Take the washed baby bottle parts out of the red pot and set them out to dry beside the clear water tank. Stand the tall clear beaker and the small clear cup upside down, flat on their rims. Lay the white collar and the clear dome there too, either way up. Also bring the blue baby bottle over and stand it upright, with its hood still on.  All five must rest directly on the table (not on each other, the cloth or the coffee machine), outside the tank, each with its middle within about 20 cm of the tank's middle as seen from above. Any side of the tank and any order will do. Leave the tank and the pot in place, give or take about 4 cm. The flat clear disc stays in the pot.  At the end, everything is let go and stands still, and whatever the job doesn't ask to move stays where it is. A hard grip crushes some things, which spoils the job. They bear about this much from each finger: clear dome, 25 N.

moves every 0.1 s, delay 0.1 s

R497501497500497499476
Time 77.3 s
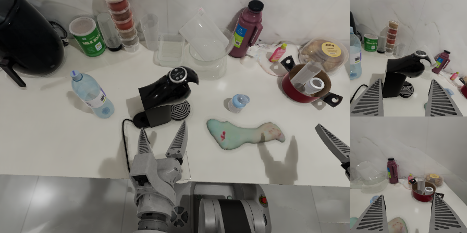C567 R617623294503535594600502496119e594574133 L490625296504538592595471508119e499573135

R493502495499495497476
R485507491498489495490
R479510488497484492500
R473516491496483492500
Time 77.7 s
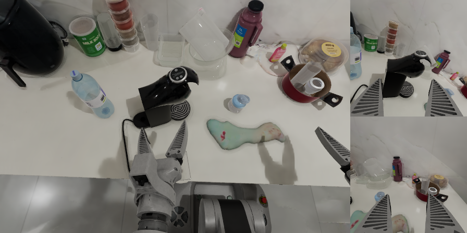C567 R613624292494536593600497507094e598574132 L490625296504538592595471508119e499573135

R470520496495483493500
R472522506495485495500
R475522513496488496500
R479521519497492498500
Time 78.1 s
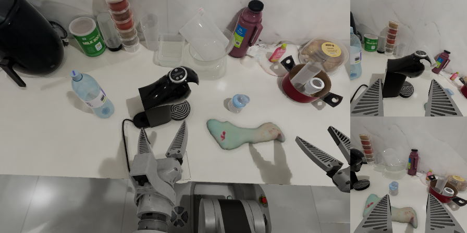C567 R602632292478544587595491529094e609580134 L490625296504538592595471508119e499573135

R479520522497493500500
R481520525497495500500
R482519526497496501500
R484518527498498501500
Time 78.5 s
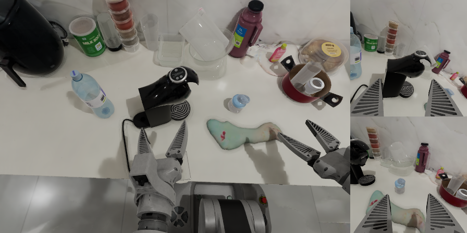C567 R594641300470548583592493537094e616594145 L490625296504538592595471508119e499573135

R483518528498498502500
R485519529498499502500
R485519529498499502500
R485518528498499502500
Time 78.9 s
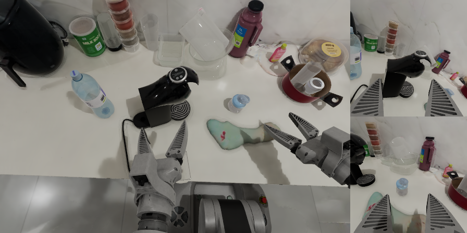C567 R587649310467550580592496540094e617606158 L490625296504538592595471508119e499573135

R484518527498499502500
R484517525498498502500
R486516522
R488512517499498501500
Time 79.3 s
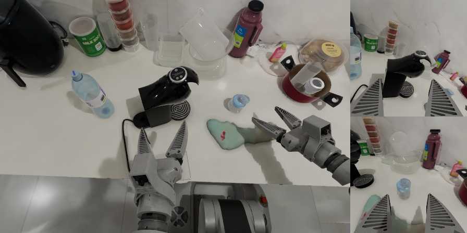C567 R581657320464552578591500542094e616613170 L490625296504538592595471508119e499573135

R490509513
R491508509499498499500
R493508507
R495507507500498499500
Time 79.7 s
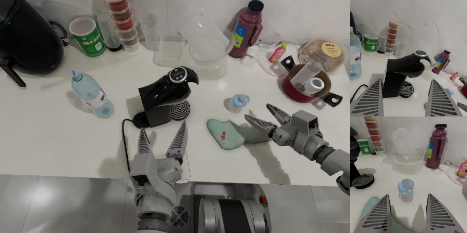C567 R577661324462553576590501544094e616616176 L490625296504538592595471508119e499573135

R496506505
R496503505
R498502503
R498502503
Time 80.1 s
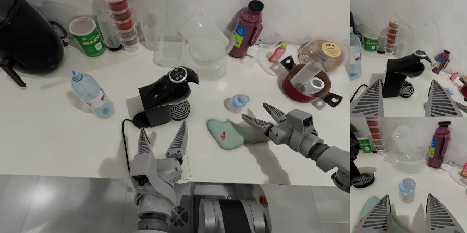C567 R575663326461553575589501546094e616617178 L490625296504538592595471508119e499573135

R497503503500499499500
R496503503e504501506
R497503503
R498503501
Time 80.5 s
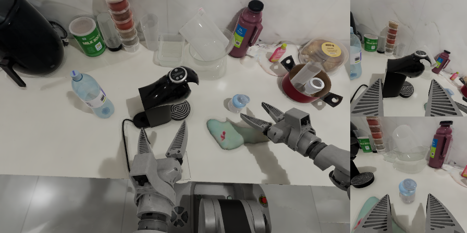C567 R574664327461553575589500546094e617617180 L490625296504538592595471508119e499573135

hold
hold
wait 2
R497503503
R495506506500499500500
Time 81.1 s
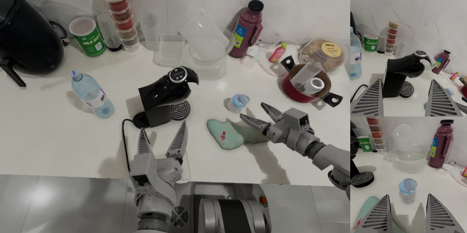C567 R574665327461554575589500546094e617618181 L490625296504538592595471508119e499573135

R491512514
R488517519
R488518524
R488518526
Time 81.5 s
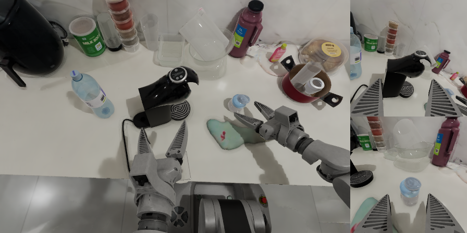C567 R570671332460554574588501547094e615619186 L490625296504538592595471508119e499573135

R489516526
R490514525
R493509519
R495505513
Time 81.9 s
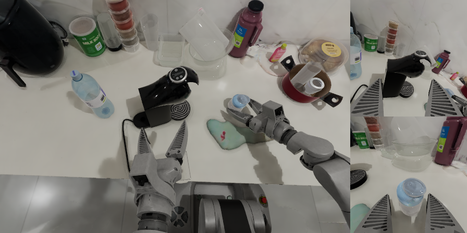C567 R565678341460554574588501547094e612621194 L490625296504538592595471508119e499573135

R498501507501500500495
R500500503501500500495
R501500501500500499490
R501500501500500499490
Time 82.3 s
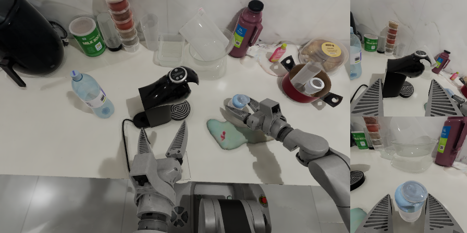C567 R564679343460553575588500547088e611622196 L490625296504538592595471508119e499573135

R501500501500500499490
R501499501500500500490
R500499500500500500490
R500499500500500500490
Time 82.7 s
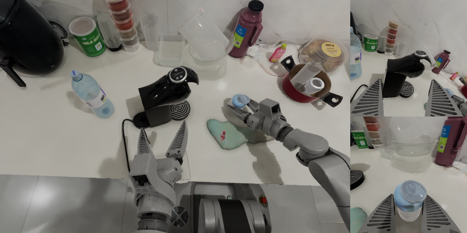C567 R564679343460553574588500547071e611622197 L490625296504538592595471508119e499573135

R501500500500500500490
R501500500500500500490
R501500500500500500495
R501500500500500500495
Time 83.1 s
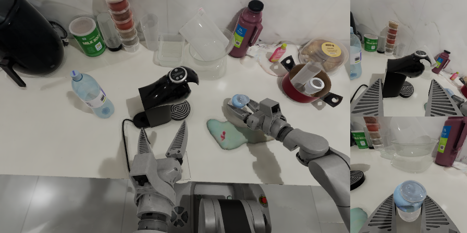C567 R564679343460553574588500547068e611622197 L490625296504538592595471508119e499573135

R500494500500500500495
R500488499500500500505
R499477498
R498470497
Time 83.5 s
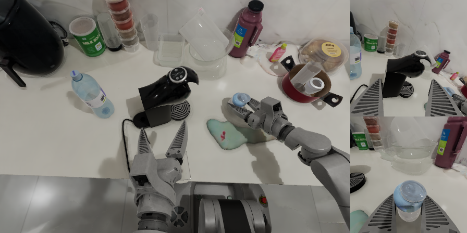C567 R564675343460553575588500547068e611622197 L490625296504538592595471508119e499573135

R498476497
R499485497
R500493498
R500498499
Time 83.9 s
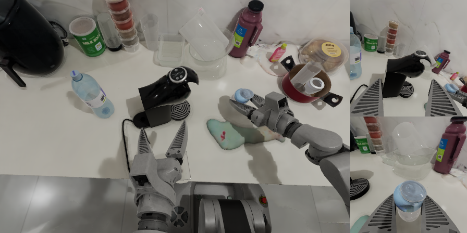C567 R564666343460553575588500547068e611622197 L490625296504538592595471508119e499573135

hold
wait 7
R495500496499499500500
R490499493499498499500
R479497487498496499500
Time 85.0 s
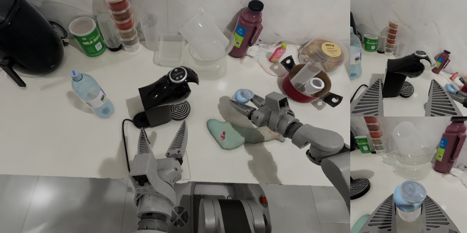C567 R563666342460554574588500548068e611622197 L490625296504538592595471508119e499573135

R474495483498494498500
R472496481499493498500
R471497481499493498500
R471499480499493498500
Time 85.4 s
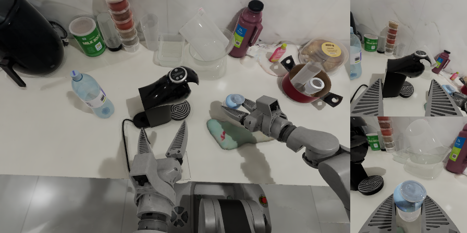C567 R552666334454557568583501555068e612622196 L490625296504538592595471508119e499573135

R471499481500493498500
R472501481501493498500
R472501481501493499500
R471501482501493500500
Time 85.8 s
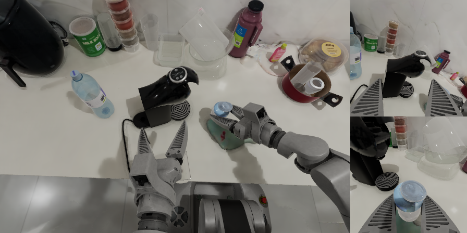C567 R540667326449559563578500563068e612622195 L490625296504538592595471508119e499573135

R470501482502493500500
R471502482502493500500
R471503482502494500500
R470504482502494501500
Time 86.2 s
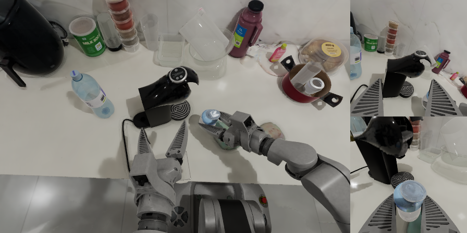C567 R527668318442558558571500570068e612621194 L490625296504538592595471508119e499573135

R470504483502493501500
R472505484502493501500
R475504486502494501500
R482503491502496501500
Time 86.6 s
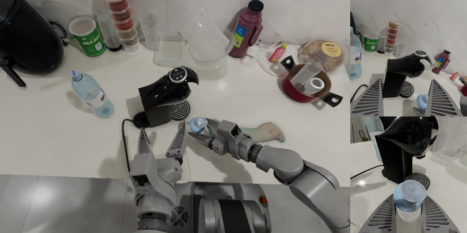C567 R515670310436556553564500577068e612621193 L490625296504538592595471508119e499573135

R486506494502497501500
R488508495502497501500
R489508495
R492506497
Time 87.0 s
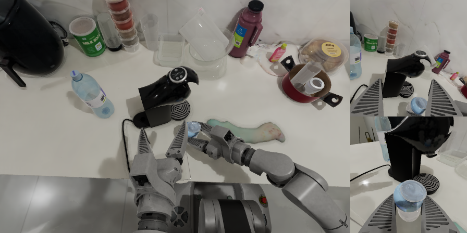C567 R510673307433554551561500579068e612621193 L490625296504538592595471508119e499573135

R496505500
R498505501
R498505501
R498505501
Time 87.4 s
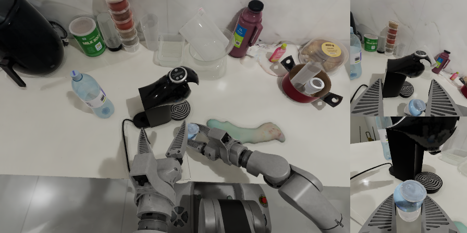C567 R509675307433554551561500580068e611621193 L490625296504538592595471508119e499573135

R498505500
R498504500
R498504500
R498503500501499500524
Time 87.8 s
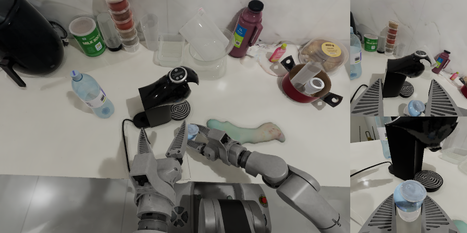C567 R509678307433554551561500580068e611621193 L490625296504538592595471508119e499573135

R498501500501499500524
R498499500500499500516
R498499500
hold
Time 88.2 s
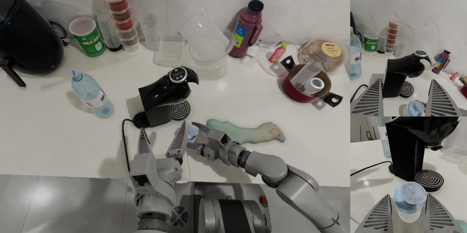C567 R509678307433554551560500580090e611621193 L490625296504538592595471508119e499573135

hold
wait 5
R504494497
R507487495
R517481490503502501500
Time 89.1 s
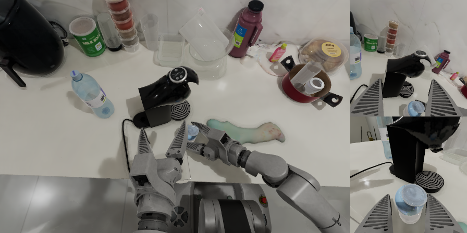C567 R508676306432554550560500580091e612621192 L490625296504538592595471508119e499573135

R525479486504503502500
R532485485507504504496
R535492487510505505500
R536498488509505506500
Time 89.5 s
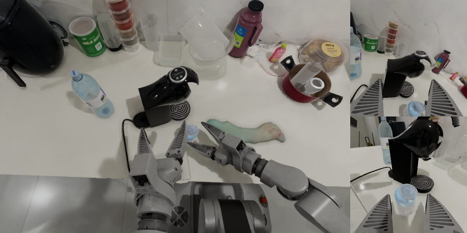C567 R518668303433546558563495577088e619618182 L490625296504538592595471508119e499573135

R537502491508504506500
R537502497506504506500
R537501500505504506500
R537499504504505506500
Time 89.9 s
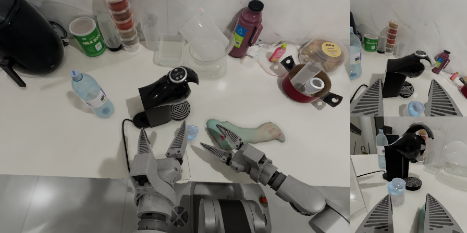C567 R532667302433533567568492573087e627612172 L490625296504538592595471508119e499573135

R537499506503505505500
R537498509502504504500
R536498510502504504500
R535497511501504504500
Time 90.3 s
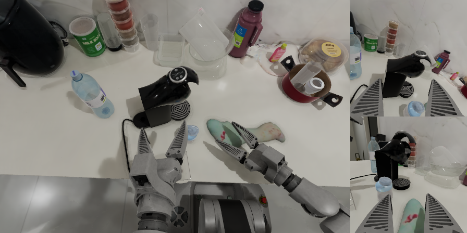C567 R547666305436525572573493568087e630610170 L490625296504538592595471508119e499573135

R535496512500504504500
R535495514500504503500
R534496514499505503500
R534495515498505503500
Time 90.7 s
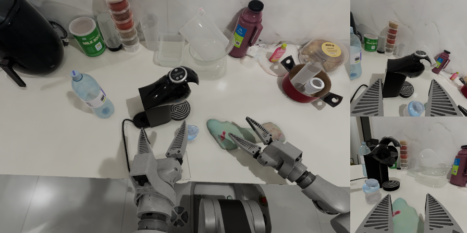C567 R560664310439522576577497563087e633609171 L490625296504538592595471508119e499573135

R534495515498504503500
R533496515498504502500
R533496516497505501500
R533495517497505501500
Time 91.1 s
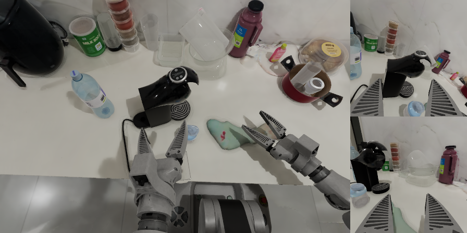C567 R573661316443521579581502558087e636609172 L490625296504538592595471508119e499573135

R531494517497504502500
R531494517496505501500
R532493519496505500500
R531492519496505501500
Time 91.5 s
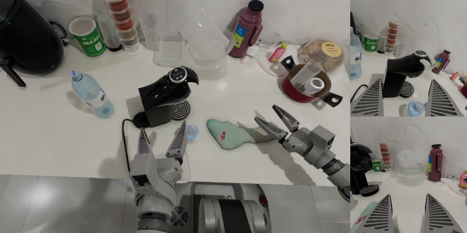C567 R586659323448524582585506552087e639608174 L490625296504538592595471508119e499573135

R531493519495505501500e505500507
R530491520495505500500
R529491520495505500500
R529491521495505499500
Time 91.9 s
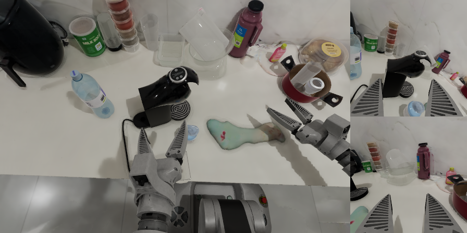C567 R599657330453530583588511546087e641608177 L490625296504538592595471508119e499573135

R530491522495506498500
R530491522495506498500
R530491522495506498500
R530490522495506498500
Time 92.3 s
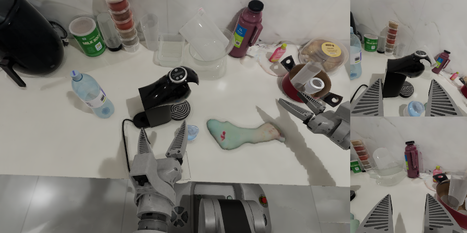C567 R611655338461538584592512537087e645608182 L490625296504538592595471508119e499573135

R530490523494506497500
R530490523493507497500
R529489524494507496500
R529489524494507495500
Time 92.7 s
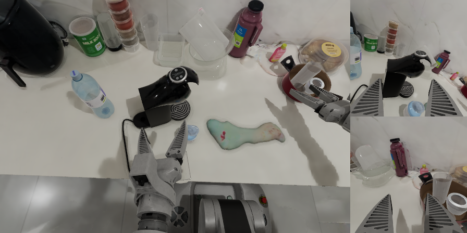C567 R623653346470547583596512527087e649608191 L490625296504538592595471508119e499573135

R530488524493507495500
R529488524493508495500
R527489522494507495500e497503537
R519492517496505496500
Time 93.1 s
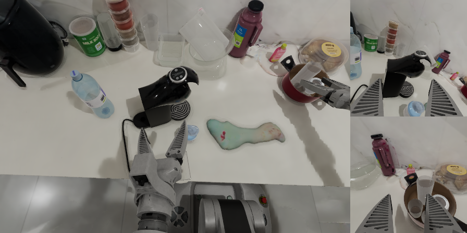C567 R635650354482558580598508516087e651608204 L490625296504538592595471508119e499573135

R515494514496505496500
R513495511496504496500
R510494510497503498500
R508496508498503498500
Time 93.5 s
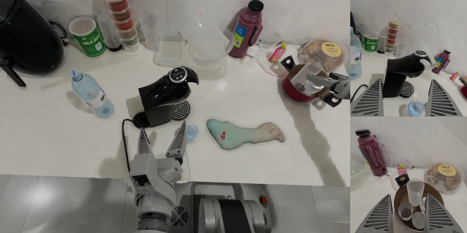C567 R641649358491563577600504509087e650608214 L490625296504538592595471508119e499573135

R506497506498503498500
R504497505
R502498503e506495504
R502500502499501500500e508494504
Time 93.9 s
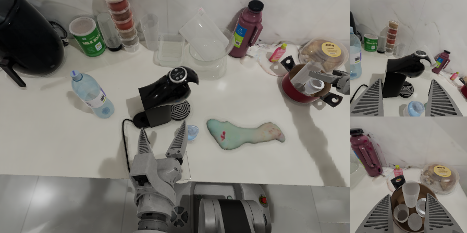C567 R643648360494565576600502506087e649608219 L490625296504538592595471508119e499573135

R507498504498502498500
R507497505498502498500
R505497504
R502498502
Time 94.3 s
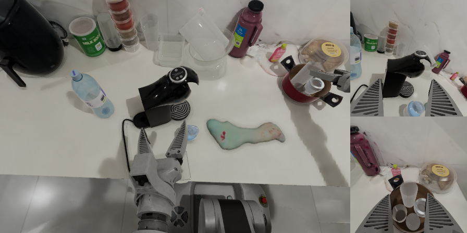C567 R645648361497567574600500504087e650607222 L490625296504538592595471508119e499573135

hold
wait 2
R499503502500501500500
R499506504500502500500
R498512511500503500500
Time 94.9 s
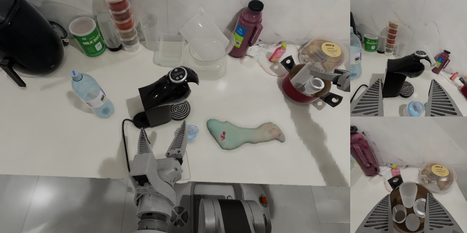C567 R645649362497567574600500504087e650607223 L490625296504538592595471508119e499573135

R499516517500505499500
R500517521501505500500
R499517523502504500500e493501512
R501516522e496499512
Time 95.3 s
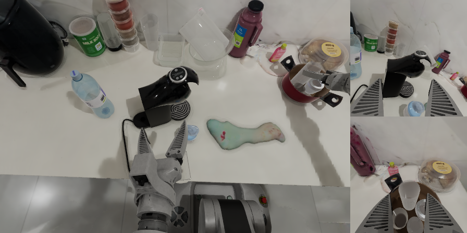C567 R644657367501568573600500499087e645609227 L490625296504538592595471508119e499573135

R504511521
R504506516
R502503511
R502500506500501500495
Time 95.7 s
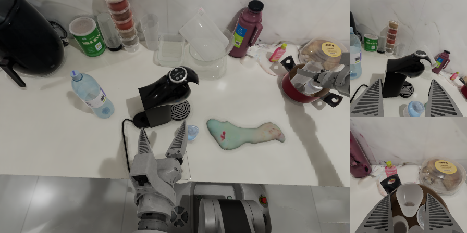C567 R644662373502568574600500497087e644608230 L490625296504538592595471508119e499573135

R501498503500501500495
R501499501500500500490
R501500501501500500490
R501499501501500500490
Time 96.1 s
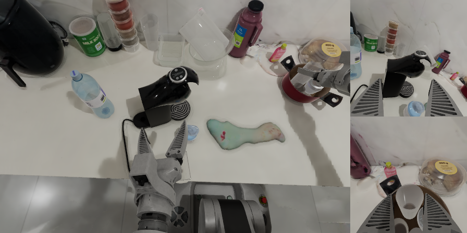C567 R644662375502568574600500497076e644608231 L490625296504538592595471508119e499573135

R502500500500500500490
R502500500500500500490
R501500500500500500490
R501500500500500500495
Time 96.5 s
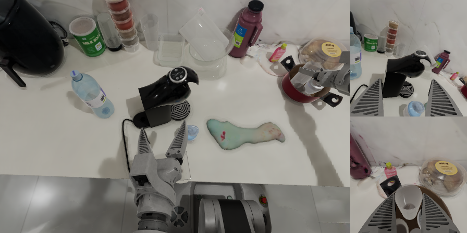C567 R644662375502567574600500497067e644608231 L490625296504538592595471508119e499573135

R501500500500500500495
R501494500500500500495
R501487500500500500505
R499470500
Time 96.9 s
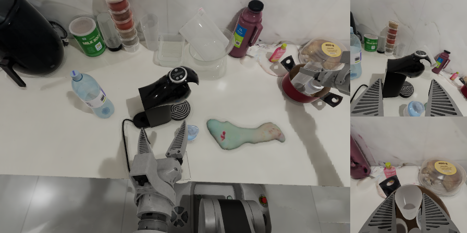C567 R645661374503568574600500497067e644608232 L490625296504538592595471508119e499573135

R498457501
R497454502
R496457502
R495468503
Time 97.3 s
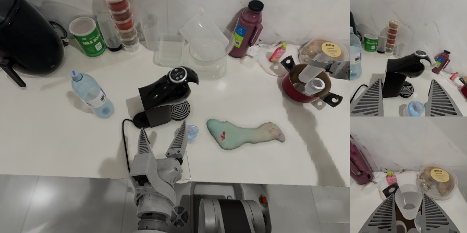C567 R646647374503568573600500496067e645606235 L490625296504538592595471508119e499573135

R495478503
R495488502e507494502
R496493501e508495500
R500496502
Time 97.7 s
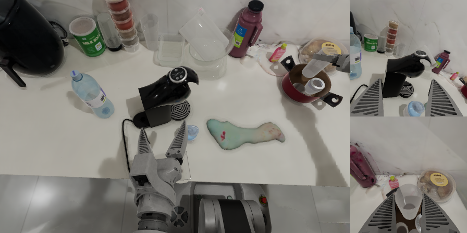C567 R645640374502568574600500497067e646604238 L490625296504538592595471508119e499573135

R498498501
R497499501
R497499501
R497499501
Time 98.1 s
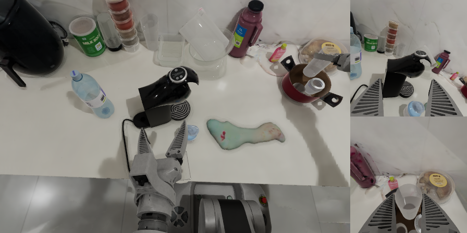C567 R645640375503567574600500497067e647603238 L490625296504538592595471508119e499573135

R498499500
hold
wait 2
R496498497502499502500
R492496493503498504500
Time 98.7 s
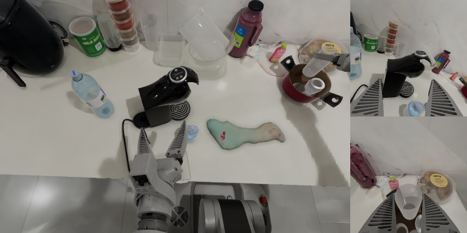C567 R644639375502567574600501497067e647603237 L490625296504538592595471508119e498573135

R485495484505497509500 Le479497497
R479494478507495513500e516505458 Le472496496
R475497473506494515500e514505455 L502501499
R478499472504495514500
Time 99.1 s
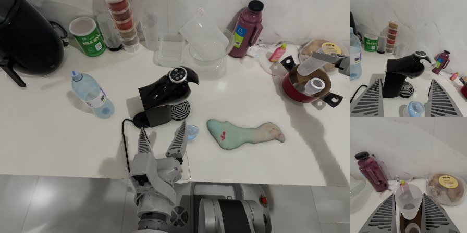C567 R637634370488559580599515504067e650605226 L490625296504538592595471508119e493572134

R475499472503495515500 Le475495499
R472499472502495515500 Le469495499
R472499473500496515500
R472499474500496515500
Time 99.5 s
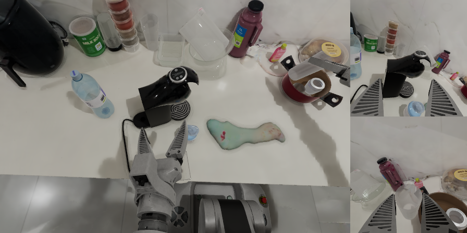C567 R627632360471550582593535512067e651608213 L490625296504538592595471507119e488571134

R473498475499496515500
R473498474497497514500 Le479496500
R472498475496497514500 Le479496501
R472499475496496514500
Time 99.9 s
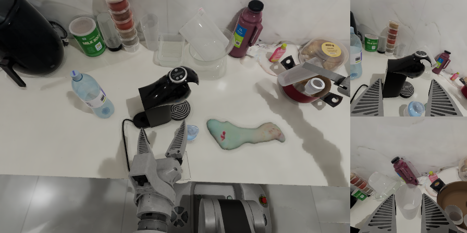C567 R615629351457543579583553516067e648610206 L490625296504538592595471508119e485570134

R472499475495496514500
R472499475494497514500
R473499476493497513500 L504500500501502502467
R473499476493496513500 L509499499502504504467
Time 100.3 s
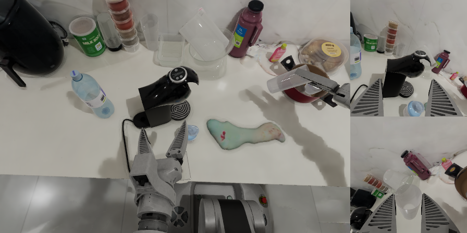C567 R603627342445538574570570516067e644612202 L490625296504538592596471507110e482570134

R473500476492496513500 L521499496504509507485
R474501476491497513500 L530498494507512509505e478489500
R474501477491497513500 L534498490509514506500
R472502476490496513500 L535496488510515504500
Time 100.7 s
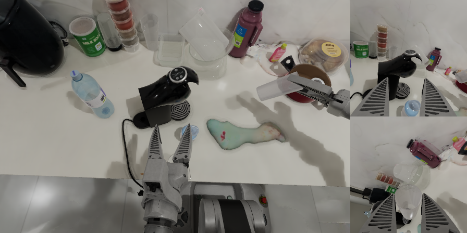C567 R591625333434533568554583511067e642614200 L498624294513531594598480493085e477567134

R472502476490496513500e503498491 L530495485511513498500
R472502476490496513500e504497490 L526493484512512493500
R474503478490496512500 L518493485510510488500
R474502478490496513500 L512492487509509486500
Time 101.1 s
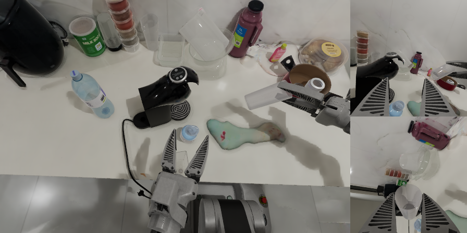C567 R579624324424527559536593503067e641614197 L510622288531515594593477473085e472566136

R474500478490496513500 L509492489508509485500
R473500478489496513500 L507493491507509484500
R473500478489496513500 L506493492505510485500
R474500478490496513500 L506493493505511485500
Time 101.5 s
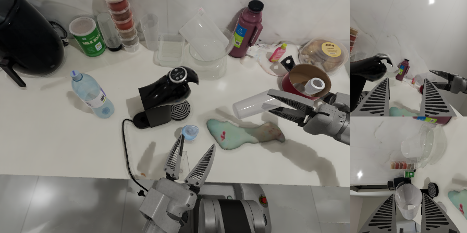C567 R567623316416519551518598492067e640614195 L514620282545498589582460459085e466571140

R474499478490496513500 L507493495504512486500
R473498478490496513500 L507494496504513487500
R475498480491496513500 L508496497502513489500
R479498483493497511500 L506498500502512492500
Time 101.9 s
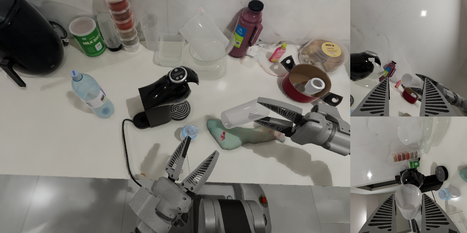C567 R556621307410509544500598480067e637615193 L516617279557484581564447444085e459577147

R483498486495498509500 L505498501501509494500
R486497488496498508500 L503499502501506496500
R488497489496498507500e499500496 L502499501500504498500
R490498491497498506500e501499497 L501499501
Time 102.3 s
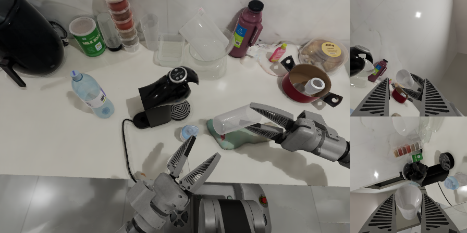C567 R549620302409500540488596473067e634616191 L518616279564478574553443437085e454580152

R493500493497499504500 L501499501500502499500
R494500495498499503500 L501499501
R495499495498499502500 L501500502
R497499497
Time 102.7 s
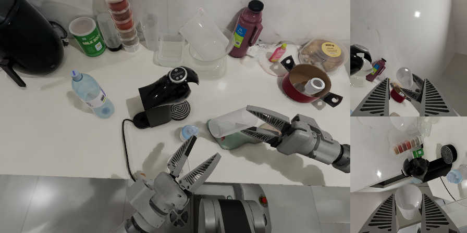C567 R546619300408497539484594470067e634616190 L518616279565477572551443436085e453581153

R497500497499500502500
R496500496
R495500495499499502500
R494501494499499502500
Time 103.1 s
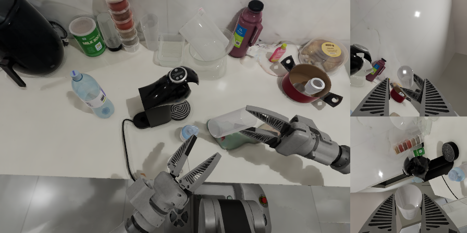C567 R545619299408495539481593468067e633616190 L518616279565477572551443436085e453581154

R496500497
R498500498 Le496500503
R499501498 Le496500503
R499501498
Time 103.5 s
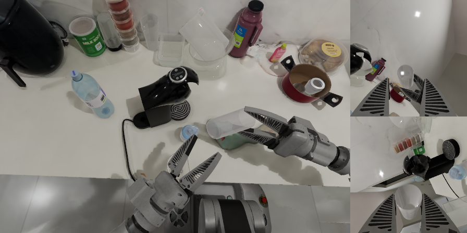C567 R544619299408494538480593468067e632616189 L519616279565477572551442436085e452581154

R499501498
R499501498
R499501498
hold
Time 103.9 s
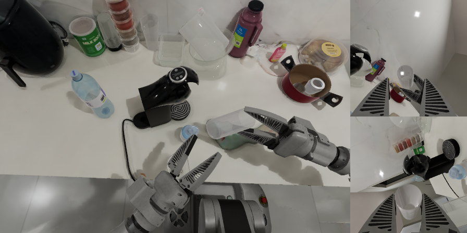C567 R544619298408493538480593468067e632616189 L518616279565477572551443436085e452581154

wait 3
L503500503
L505500507
L512497516501501500500
L519495522
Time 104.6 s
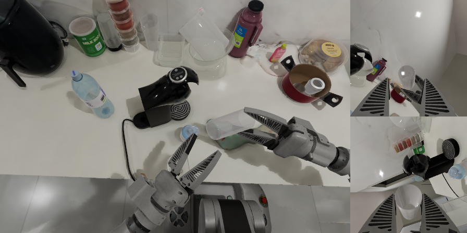C567 R544619298408494538480593468067e632616189 L519616281565478573551442437085e452582155

L521493523
L520492522
L515493516
L511494510
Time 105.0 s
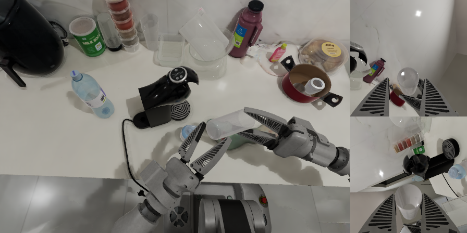C567 R544619298408494538480593468067e632616189 L526615289565477573551442436085e452587159

L507497504500502500495
Re505499501 L504498501500502500495
Re505499501 L502498501501501500490
R502502502 L502498501501500500490
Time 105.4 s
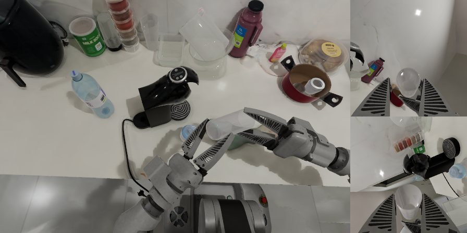C567 R543619298408493538480592468067e633616189 L528614291566477572550442436078e452588160

R501500501 L501498500501500500490
L501498500501500500490
L501499500501501500490
L501499500500500500490
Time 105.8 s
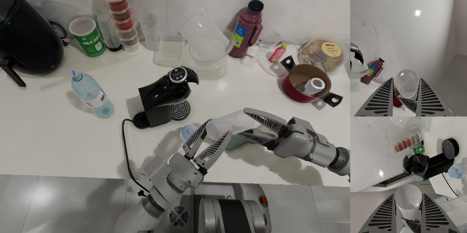C567 R544619298408494538480593468067e633616189 L528614291566477572550442435061e452589160

L500500500500500500490
L500500500500500500490
L500501500500500500495
L500501500500500500495
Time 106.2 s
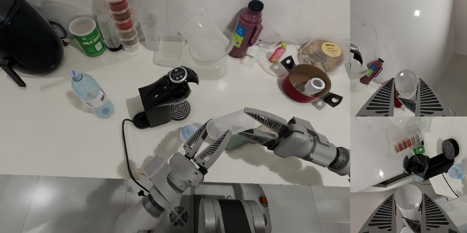C567 R544619298408494538480593468067e633616189 L528613291566477571550443435056e452589161

R500500500500500500523 L500500500500500500495
R500499500500500500523 L500500500500500500505
R500499500500500500515
hold
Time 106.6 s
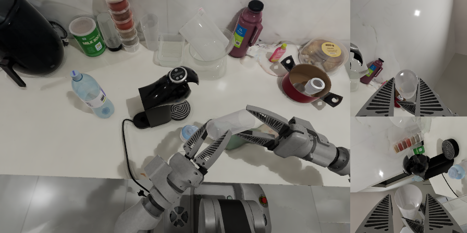C567 R544619298408494538480593468087e634616189 L528614291566477571550442435056e453589161

hold
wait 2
R504502502 L498499500
R508503504 L496498499
R518506509 L491497496
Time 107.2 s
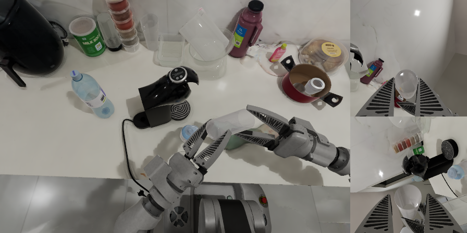C567 R544620298408494538480593467089e634616190 L528613291566477572550443435056e452588160

R527508514 L488496493499500501500
R531510515503502497500 L484498493497500504500
R532511515505505494500 L481500493496501506500
R529514512508508490500e510494490 L481505496495501508500
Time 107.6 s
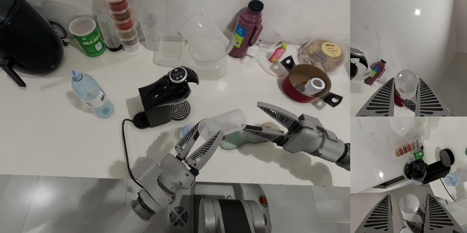C567 R555623303409495540482594470089e637615193 L521612290566480572553444436056e449583159

R528516509510509489500e506494482 L482509498494500510500
R527515508511509488513 L483511499493500510500
R525514509511510488513 L483512500493500510500
R523511510511510488508 L483512501493500511500
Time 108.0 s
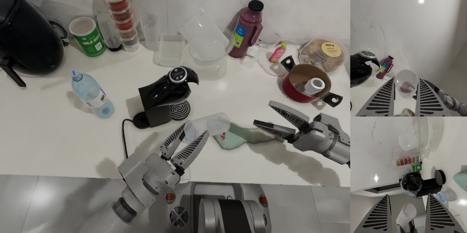C567 R567629308414504551496599486097e638614188 L512615291567495574562449440056e444573157

R523511510510510488500 L484512501493500511500
R524511511510509488500 L485513500493500511500e494481497
R524511512511509488500 L485514500494500511500e495483498
R524510514511509487500 L484515500494500511500
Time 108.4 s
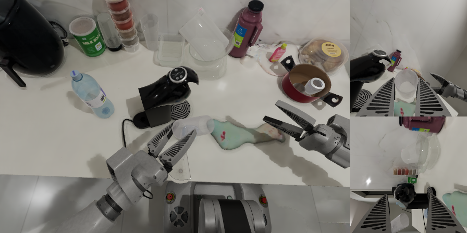C567 R576634312423511563514599500101e634613181 L504619292566511574570456444056e440565157

R525509514510509486500 L484515501493500511500
R526509515509509486500 L485516501493500511500
R526509516509509486500 L486516500494500511500
R527509517509509485500 L485516500494500511500
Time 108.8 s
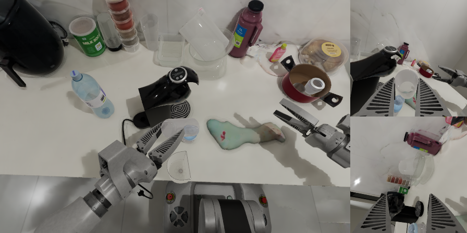C567 R586638318434516574534593510101e631613176 L496624294562527574578464448056e438558157

R528509518508509484500 L485516501493500512500
R528509518507509484500 L486517501493501512500
R527510519507509484500 L487517500493501511500
R526510519506509484500 L486518501493500511500
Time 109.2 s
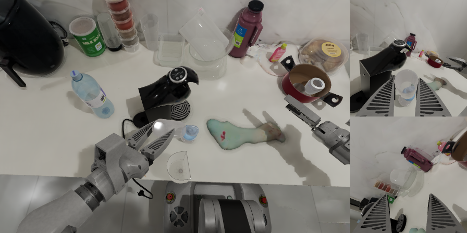C567 R598642325449522583557581514101e628612174 L489630296555542572583474451056e435552160

R527509520505509484500 L487518501493500512500
R526508521503509484500 L488519501493501512500
R526507522503510484500 L489520501493501511500
R526505523502510485500 L490521502493501511500
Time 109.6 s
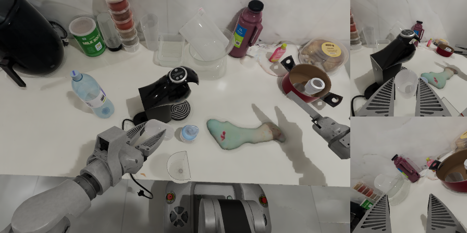C567 R609647333466528590576565509101e626613174 L482636298546557568587484454056e431549164

R527505523501510485500 L492520503493501511500
R526505524500511485500 L495520504493501510500e490503520
R526505524499512485500 L496521505494501509500e490505522
R525504523498512485500 L498521505495500507500
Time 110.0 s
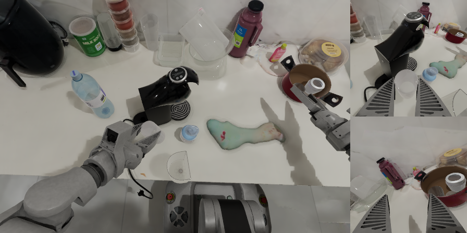C567 R620651341487534593588546495101e623615178 L477645299537569563589494455056e428548172

R524503523497512486500 L499521505495500507500
R522504522496513488500 L500521504496501505500
R521504521495514488500 L502520504497501504500
R520505519493515490500 L500517503498500503500
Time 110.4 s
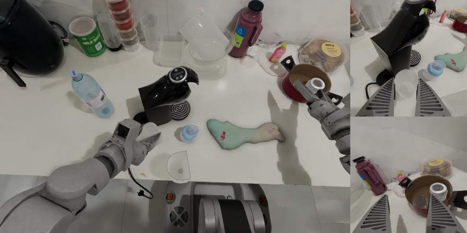C567 R631654349511540591593528476101e619619186 L477653301531575559589499455056e425550180

R517504517493515492500e471509536 L501514502
R509501512496509495500e478505524 L501509501
R506502510496509497500 L500506503
R510505508494511496500 L500506502
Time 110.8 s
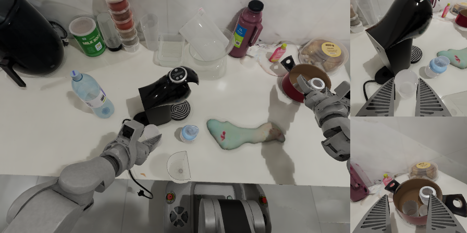C567 R637655354531546583589516458101e610622198 L477659301529577557589499455056e424551184

R506503508495510496500 L500505502
R505502507496510497500 L500504502
R505503506495510498500e465496526 L500504502
R503502506495508499500e462494525 L500503502
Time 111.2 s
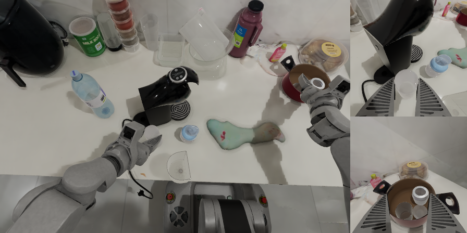C567 R641657355545550574583508444101e602622208 L477661301529577557589500455056e424552185

R501503504496507500500 L500502502
R502503503496509500500
R504503502495510499500 L500501501
R501502504496509499500e468486525
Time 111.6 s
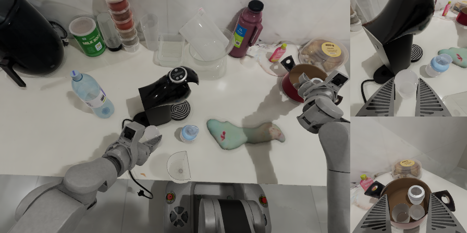C567 R643659356555554564575503434101e591619217 L477662301529577557589500455056e424552186

R499501504497507500500e470486520 L500500501500500501526
R495503502497505502500 L500500501500500501526
R499501501498503500500 L501500500500501500517
hold
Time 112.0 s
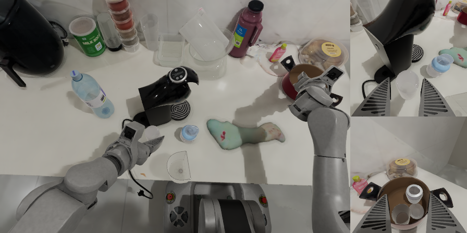C567 R643659357560556557569500427101e583615224 L477662302529576558589500455080e424552186

hold
hold
hold
hold
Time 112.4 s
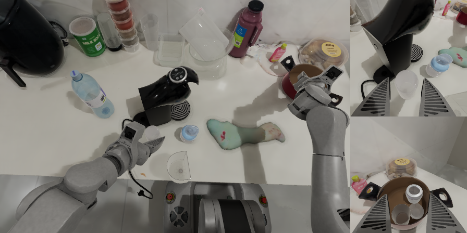C567 R643659357560556557568500427101e583615225 L477662302529577557589500455081e424552186

hold
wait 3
R502503501499501501495 L499493497
R505506502499502501495 L497486494
R507511505499503502490 L495479487
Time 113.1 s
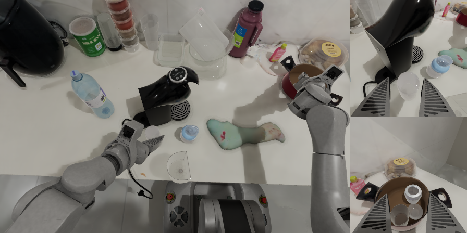C567 R645660357561557555567499426098e582614227 L476659302529576558589501454081e424551184

R510514507499504502490 L493474483
R509513508499504502490e494491518 L494476481
R509513510499503502492e495491518 L490477482
R507513512499502502500 L486475484
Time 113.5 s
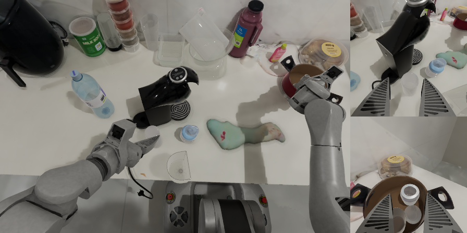C567 R650665359563559550563499422083e582612232 L472648299529576558589502454081e426546175

R510512511500502501500 L486477485
R511511511500502501500 L486478485
R513512512 L485475486
R509507510 L489483488
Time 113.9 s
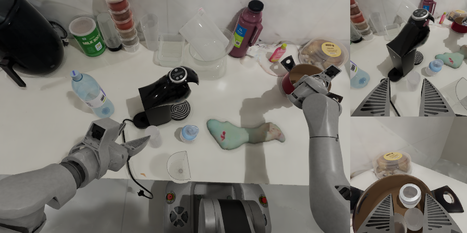C567 R654671362564560548560499420079e583610238 L466636295529576558589501454081e429542168

R505505507 L494491490
R504505506 L496491492
R502504504500500501495 L498495494
R500501502500500501495 L501500495
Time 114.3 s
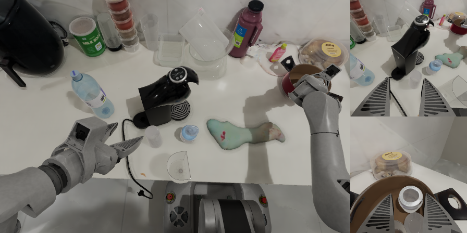C567 R657673364564560548560499420078e585610241 L462631293529576558589501454081e431539164

R499500501500500501490 L502502497
R499501500500500501490 L502501497
R498501501500500501490 L502501497
R498501501500499501490 L502501497
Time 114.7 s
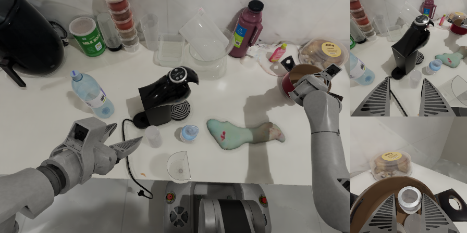C567 R657673365564560547560499420064e585609242 L462631292529576558589501454081e432539163

R499501500500500500490 L501501498
R500501500500500500490
R500501499500500500495
R499500500500500500495
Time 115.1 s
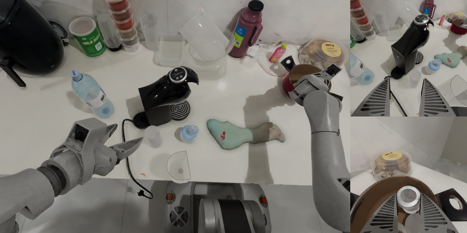C567 R657673365564561548560500420058e585609242 L462631292529576558589500454081e432539163

R499494500500500500495
R499487499500500500505
R498481499
R496482499
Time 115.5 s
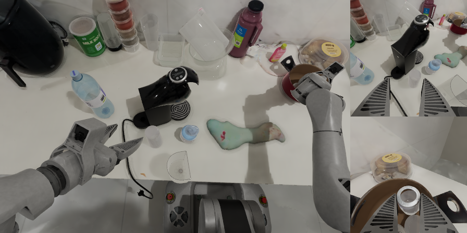C567 R657670365564561547560499420058e585609242 L462631292529576558589500454081e432539163

R496484500
R497487500
R497489500
R497491501
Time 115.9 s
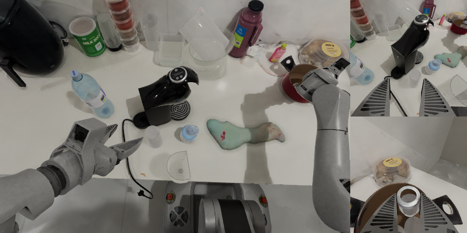C567 R657664364564561547560499420058e584609241 L462631292529576558589500454081e432539163

R497493501
R497493501e493497500
R497493501e492496501
R498492501
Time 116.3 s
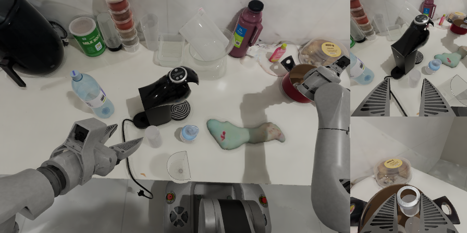C567 R656662364564561547560499420058e583609241 L462631292529576558589500454081e432539163

R499492501
R501494501
R502496500
R502497500
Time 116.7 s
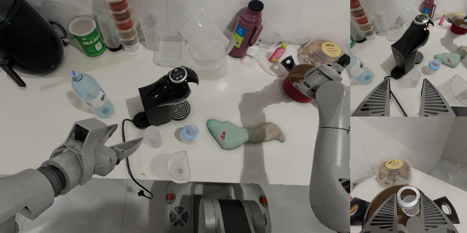C567 R655660364563561548560500420058e582608242 L462631292529576558589500454081e432539163

R502497500
R502498500
R502498500
R502498500
R501499499
hold
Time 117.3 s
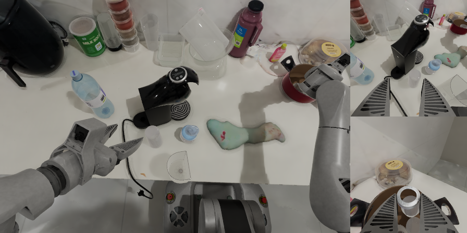C567 R656660364564561548560500420058e582608242 L462631292529576557589500454081e432539163

hold
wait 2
R499500498500497500500
R497499497501494500500
R492498494501487500500
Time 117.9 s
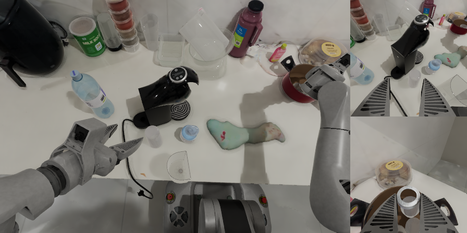C567 R656659364563560549562500421058e583609240 L462631292529576557589500454081e432539163

R488499490501482500500
R487499485501481500500
R486500483501481500500
R484499483500480500500
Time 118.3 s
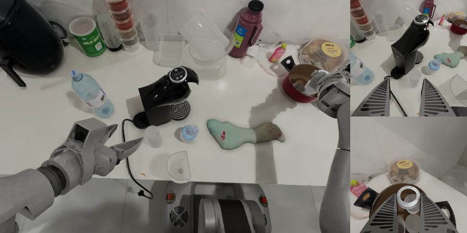C567 R651657361549559564578502438058e589616227 L462631292529576557589500454081e432539163

R483500482500479499500
R482500480501480499500
R482501477501480499500
R478502475500480500500
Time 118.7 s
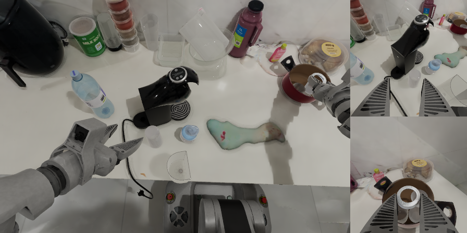C567 R643655355529557577593503463058e602621212 L462631292529576557589500454081e432539163

R476502474500480499500
R474503474500482499500
R473503474500483499500
R472503475500484500500
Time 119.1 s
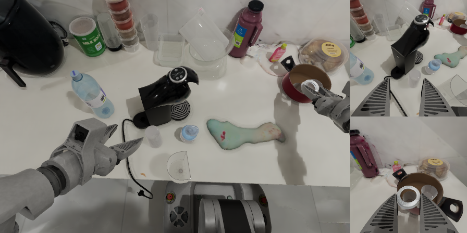C567 R633655346508557582599503488058e615621198 L462631292529576557589500454081e432539163

R472504475500486500500
R472505475500487500500
R471505475500488500500
R471505475500489500500
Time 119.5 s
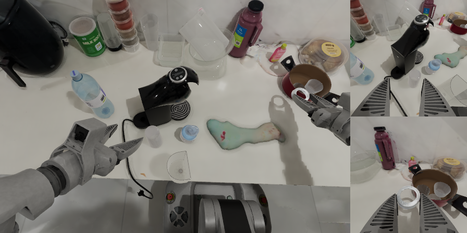C567 R622656337493556582600502507058e624618186 L462631292529576557589500454081e432539163

R470505475499490500500
R470506475499491500500
R470506476500491499500
R470507476500492499500
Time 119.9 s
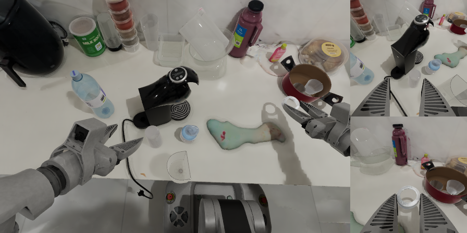C567 R611658328483557581598502520058e628614178 L462631292529576557589500454081e432539163

R470507475499492500500
R470506475499493500500
R470506476499494500500
R470506476500494500500
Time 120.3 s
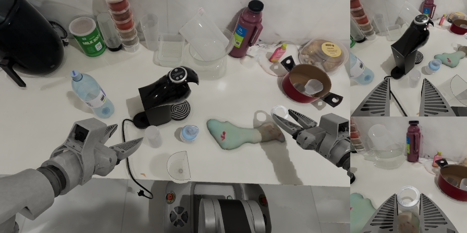C567 R599660319475557578596501529058e630610171 L462631292529576557589500454081e432539163

R472506477500494500500
R471506476499494500500
R471506476499495499500
R471506476499495499500
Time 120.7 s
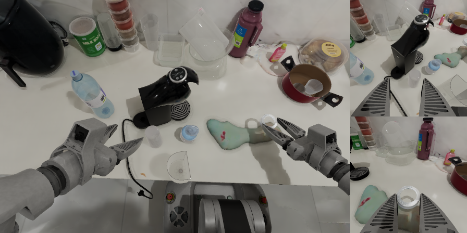C567 R588663311470558576593501536058e631607165 L462631292529576557589500454081e432539163

R471505477500495500500
R472505477500495500500
R472506476499495500500
R471506476499495500500
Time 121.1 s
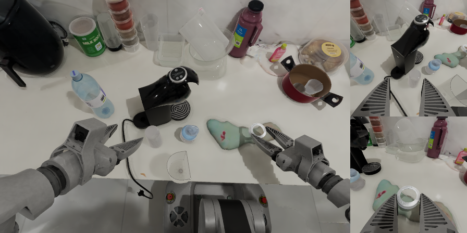C567 R577665302466559573591500542058e631604160 L462631292529576557589500454081e432539163

R471505477500495500500
R472505477500495500500
R472505477499495500500
R472505477499495500500
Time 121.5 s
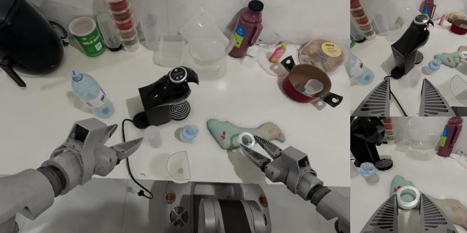C567 R565667294461560570588500548058e632601158 L462631292529576557589500454081e432539163

R472505477500494499500
R472506477500493499500
R473506477500493500500
R474507479500493500500
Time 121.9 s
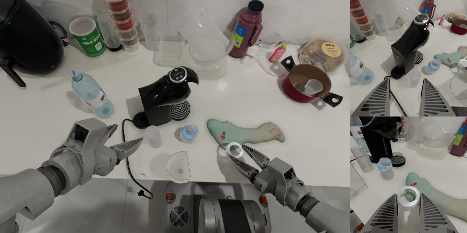C567 R554669284456560566583500555058e633600156 L462631292529576557589500454081e432539163

R473508478500493500500
R475511480500492500500
R479512483500492500500
R486509489500494500500
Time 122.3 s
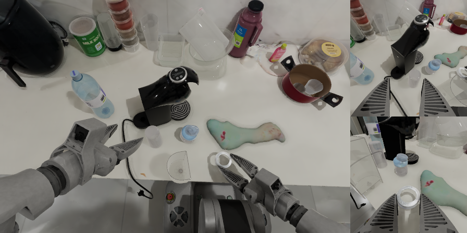C567 R544673276450561562577500563058e635600157 L462631292529576557589500454081e432539163

R490511493500496500500e498502501
R492513494500497500500e497502501
R492512494500497501500
R495508496
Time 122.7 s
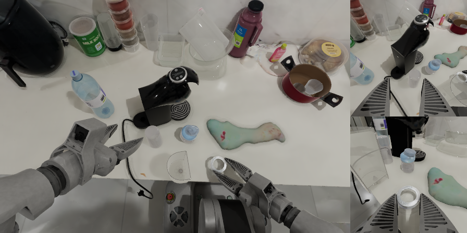C567 R540678273447561559574500567058e635601158 L462631292529576557589500454081e432539163

R497508498
R497507498
R498506499
R498506499
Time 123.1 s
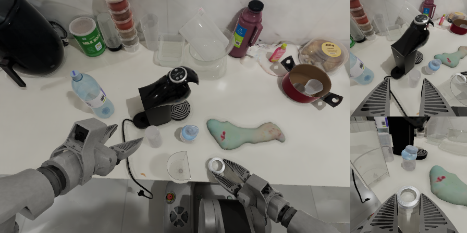C567 R540681273446561558573500568058e635601159 L462631292529576557589500454081e432539163

R497506499
R497505499
R497504499
R497503498500499500516
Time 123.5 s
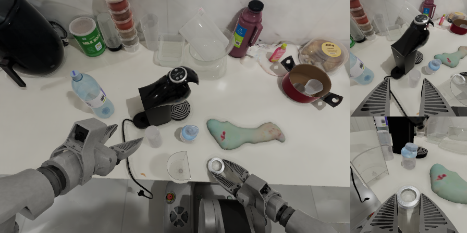C567 R540683273446561558573499568058e635602159 L462631292529576557589500454081e432539163

R497501499500499500516
R498500499500500500511
R498501498
R498501498
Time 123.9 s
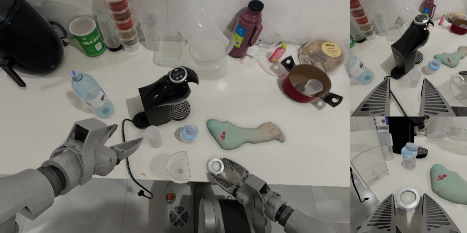C567 R540683273446560559573499568072e634602159 L462631292529576557589500454081e432539163

R499501497
R499501498
R499501498
hold
hold
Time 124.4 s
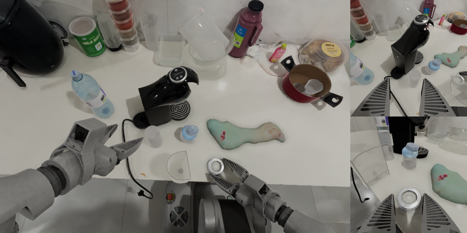C567 R539683273446561559573499568072e634602159 L462631292529576557589500454081e432539163

hold
R500492500
R500484500
R509474506501501502500
R519470511502501504500
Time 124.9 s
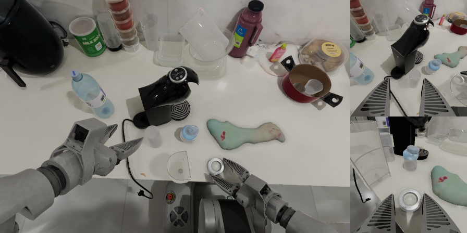C567 R540679273446560559573499568072e635601159 L462631292529576557589500454081e432539163

R523477512503501505500
R526485513503501505500
R528492514502502504495
R528495515502502504495
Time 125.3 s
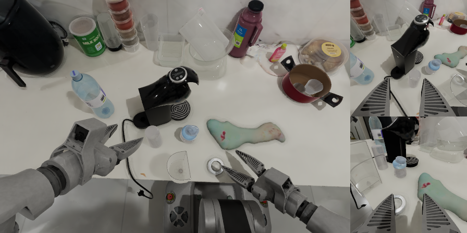C567 R550671279444555562575501566072e641596158 L462631292529576557589500454081e432539163

R528495517501502504490
R528495518501502503490
R528494519501502503490
R528494519500502503490
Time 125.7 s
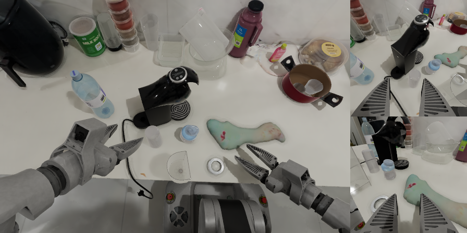C567 R562669286444551565577503564057e644595158 L462631292529576557589500454081e432539163

R528494520500502502490
R528494520500502501490
R528493521499502501490
R527493522499502501490e501505508
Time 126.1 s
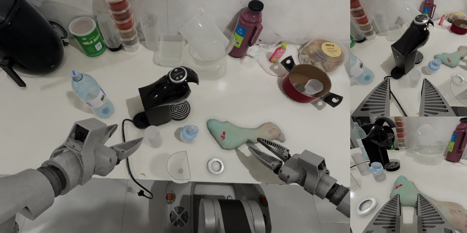C567 R574667294445550567579505562041e647595161 L462631292529576557589500454081e432539163

R528493523499503501490e500507509
R528492524498503501493
R527492525498503500500
R527492525498503500500
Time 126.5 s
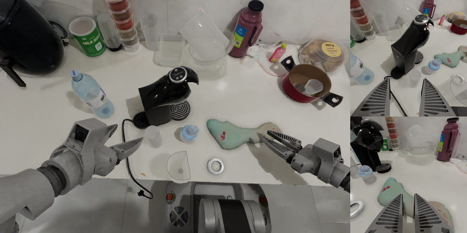C567 R585665302447551567581507559028e648596164 L462631292529576557589500454081e432539163

R527491525498503500500
R527491526497503499500
R527491526497503499500
R527490526497503499500
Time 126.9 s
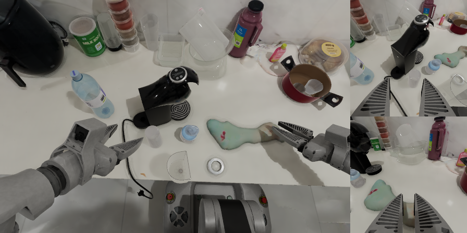C567 R596663310450555567583509554028e651598171 L462631292529576557589500454081e432539163

R526490527496503499500
R526490527496503498500
R527490528497503498500
R527490528497503498500
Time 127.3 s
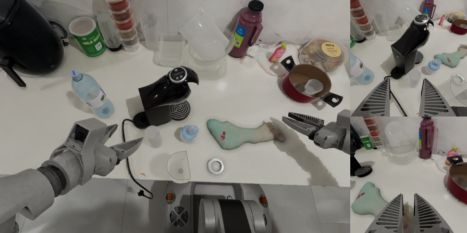C567 R607661319454560566586511550028e655600181 L462631292529576557589500454081e432539163

R526490529496503498500
R526489530496503498500
R526490530496503498500
R525491529495503498500
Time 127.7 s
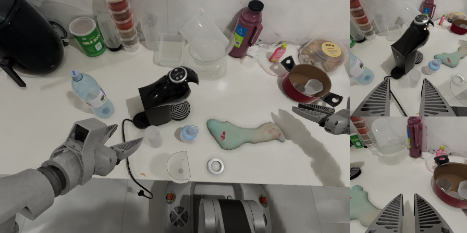C567 R618659329459566563588512545028e659600193 L462631292529576557589500454081e432539163

R525491530495503498500e504499541
R526491531496503497500e502498541
R527492532496504497500
R527493533496504497500
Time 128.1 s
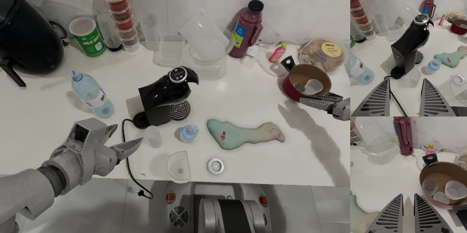C567 R628659338463572559591513540028e661599208 L462631292529576557589500454081e432539163

R525492532496504498500
R522491529497503498500
R517492524498502498500
R515493520499502498500
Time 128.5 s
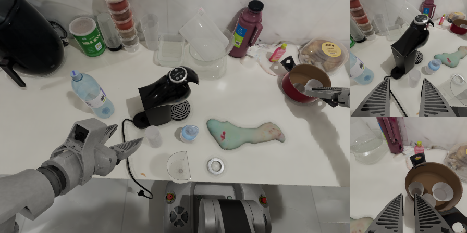C567 R637660347468577555593513535028e661597221 L462631292529576557589500454081e432539163

R513494516499502499500
R510496513
R509496512500501499500
R507496510500501499500e504491510
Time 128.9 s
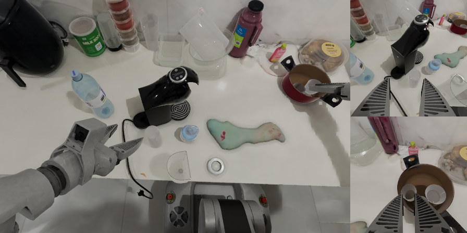C567 R641660351470579553593513533028e661595228 L462631292529576557589500454081e432539163

R505496509500501499500e504491509
R505494508
R503494507
R502496506500501500500
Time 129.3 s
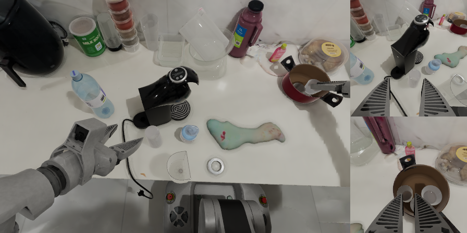C567 R644660353472580553594512532028e662593230 L462631292529576557589500454081e432539163

R502497507
R502497507
R501497505e502494505
R500496504e503495504
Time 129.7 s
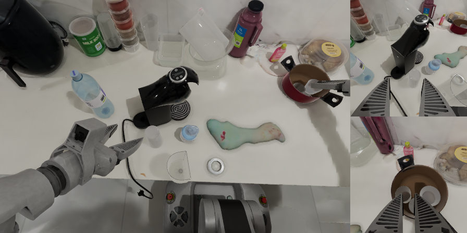C567 R645661354473581552594512531028e662592232 L462631292529576557589500454081e432539163

R501495504
R500496503
R499496503
R499496502
R499497502
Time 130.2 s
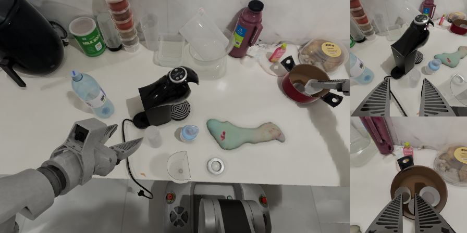C567 R645660355473581553594512531028e662591232 L462631292529576557589500454081e432539163

R500498501
hold
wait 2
R498504502499501500500
R497509504499503500500
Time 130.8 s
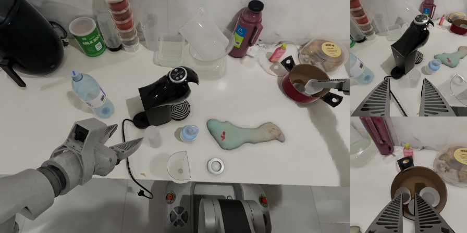C567 R645660356473580553594512531028e662592232 L462631292529576557589500454081e432539163

R495521507499505500500
R493530509499506501500
R493532509499504501500
R495530509500503500500
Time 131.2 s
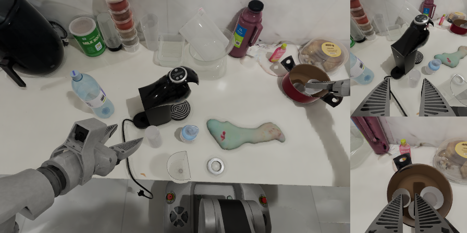C567 R643668358476581554596513525028e658596234 L462631292529576557589500454081e432539163

R497521507
R498515504
R500507502500500499495
R500503501500500499495
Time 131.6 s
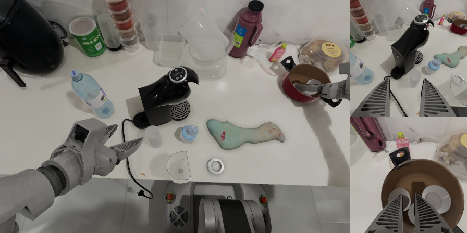C567 R642675361477581554597513523027e654599235 L462631292529576557589500454081e432539163

R501502500500500499490
R501502500500500499490
R501502500500500499490
R500501500500500500493
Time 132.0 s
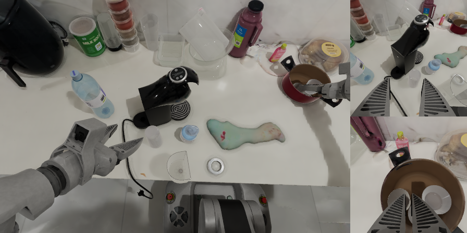C567 R642676361477581555597512522012e654599236 L462631292529576557589500454081e432539163

R500501499500500500495
R500501499500500500495
R500501499500500500495
R500501500500500500495
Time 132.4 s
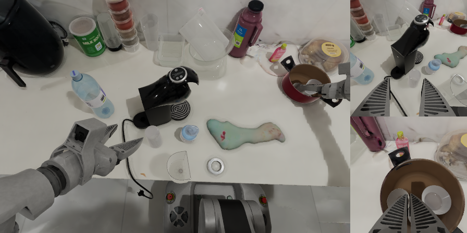C567 R642676361477581555597512522004e654599236 L462631292529576557589500454081e432539163

R500494500500500500505
R501487500
R501471500
R501459501
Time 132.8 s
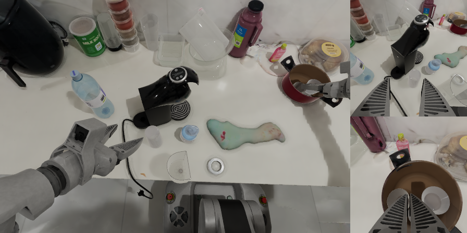C567 R642673361477581555597512522004e654598236 L462631292529576557589500454081e432539163

R501455502
R501456502
R501468502e512483507
R501478502e512484505
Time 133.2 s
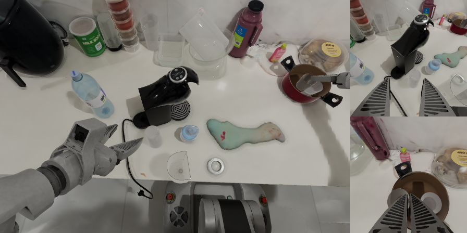C567 R642657361477581554597512522004e657594238 L462631292529576557589500454081e432539163

R504488503
R502494502
R499498500
R498498500
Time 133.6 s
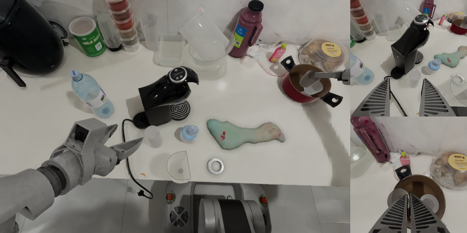C567 R643653361478581555597512522004e660591238 L462631292529576557589500454081e432539163

R498499500
R498499500
hold
hold
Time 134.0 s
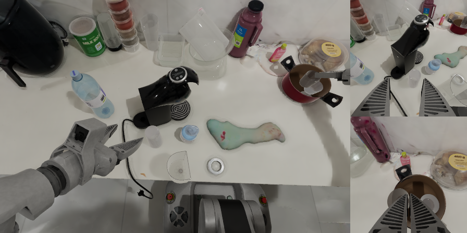C567 R643653361477581555597512522004e660590239 L462631292529576557589500454081e432539163

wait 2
R497498498498497502500
R495497495497495503500
R496492492496492506500
R491491487494489509500
R491486485494489511500
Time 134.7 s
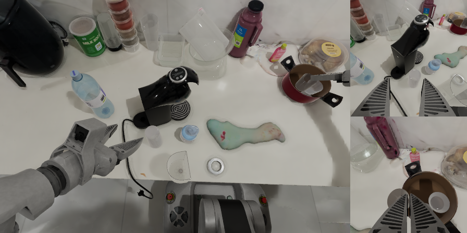C567 R637653356464581546592522532004e662586240 L462631292529576557589500454081e432539163

R488482485495489512500e508479509
R486484481495491513500e506484506
R487482482496493513500
R485487479496494513500
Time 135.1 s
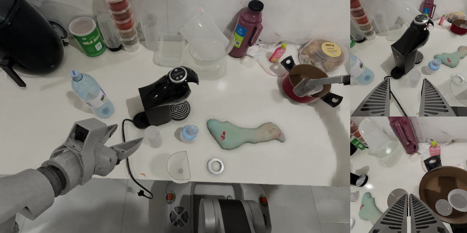C567 R628648348443576532580542543004e665580243 L462631292529576557589500454081e432539163

R483490477496495513500
R482492476496497513500
R479494473495499513500
R479495472494500513500
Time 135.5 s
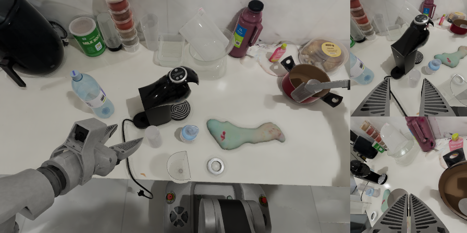C567 R620643339427564524567559545004e666580241 L462631292529576557589500454081e432539163

R478495471494500513500
R478495472494501513500 L506499500501500498495
R478495471494502513500 L511498500502500495495
R477497471494503512500 L523495500505500490495
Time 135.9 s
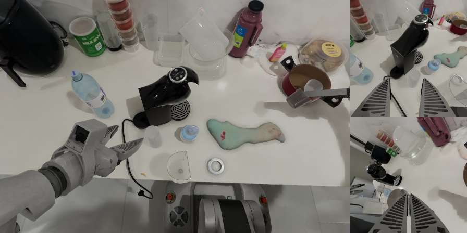C567 R610638329416550521554574540004e667582235 L464632291530576558589499455078e432539162

R477499471493503512500 L530493500508500486500
R476500471492503512500 L533491500509500484500
R476499472491504511500 L532490501510500484500
R475499472491504511500 L530491502510499484500
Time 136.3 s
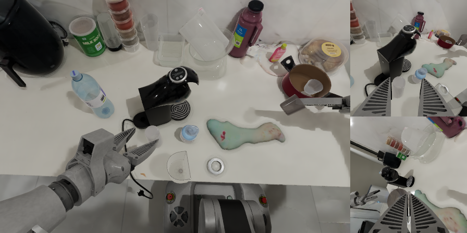C567 R599635320409535522541586532004e669585226 L477630289546563563587484453074e436544157

R474500472490503511500e497514477 L530490502509499484500
R473500474489503511500e494517479 L530490502509500485500
R469500472488503512500 L530491502510500485500
R469499474487503512500 L531491501510499484500
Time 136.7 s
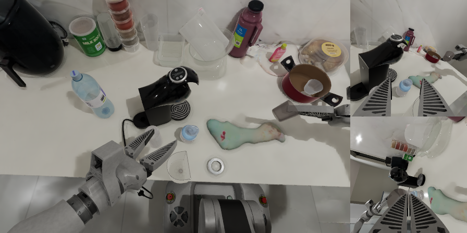C567 R588632311406523524528594519004e668589218 L492628288558544568581469450074e441553152

R470498476487503512500 L530491502510499484500
R469497479486503512500 L530491502510500485500
R468497480485502512500 L529491502510500485500
R466496481485500511500 L530491501509499485500e521538499
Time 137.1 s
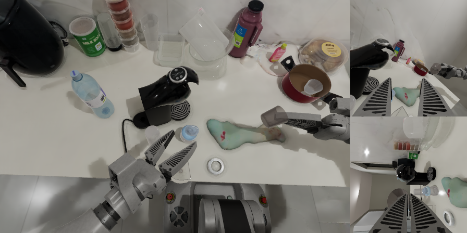C567 R576630304404510525511599501004e665594212 L506626286566521572572456446074e446565151

R466496482484500511500 L530491502509499485500e524539500
R466495485484499512500 L530490502510499484500
R466496486484498512500 L529492502510499484500
R480496494491499507500e496504504 L515495503506499491500
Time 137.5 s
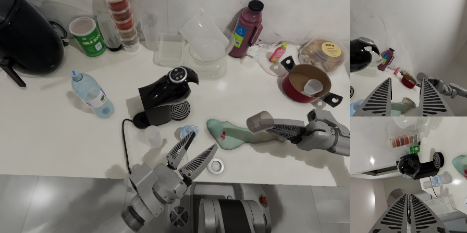C567 R562628298403500524494597478004e661599210 L520623285568497573560446441074e454579151

R483496497492499506500e498502506 L512496504505499493500
R481495499490499506500 L516495501506500492500
R481496499490498506500 L516496501506500492500
R484496499492498506500 L509497502504499495500
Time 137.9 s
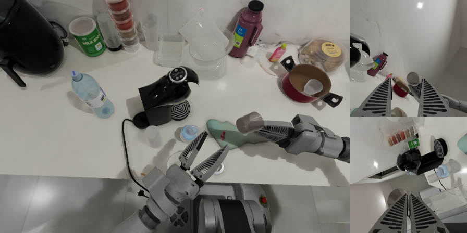C567 R553627296403493523485592464004e659601211 L527622284567483572553443437074e460587153

R487497499493498505500 L505498502502499498500
R489497499494498504500 L504498501502500499500
R491498500496498503500 L503499500
R493498500497499502500 L502499501501500499500
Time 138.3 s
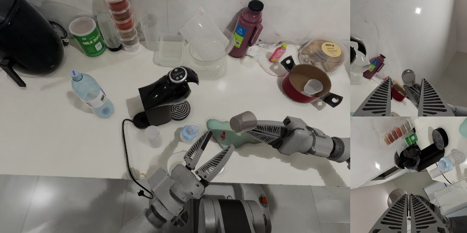C567 R548626296403489521480587455004e656604214 L530621284566479572551442436074e463591154

R494498500497499502500e501498506 L502499501
R496499500e503497505
R498497504499500501500
R497499503498500502500
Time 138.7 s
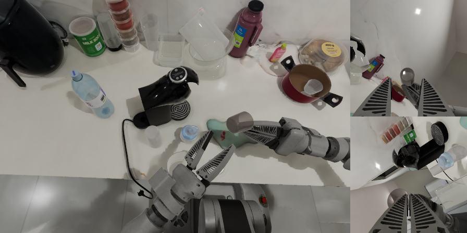C567 R546625296403487520479585452004e656604216 L530621284566478572551442436074e463591154

R496501500497500502500
R496499499
R498500499
Re502498504
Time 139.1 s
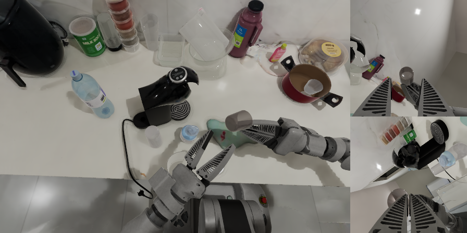C567 R545625296403486520477583450004e655604216 L530621285566478572551442436074e463591154

Re502498504
R500499502
hold
hold
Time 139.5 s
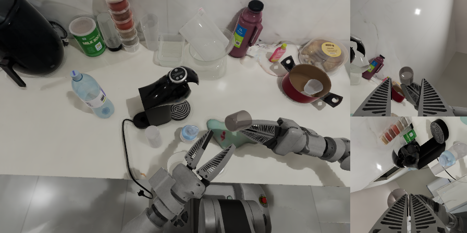C567 R545625296403486520477583449004e655604217 L530621285566478572551442436074e463592154

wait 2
L503499503
L506498507
L511495516
L516494522
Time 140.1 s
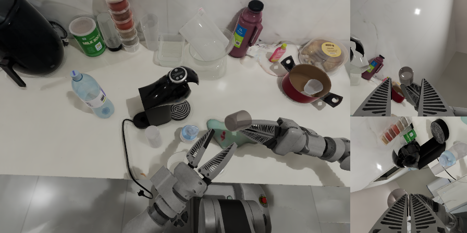C567 R545625296403486520477583449004e655604217 L532620286566478572551443436074e464593155

L517492523
L516492522
Re504496504 L512494516
Re504495505 L508496511
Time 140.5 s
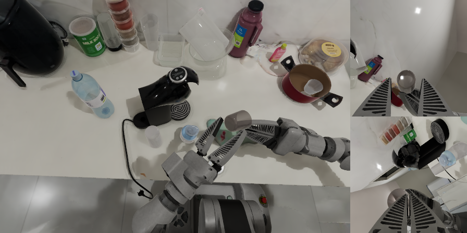C567 R544625296403485520477583449004e656604217 L538618294566477572551443436074e465597159

R502499502 L504499505500501500495
L502500502500501500495
L501501500499500500490
L500501500499500500490
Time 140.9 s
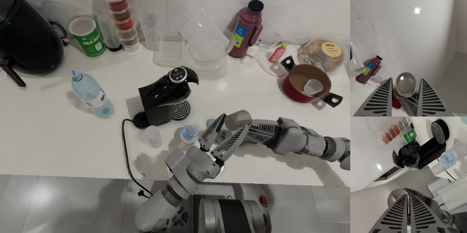C567 R545625296403486520477583450004e656603218 L540617296566477572551443435067e465599161

L501502499499500500490
L500502499500500500490
L500501500500500500490
L500500500500500500490
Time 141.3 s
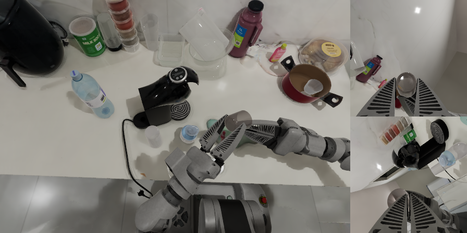C567 R545625296403486520477583449004e657603218 L540617296566477572551443435049e465599161

L500499500500500500490
L500499500500500500495
L500500500500500500495
R500500500500500500523 L500500500500500500495
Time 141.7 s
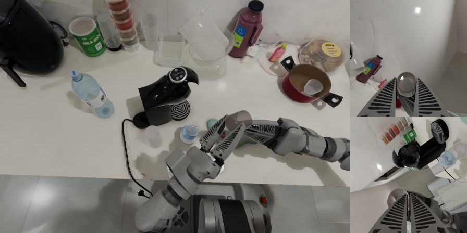C567 R545625296403485520477583449004e657602218 L540617296566477572551443436047e465599161

R500500500500500500523 L500500500500500500505
R500500500500500500515
hold
hold
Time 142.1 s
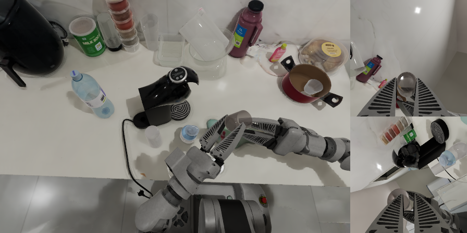C567 R545625296403485520477583449026e657602218 L540617296566477572551443436047e465599161

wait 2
R504502502 L496499498
R508503504 L493497496
R517507509500500499500 L484495494499500501500
R524510513501501497500 L476494492498501503500
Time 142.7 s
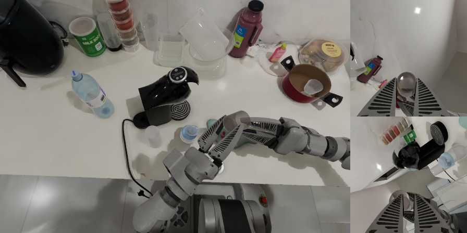C567 R547627297403486520477583450026e657602218 L538616296566478572551443436047e464597160

R526514518504505494500 L472496492498501506500
R525516521508508491500 L472499493497502507500
R522519519509510488540e518484487 L471501495496502508500
R519519517509510487540e520482483 L472503496496502509500
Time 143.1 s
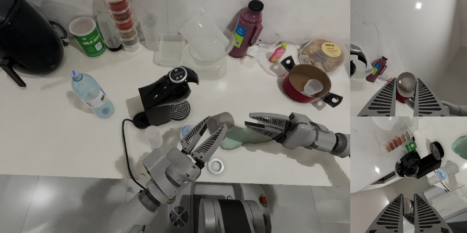C567 R556632304404494527483589458034e659600218 L525615294568486572556446437047e457589157

R519517517510511487534 L472505496496501510500e485479494
R518516516510511487516 L471507496496501510500e487479495
R517516514508511486508 L471507495495501509500
R518514514508511486500 L472507494495501509500
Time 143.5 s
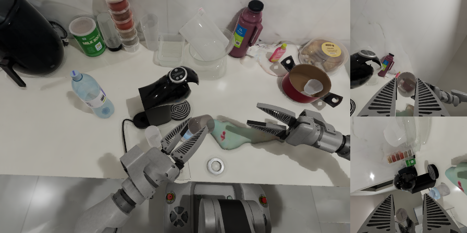C567 R563638311409507541495596472076e666593211 L512617294570499572563452438047e450580155

R518514513508511486500 L473509493495502510500
R518514513508511486500 L472510493495502510500
R518513513507511486500e506488479 L473511493496501510500
R518512513507511485500e503493479 L472512492495501510500
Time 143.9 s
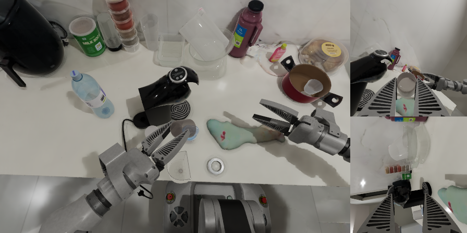C567 R571641319419518556511598484077e671585204 L500620292570513570568459440047e445571155

R517516507505512486500 L472514491495501511500
R517513508505512486500 L473515490495501511500
R519510512505511485500 L473517490494501511500
R519508514505511485500e493510481 L473518490494501511500
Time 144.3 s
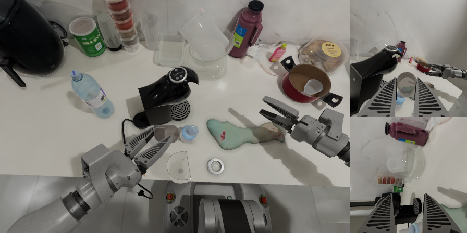C567 R578646324435529570530595489077e672583197 L489624289567528569574467441047e442564154

R520506515505512486500e488518479 L474519489494502511500
R520510511503513487500 L474519489494502511500
R521506514504512487500 L475520489494501511500
R521504515504512486500 L476522489495501511500
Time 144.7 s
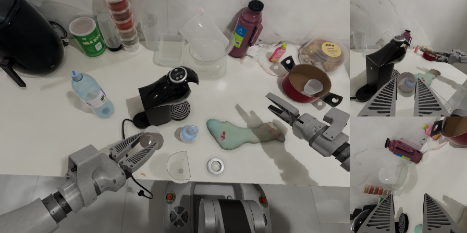C567 R586649329454536581549586489077e668588192 L478631286563543565577475442047e439557155

R522502518503513486500e482524494 L476524490495501512500
R522500519503513487500e479526497 L477524491494501512500
R523501518502512487500 L481526492494501511500
R525501518501512486500 L484528493495501511500e496497505
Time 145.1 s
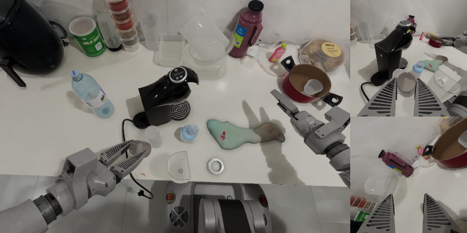C567 R596652335477541588565574482077e662596191 L469640283555557560580484442047e438553156

R527500519501513485500 L487530495495501511500
R527501519500513486500 L490530498495501510500
R528502520498513487500 L496531500496501509500
R528503519496512486500 L499532502496501508500
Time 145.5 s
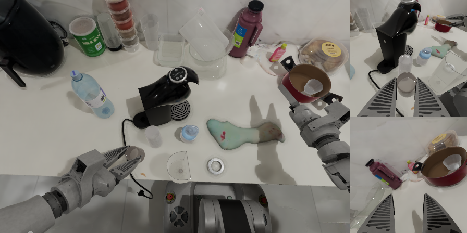C567 R607653341503544590575558469077e654605195 L463653281546569556581493442047e435553159

R529503519495512486500e469523519 L501530505497502507500
R530502519494512487500e444533507 L502529508498502506500
R529506516492512489500 L502529509499501505500
R525516508488512491500 L502527510499501504500
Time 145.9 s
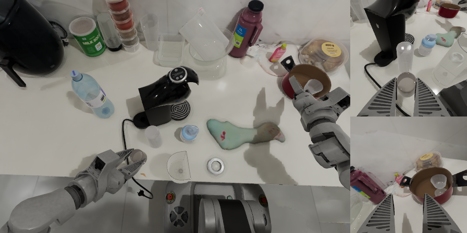C567 R622651350528546584578540453077e637615202 L465666281541575552580498440047e432555165

R522521504485512493500e383518514 L501523509
R520520505485512495500e397501531 L500520508
R505514504491507500500 L499510506
R504509506492505501500 L498505506
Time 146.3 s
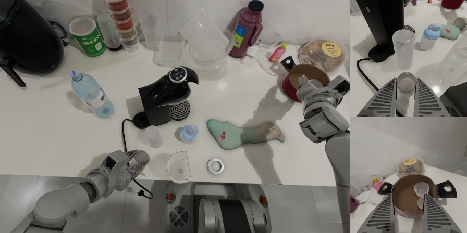C567 R634655352547554570573521435077e600621210 L466676283539577550580499440047e430560170

R518507506490507498500 L498506505
R516505507490507498500e458483539 L498506504
R502504505494503500500e469486523 L498502504
R499504505495502501500 L499501504
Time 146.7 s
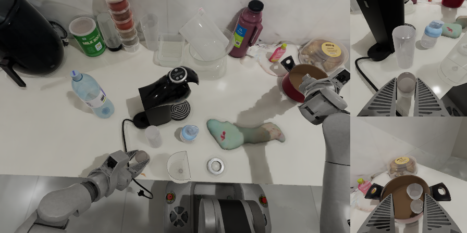C567 R641657354554560559567511427077e587617222 L466678283539577550580499440047e430561171

R507505502494503500500 L499501504
R510503503494504499500e485487523 L499500504
R507503503495503500500e484487520 L499500504
R500504503496502501500 L499500503
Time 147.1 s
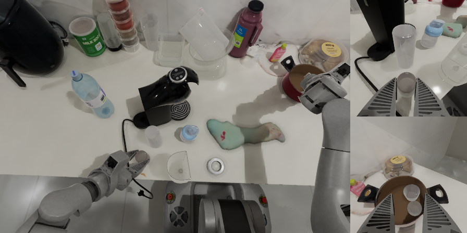C567 R645657355557563552564505423077e582613229 L466679283539577550580499440047e430562171

R502504502496502500500 L499499503
R502504500497501500500 L499499503
R502503500497501500500 L499499503501500501525
R504504499497501500500e490490511 L499500503501500501525
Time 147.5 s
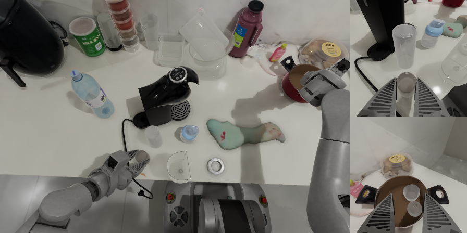C567 R645658356558565548562502422077e579610234 L465679284539577551580500440051e430562171

R504504500496502501500e489489513 L501500501500500500517
R498505501497501502500
R498503501
R500504498
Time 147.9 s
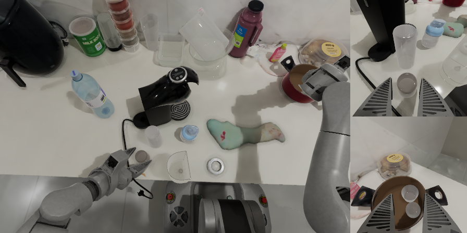C567 R647658357559567545561500420077e577607238 L465679284538577551580500440071e430562171

R500504497
R500504498
R500503498
R500502499
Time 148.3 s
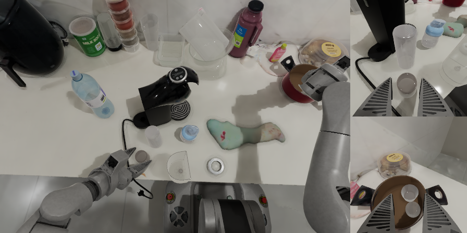C567 R647658357559567545561500420077e577607238 L465679284538577551580500440072e430562171

hold
hold
R501505501 L498492498
R503509503500501500500 L496485495
R507513506500502501500 L492479487
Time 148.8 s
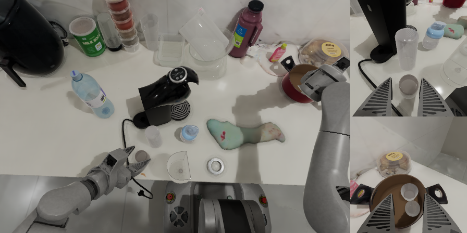C567 R647660356559568544560500420077e577607239 L464676285538577552580501440072e430561170

R509516509500503501500 L488475484
R508515509 L488478484
R509514510500501501500 L488478484
R512516510500502501500e505494514 L485475484
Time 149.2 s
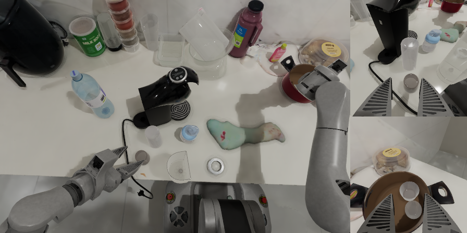C567 R650667358559569542558499419077e579606242 L459665282538576552580501440072e432554165

R511515512e504494514 L485477485
R509514511 L485477485
R511514511500501500500 L485474485
R512510509 L488481487
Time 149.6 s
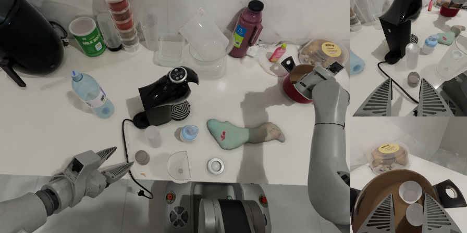C567 R654675362559570540557500418077e581605246 L453654278538576552580501440072e434548160

R509505508 L492489489
R508503507 L494491491
R506501504501500500492 L496495494
R504499502501500500492 L499500496
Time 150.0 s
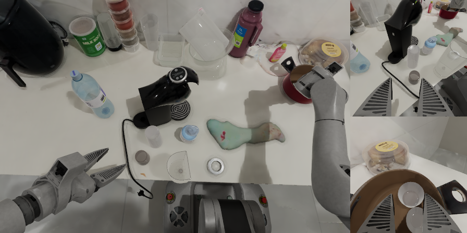C567 R657678364559570540556499417075e584604249 L449648276538577552580501440072e436544157

R502498502500500500495 L500501497
R502499501 L500501497
L500502497
L500502497
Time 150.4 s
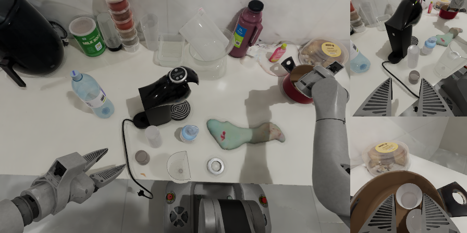C567 R657677364559570540556499417068e584604250 L449648276538577551580500440072e436544157

R500500500500500500491 L500501497
R499500500500500500491 L500501498
hold
hold
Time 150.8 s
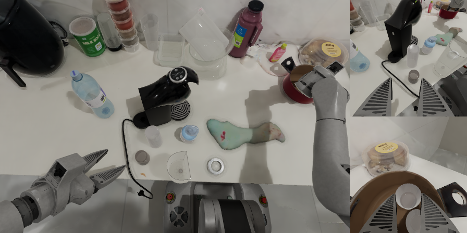C567 R657677364559570540556499417063e584604250 L449648275538577551580500440072e436544157

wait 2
R499494500500500500507
R499487500
R498474501
R496468501
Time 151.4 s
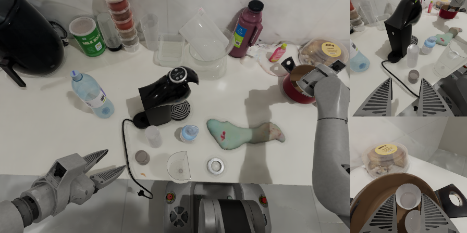C567 R658674363560570539556499417063e584604250 L449648275538577551580500440072e436544157

R496469503
R496474503
R497477502
R496481502
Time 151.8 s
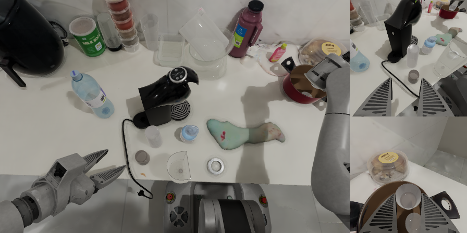C567 R658664363560570539556499417063e582603250 L449648275538577551580500440072e436544157

R497485502
R497487502
R497489502e492494502
R497492503e492494502
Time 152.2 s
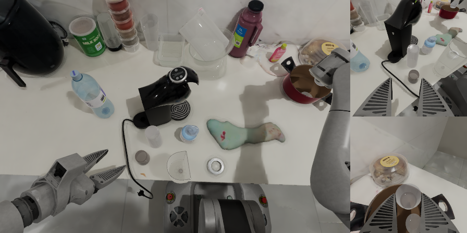C567 R657659363560570539556499417063e581601251 L449648275538577551580500440072e436544157

R499494502
R501493501
R502492500
R501492499
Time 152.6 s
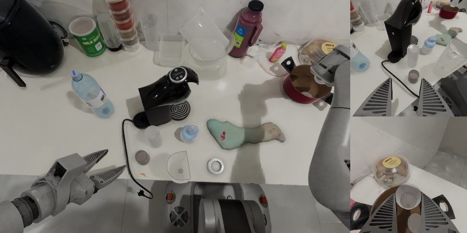C567 R656657364559570540556500417063e579600252 L449648275538577551580500440072e436544157

R501493499
R502495499
R502497500
R502498500
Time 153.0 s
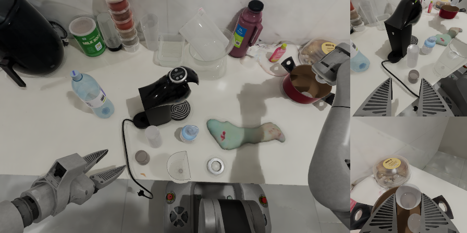C567 R656655364559570540556500417063e579600252 L449648275538577551580500440072e436544157

R502498500
R502499499
hold
hold
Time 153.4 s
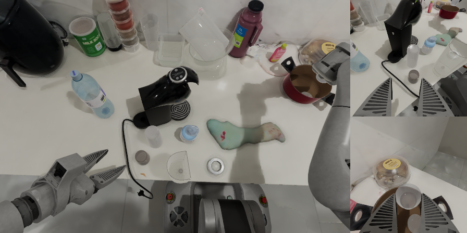C567 R656655364559570540556500417063e579600252 L449648275538577551580500440072e436544157

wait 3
R499499500501497500500
R498498499502494500500
R494497498504488499500
R490497497505484499500
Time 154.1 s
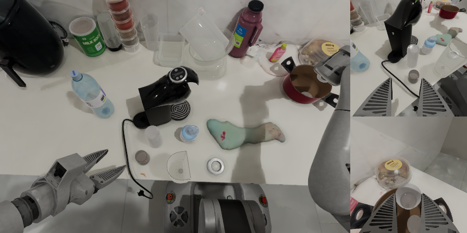C567 R656653364557569545561501421063e580603249 L449648275538577551580500440072e436544157

R490499492505482498500
R489499491505481498500
R487500489505481498500
R485499488505481498500
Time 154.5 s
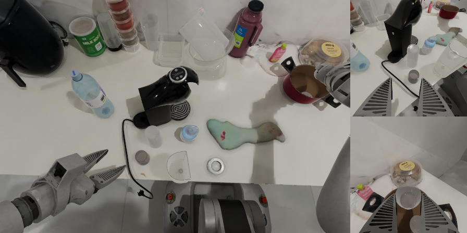C567 R651651363544563564579506439063e587613235 L449648275538577551580500440072e436544157

R481500486504481498500
R479501485504480498500e543517455
R474501483504480498500e545513453
R474501480504481497500
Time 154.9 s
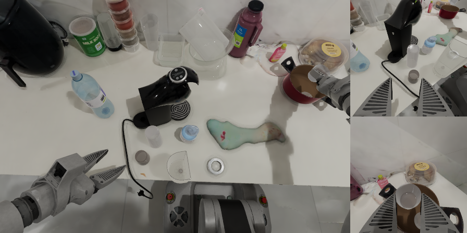C567 R642649359526557578592508463063e600620218 L449648275538577551580500440072e436544157

R469502479504482498500
R468504479503484499500
R466505479502486499500
R466505479501487499500
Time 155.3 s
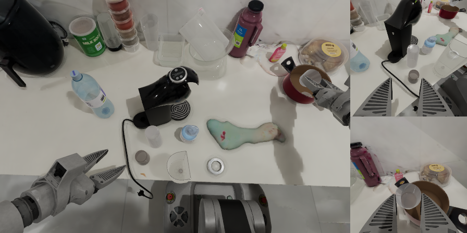C567 R631649352509552585599507485063e613622202 L449648275538577551580500440072e436544157

R466505479501488499500
R466505479501489500500
R466506479500491500500
R467506479500491499500
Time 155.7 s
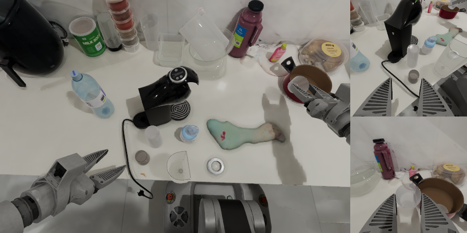C567 R618650345496551586600506501063e618620191 L449648275538577551580500440072e436544157

R468505480500492499500
R469506479499492499500
R468506479499493499500
R468506480499493499500
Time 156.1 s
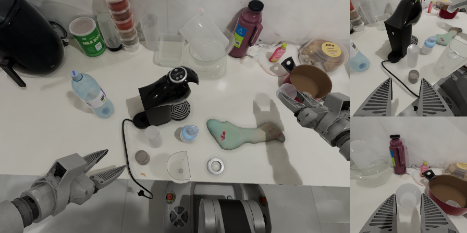C567 R606652337488551585599505511063e620618183 L449648275538577551580500440072e436544157

R468506480499493499500
R469505480499494499500
R468505479498494499500
R469506479498494499500
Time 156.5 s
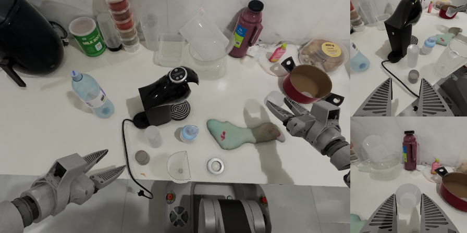C567 R593654330481553583598504520063e621616178 L449648275538577551580500440072e436544157

R469507479498494498500
R469507479498494498500
R470507479497494499500
R470507479497494499500
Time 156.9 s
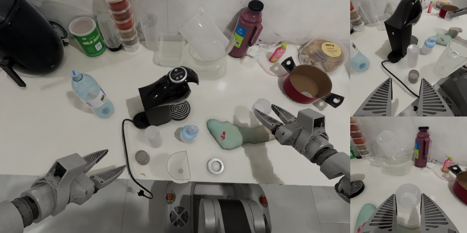C567 R581656323476555580596502528063e622615176 L449648275538577551580500440072e436544157

R470507480497494498500
R470507480498494498500
R470505482498494498500
R469505481498493498500
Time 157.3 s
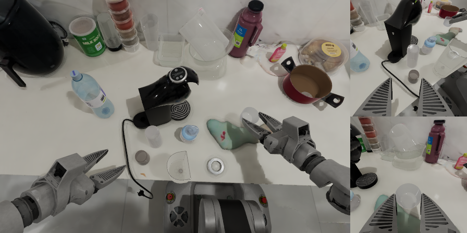C567 R569659315471559575594502535063e622615175 L449648275538577551580500440072e436544157

R470504482498493498500
R471505482498493498500
R471505482497493498500
R471506482497492498500
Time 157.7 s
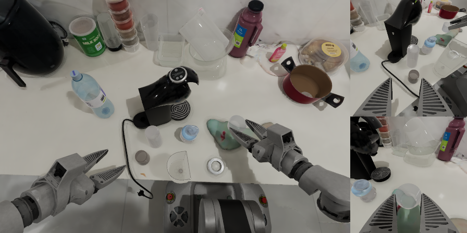C567 R556661308465562570590501544063e622615176 L449648275538577551580500440072e436544157

R470506483498491498500
R470506483498491497500
R471509483498491497500
R472510484498491498500
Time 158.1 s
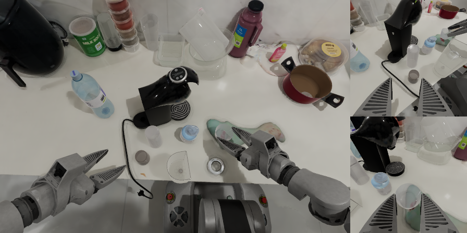C567 R544664300459566563584500554063e622617180 L449648275538577551580500440072e436544157

R474513485498490498500
R478514487498490497500
R485511492499493498500
R491512495499495499500
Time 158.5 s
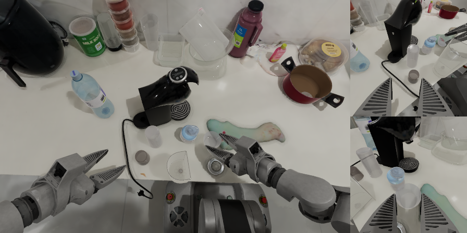C567 R534668295453569556577500564063e622618185 L449648275538577551580500440072e436544157

R493514495499496499500
R493514496500497499500
R495509497
R497508498
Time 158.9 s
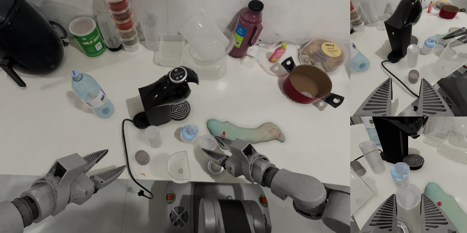C567 R532673294452570553574499568063e624618187 L449648275538577551580500440072e436544157

R498508498e506500504
R499509498e506499505
R499508498
R498507497
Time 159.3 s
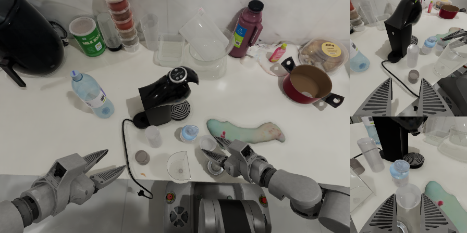C567 R532675294452570554574499568063e626618188 L449648275538577551580500440072e436544157

R497506497
R497506497
R498505497499499500517
R498503498499499500517
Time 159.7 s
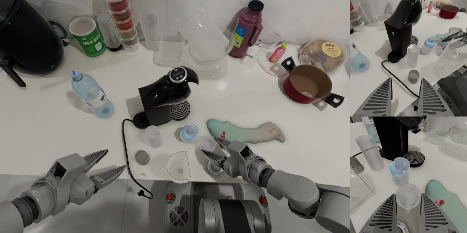C567 R531677294452570553574499568065e626618188 L449648275538577551580500440072e436544157

R498502498499499500511
R498502497
R498502497
R498502496
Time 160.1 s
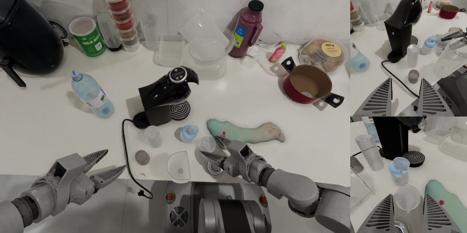C567 R531677294452570553573499568079e626618189 L449648275538577551580500440072e436544157

R498501497
R499501498
hold
hold
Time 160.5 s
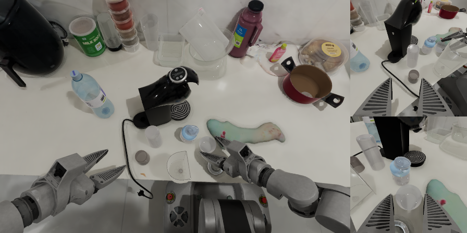C567 R531678293452570552573499568079e626618189 L449648275538577551580500440072e436544157

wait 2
R499491500
R499483500
R509469498505500505500
R520461496510500509500
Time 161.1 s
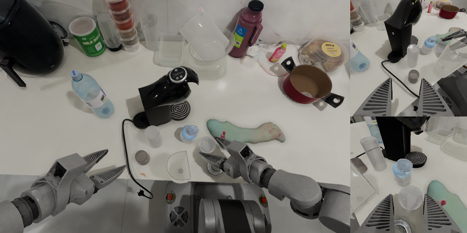C567 R531673293450569553573500569079e627617187 L449648275538577551580500440072e436544157

R525462485507500507500
R527462482504500504500
R523462483502500503500
R521465483
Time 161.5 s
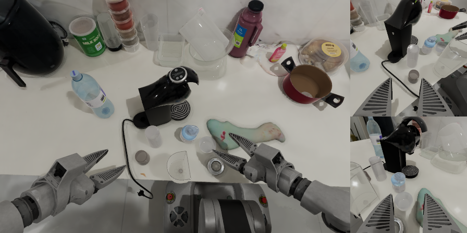C567 R541656290445559560573499568079e641609177 L449648275538577551580500440072e436544157

R514476486501499501500
R509486489501499501500
R504494494
R501498497
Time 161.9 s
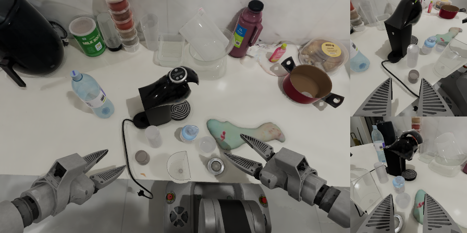C567 R546648286444557560573499568079e647602172 L449648275538577551580500440072e436544157

hold
R501498500
R501498501
R500498501
hold
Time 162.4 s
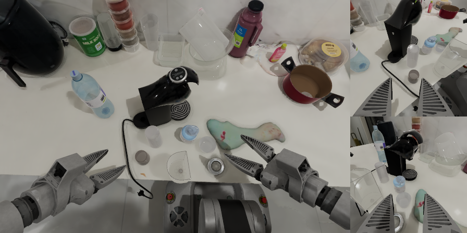C567 R546648286444557560573500569079e647602171 L449648275538577551580500440072e436544157

hold
hold
hold
hold
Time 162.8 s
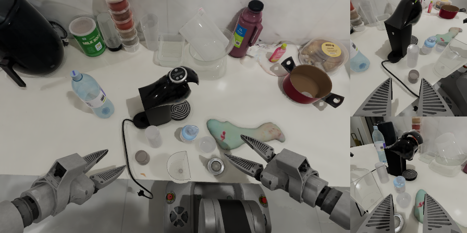C567 R546647286444557560573500569079e647602171 L449648275538577551580500440072e436544157

hold
hold
hold
hold
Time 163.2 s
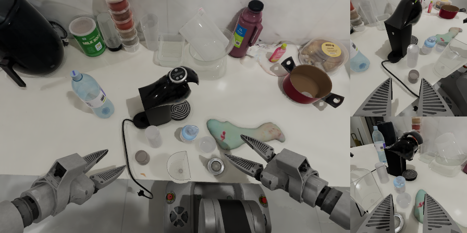C567 R546647286444557560573500569079e647602171 L449648275538577551580500440072e436544157

hold
hold
hold
hold
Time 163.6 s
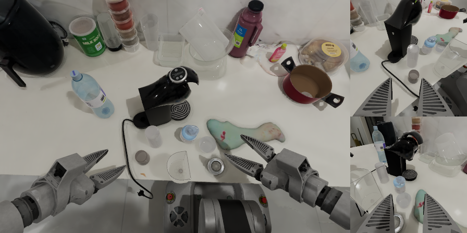C567 R546647286444557560573500569079e647602171 L449648275538577551580500440072e436544157

done
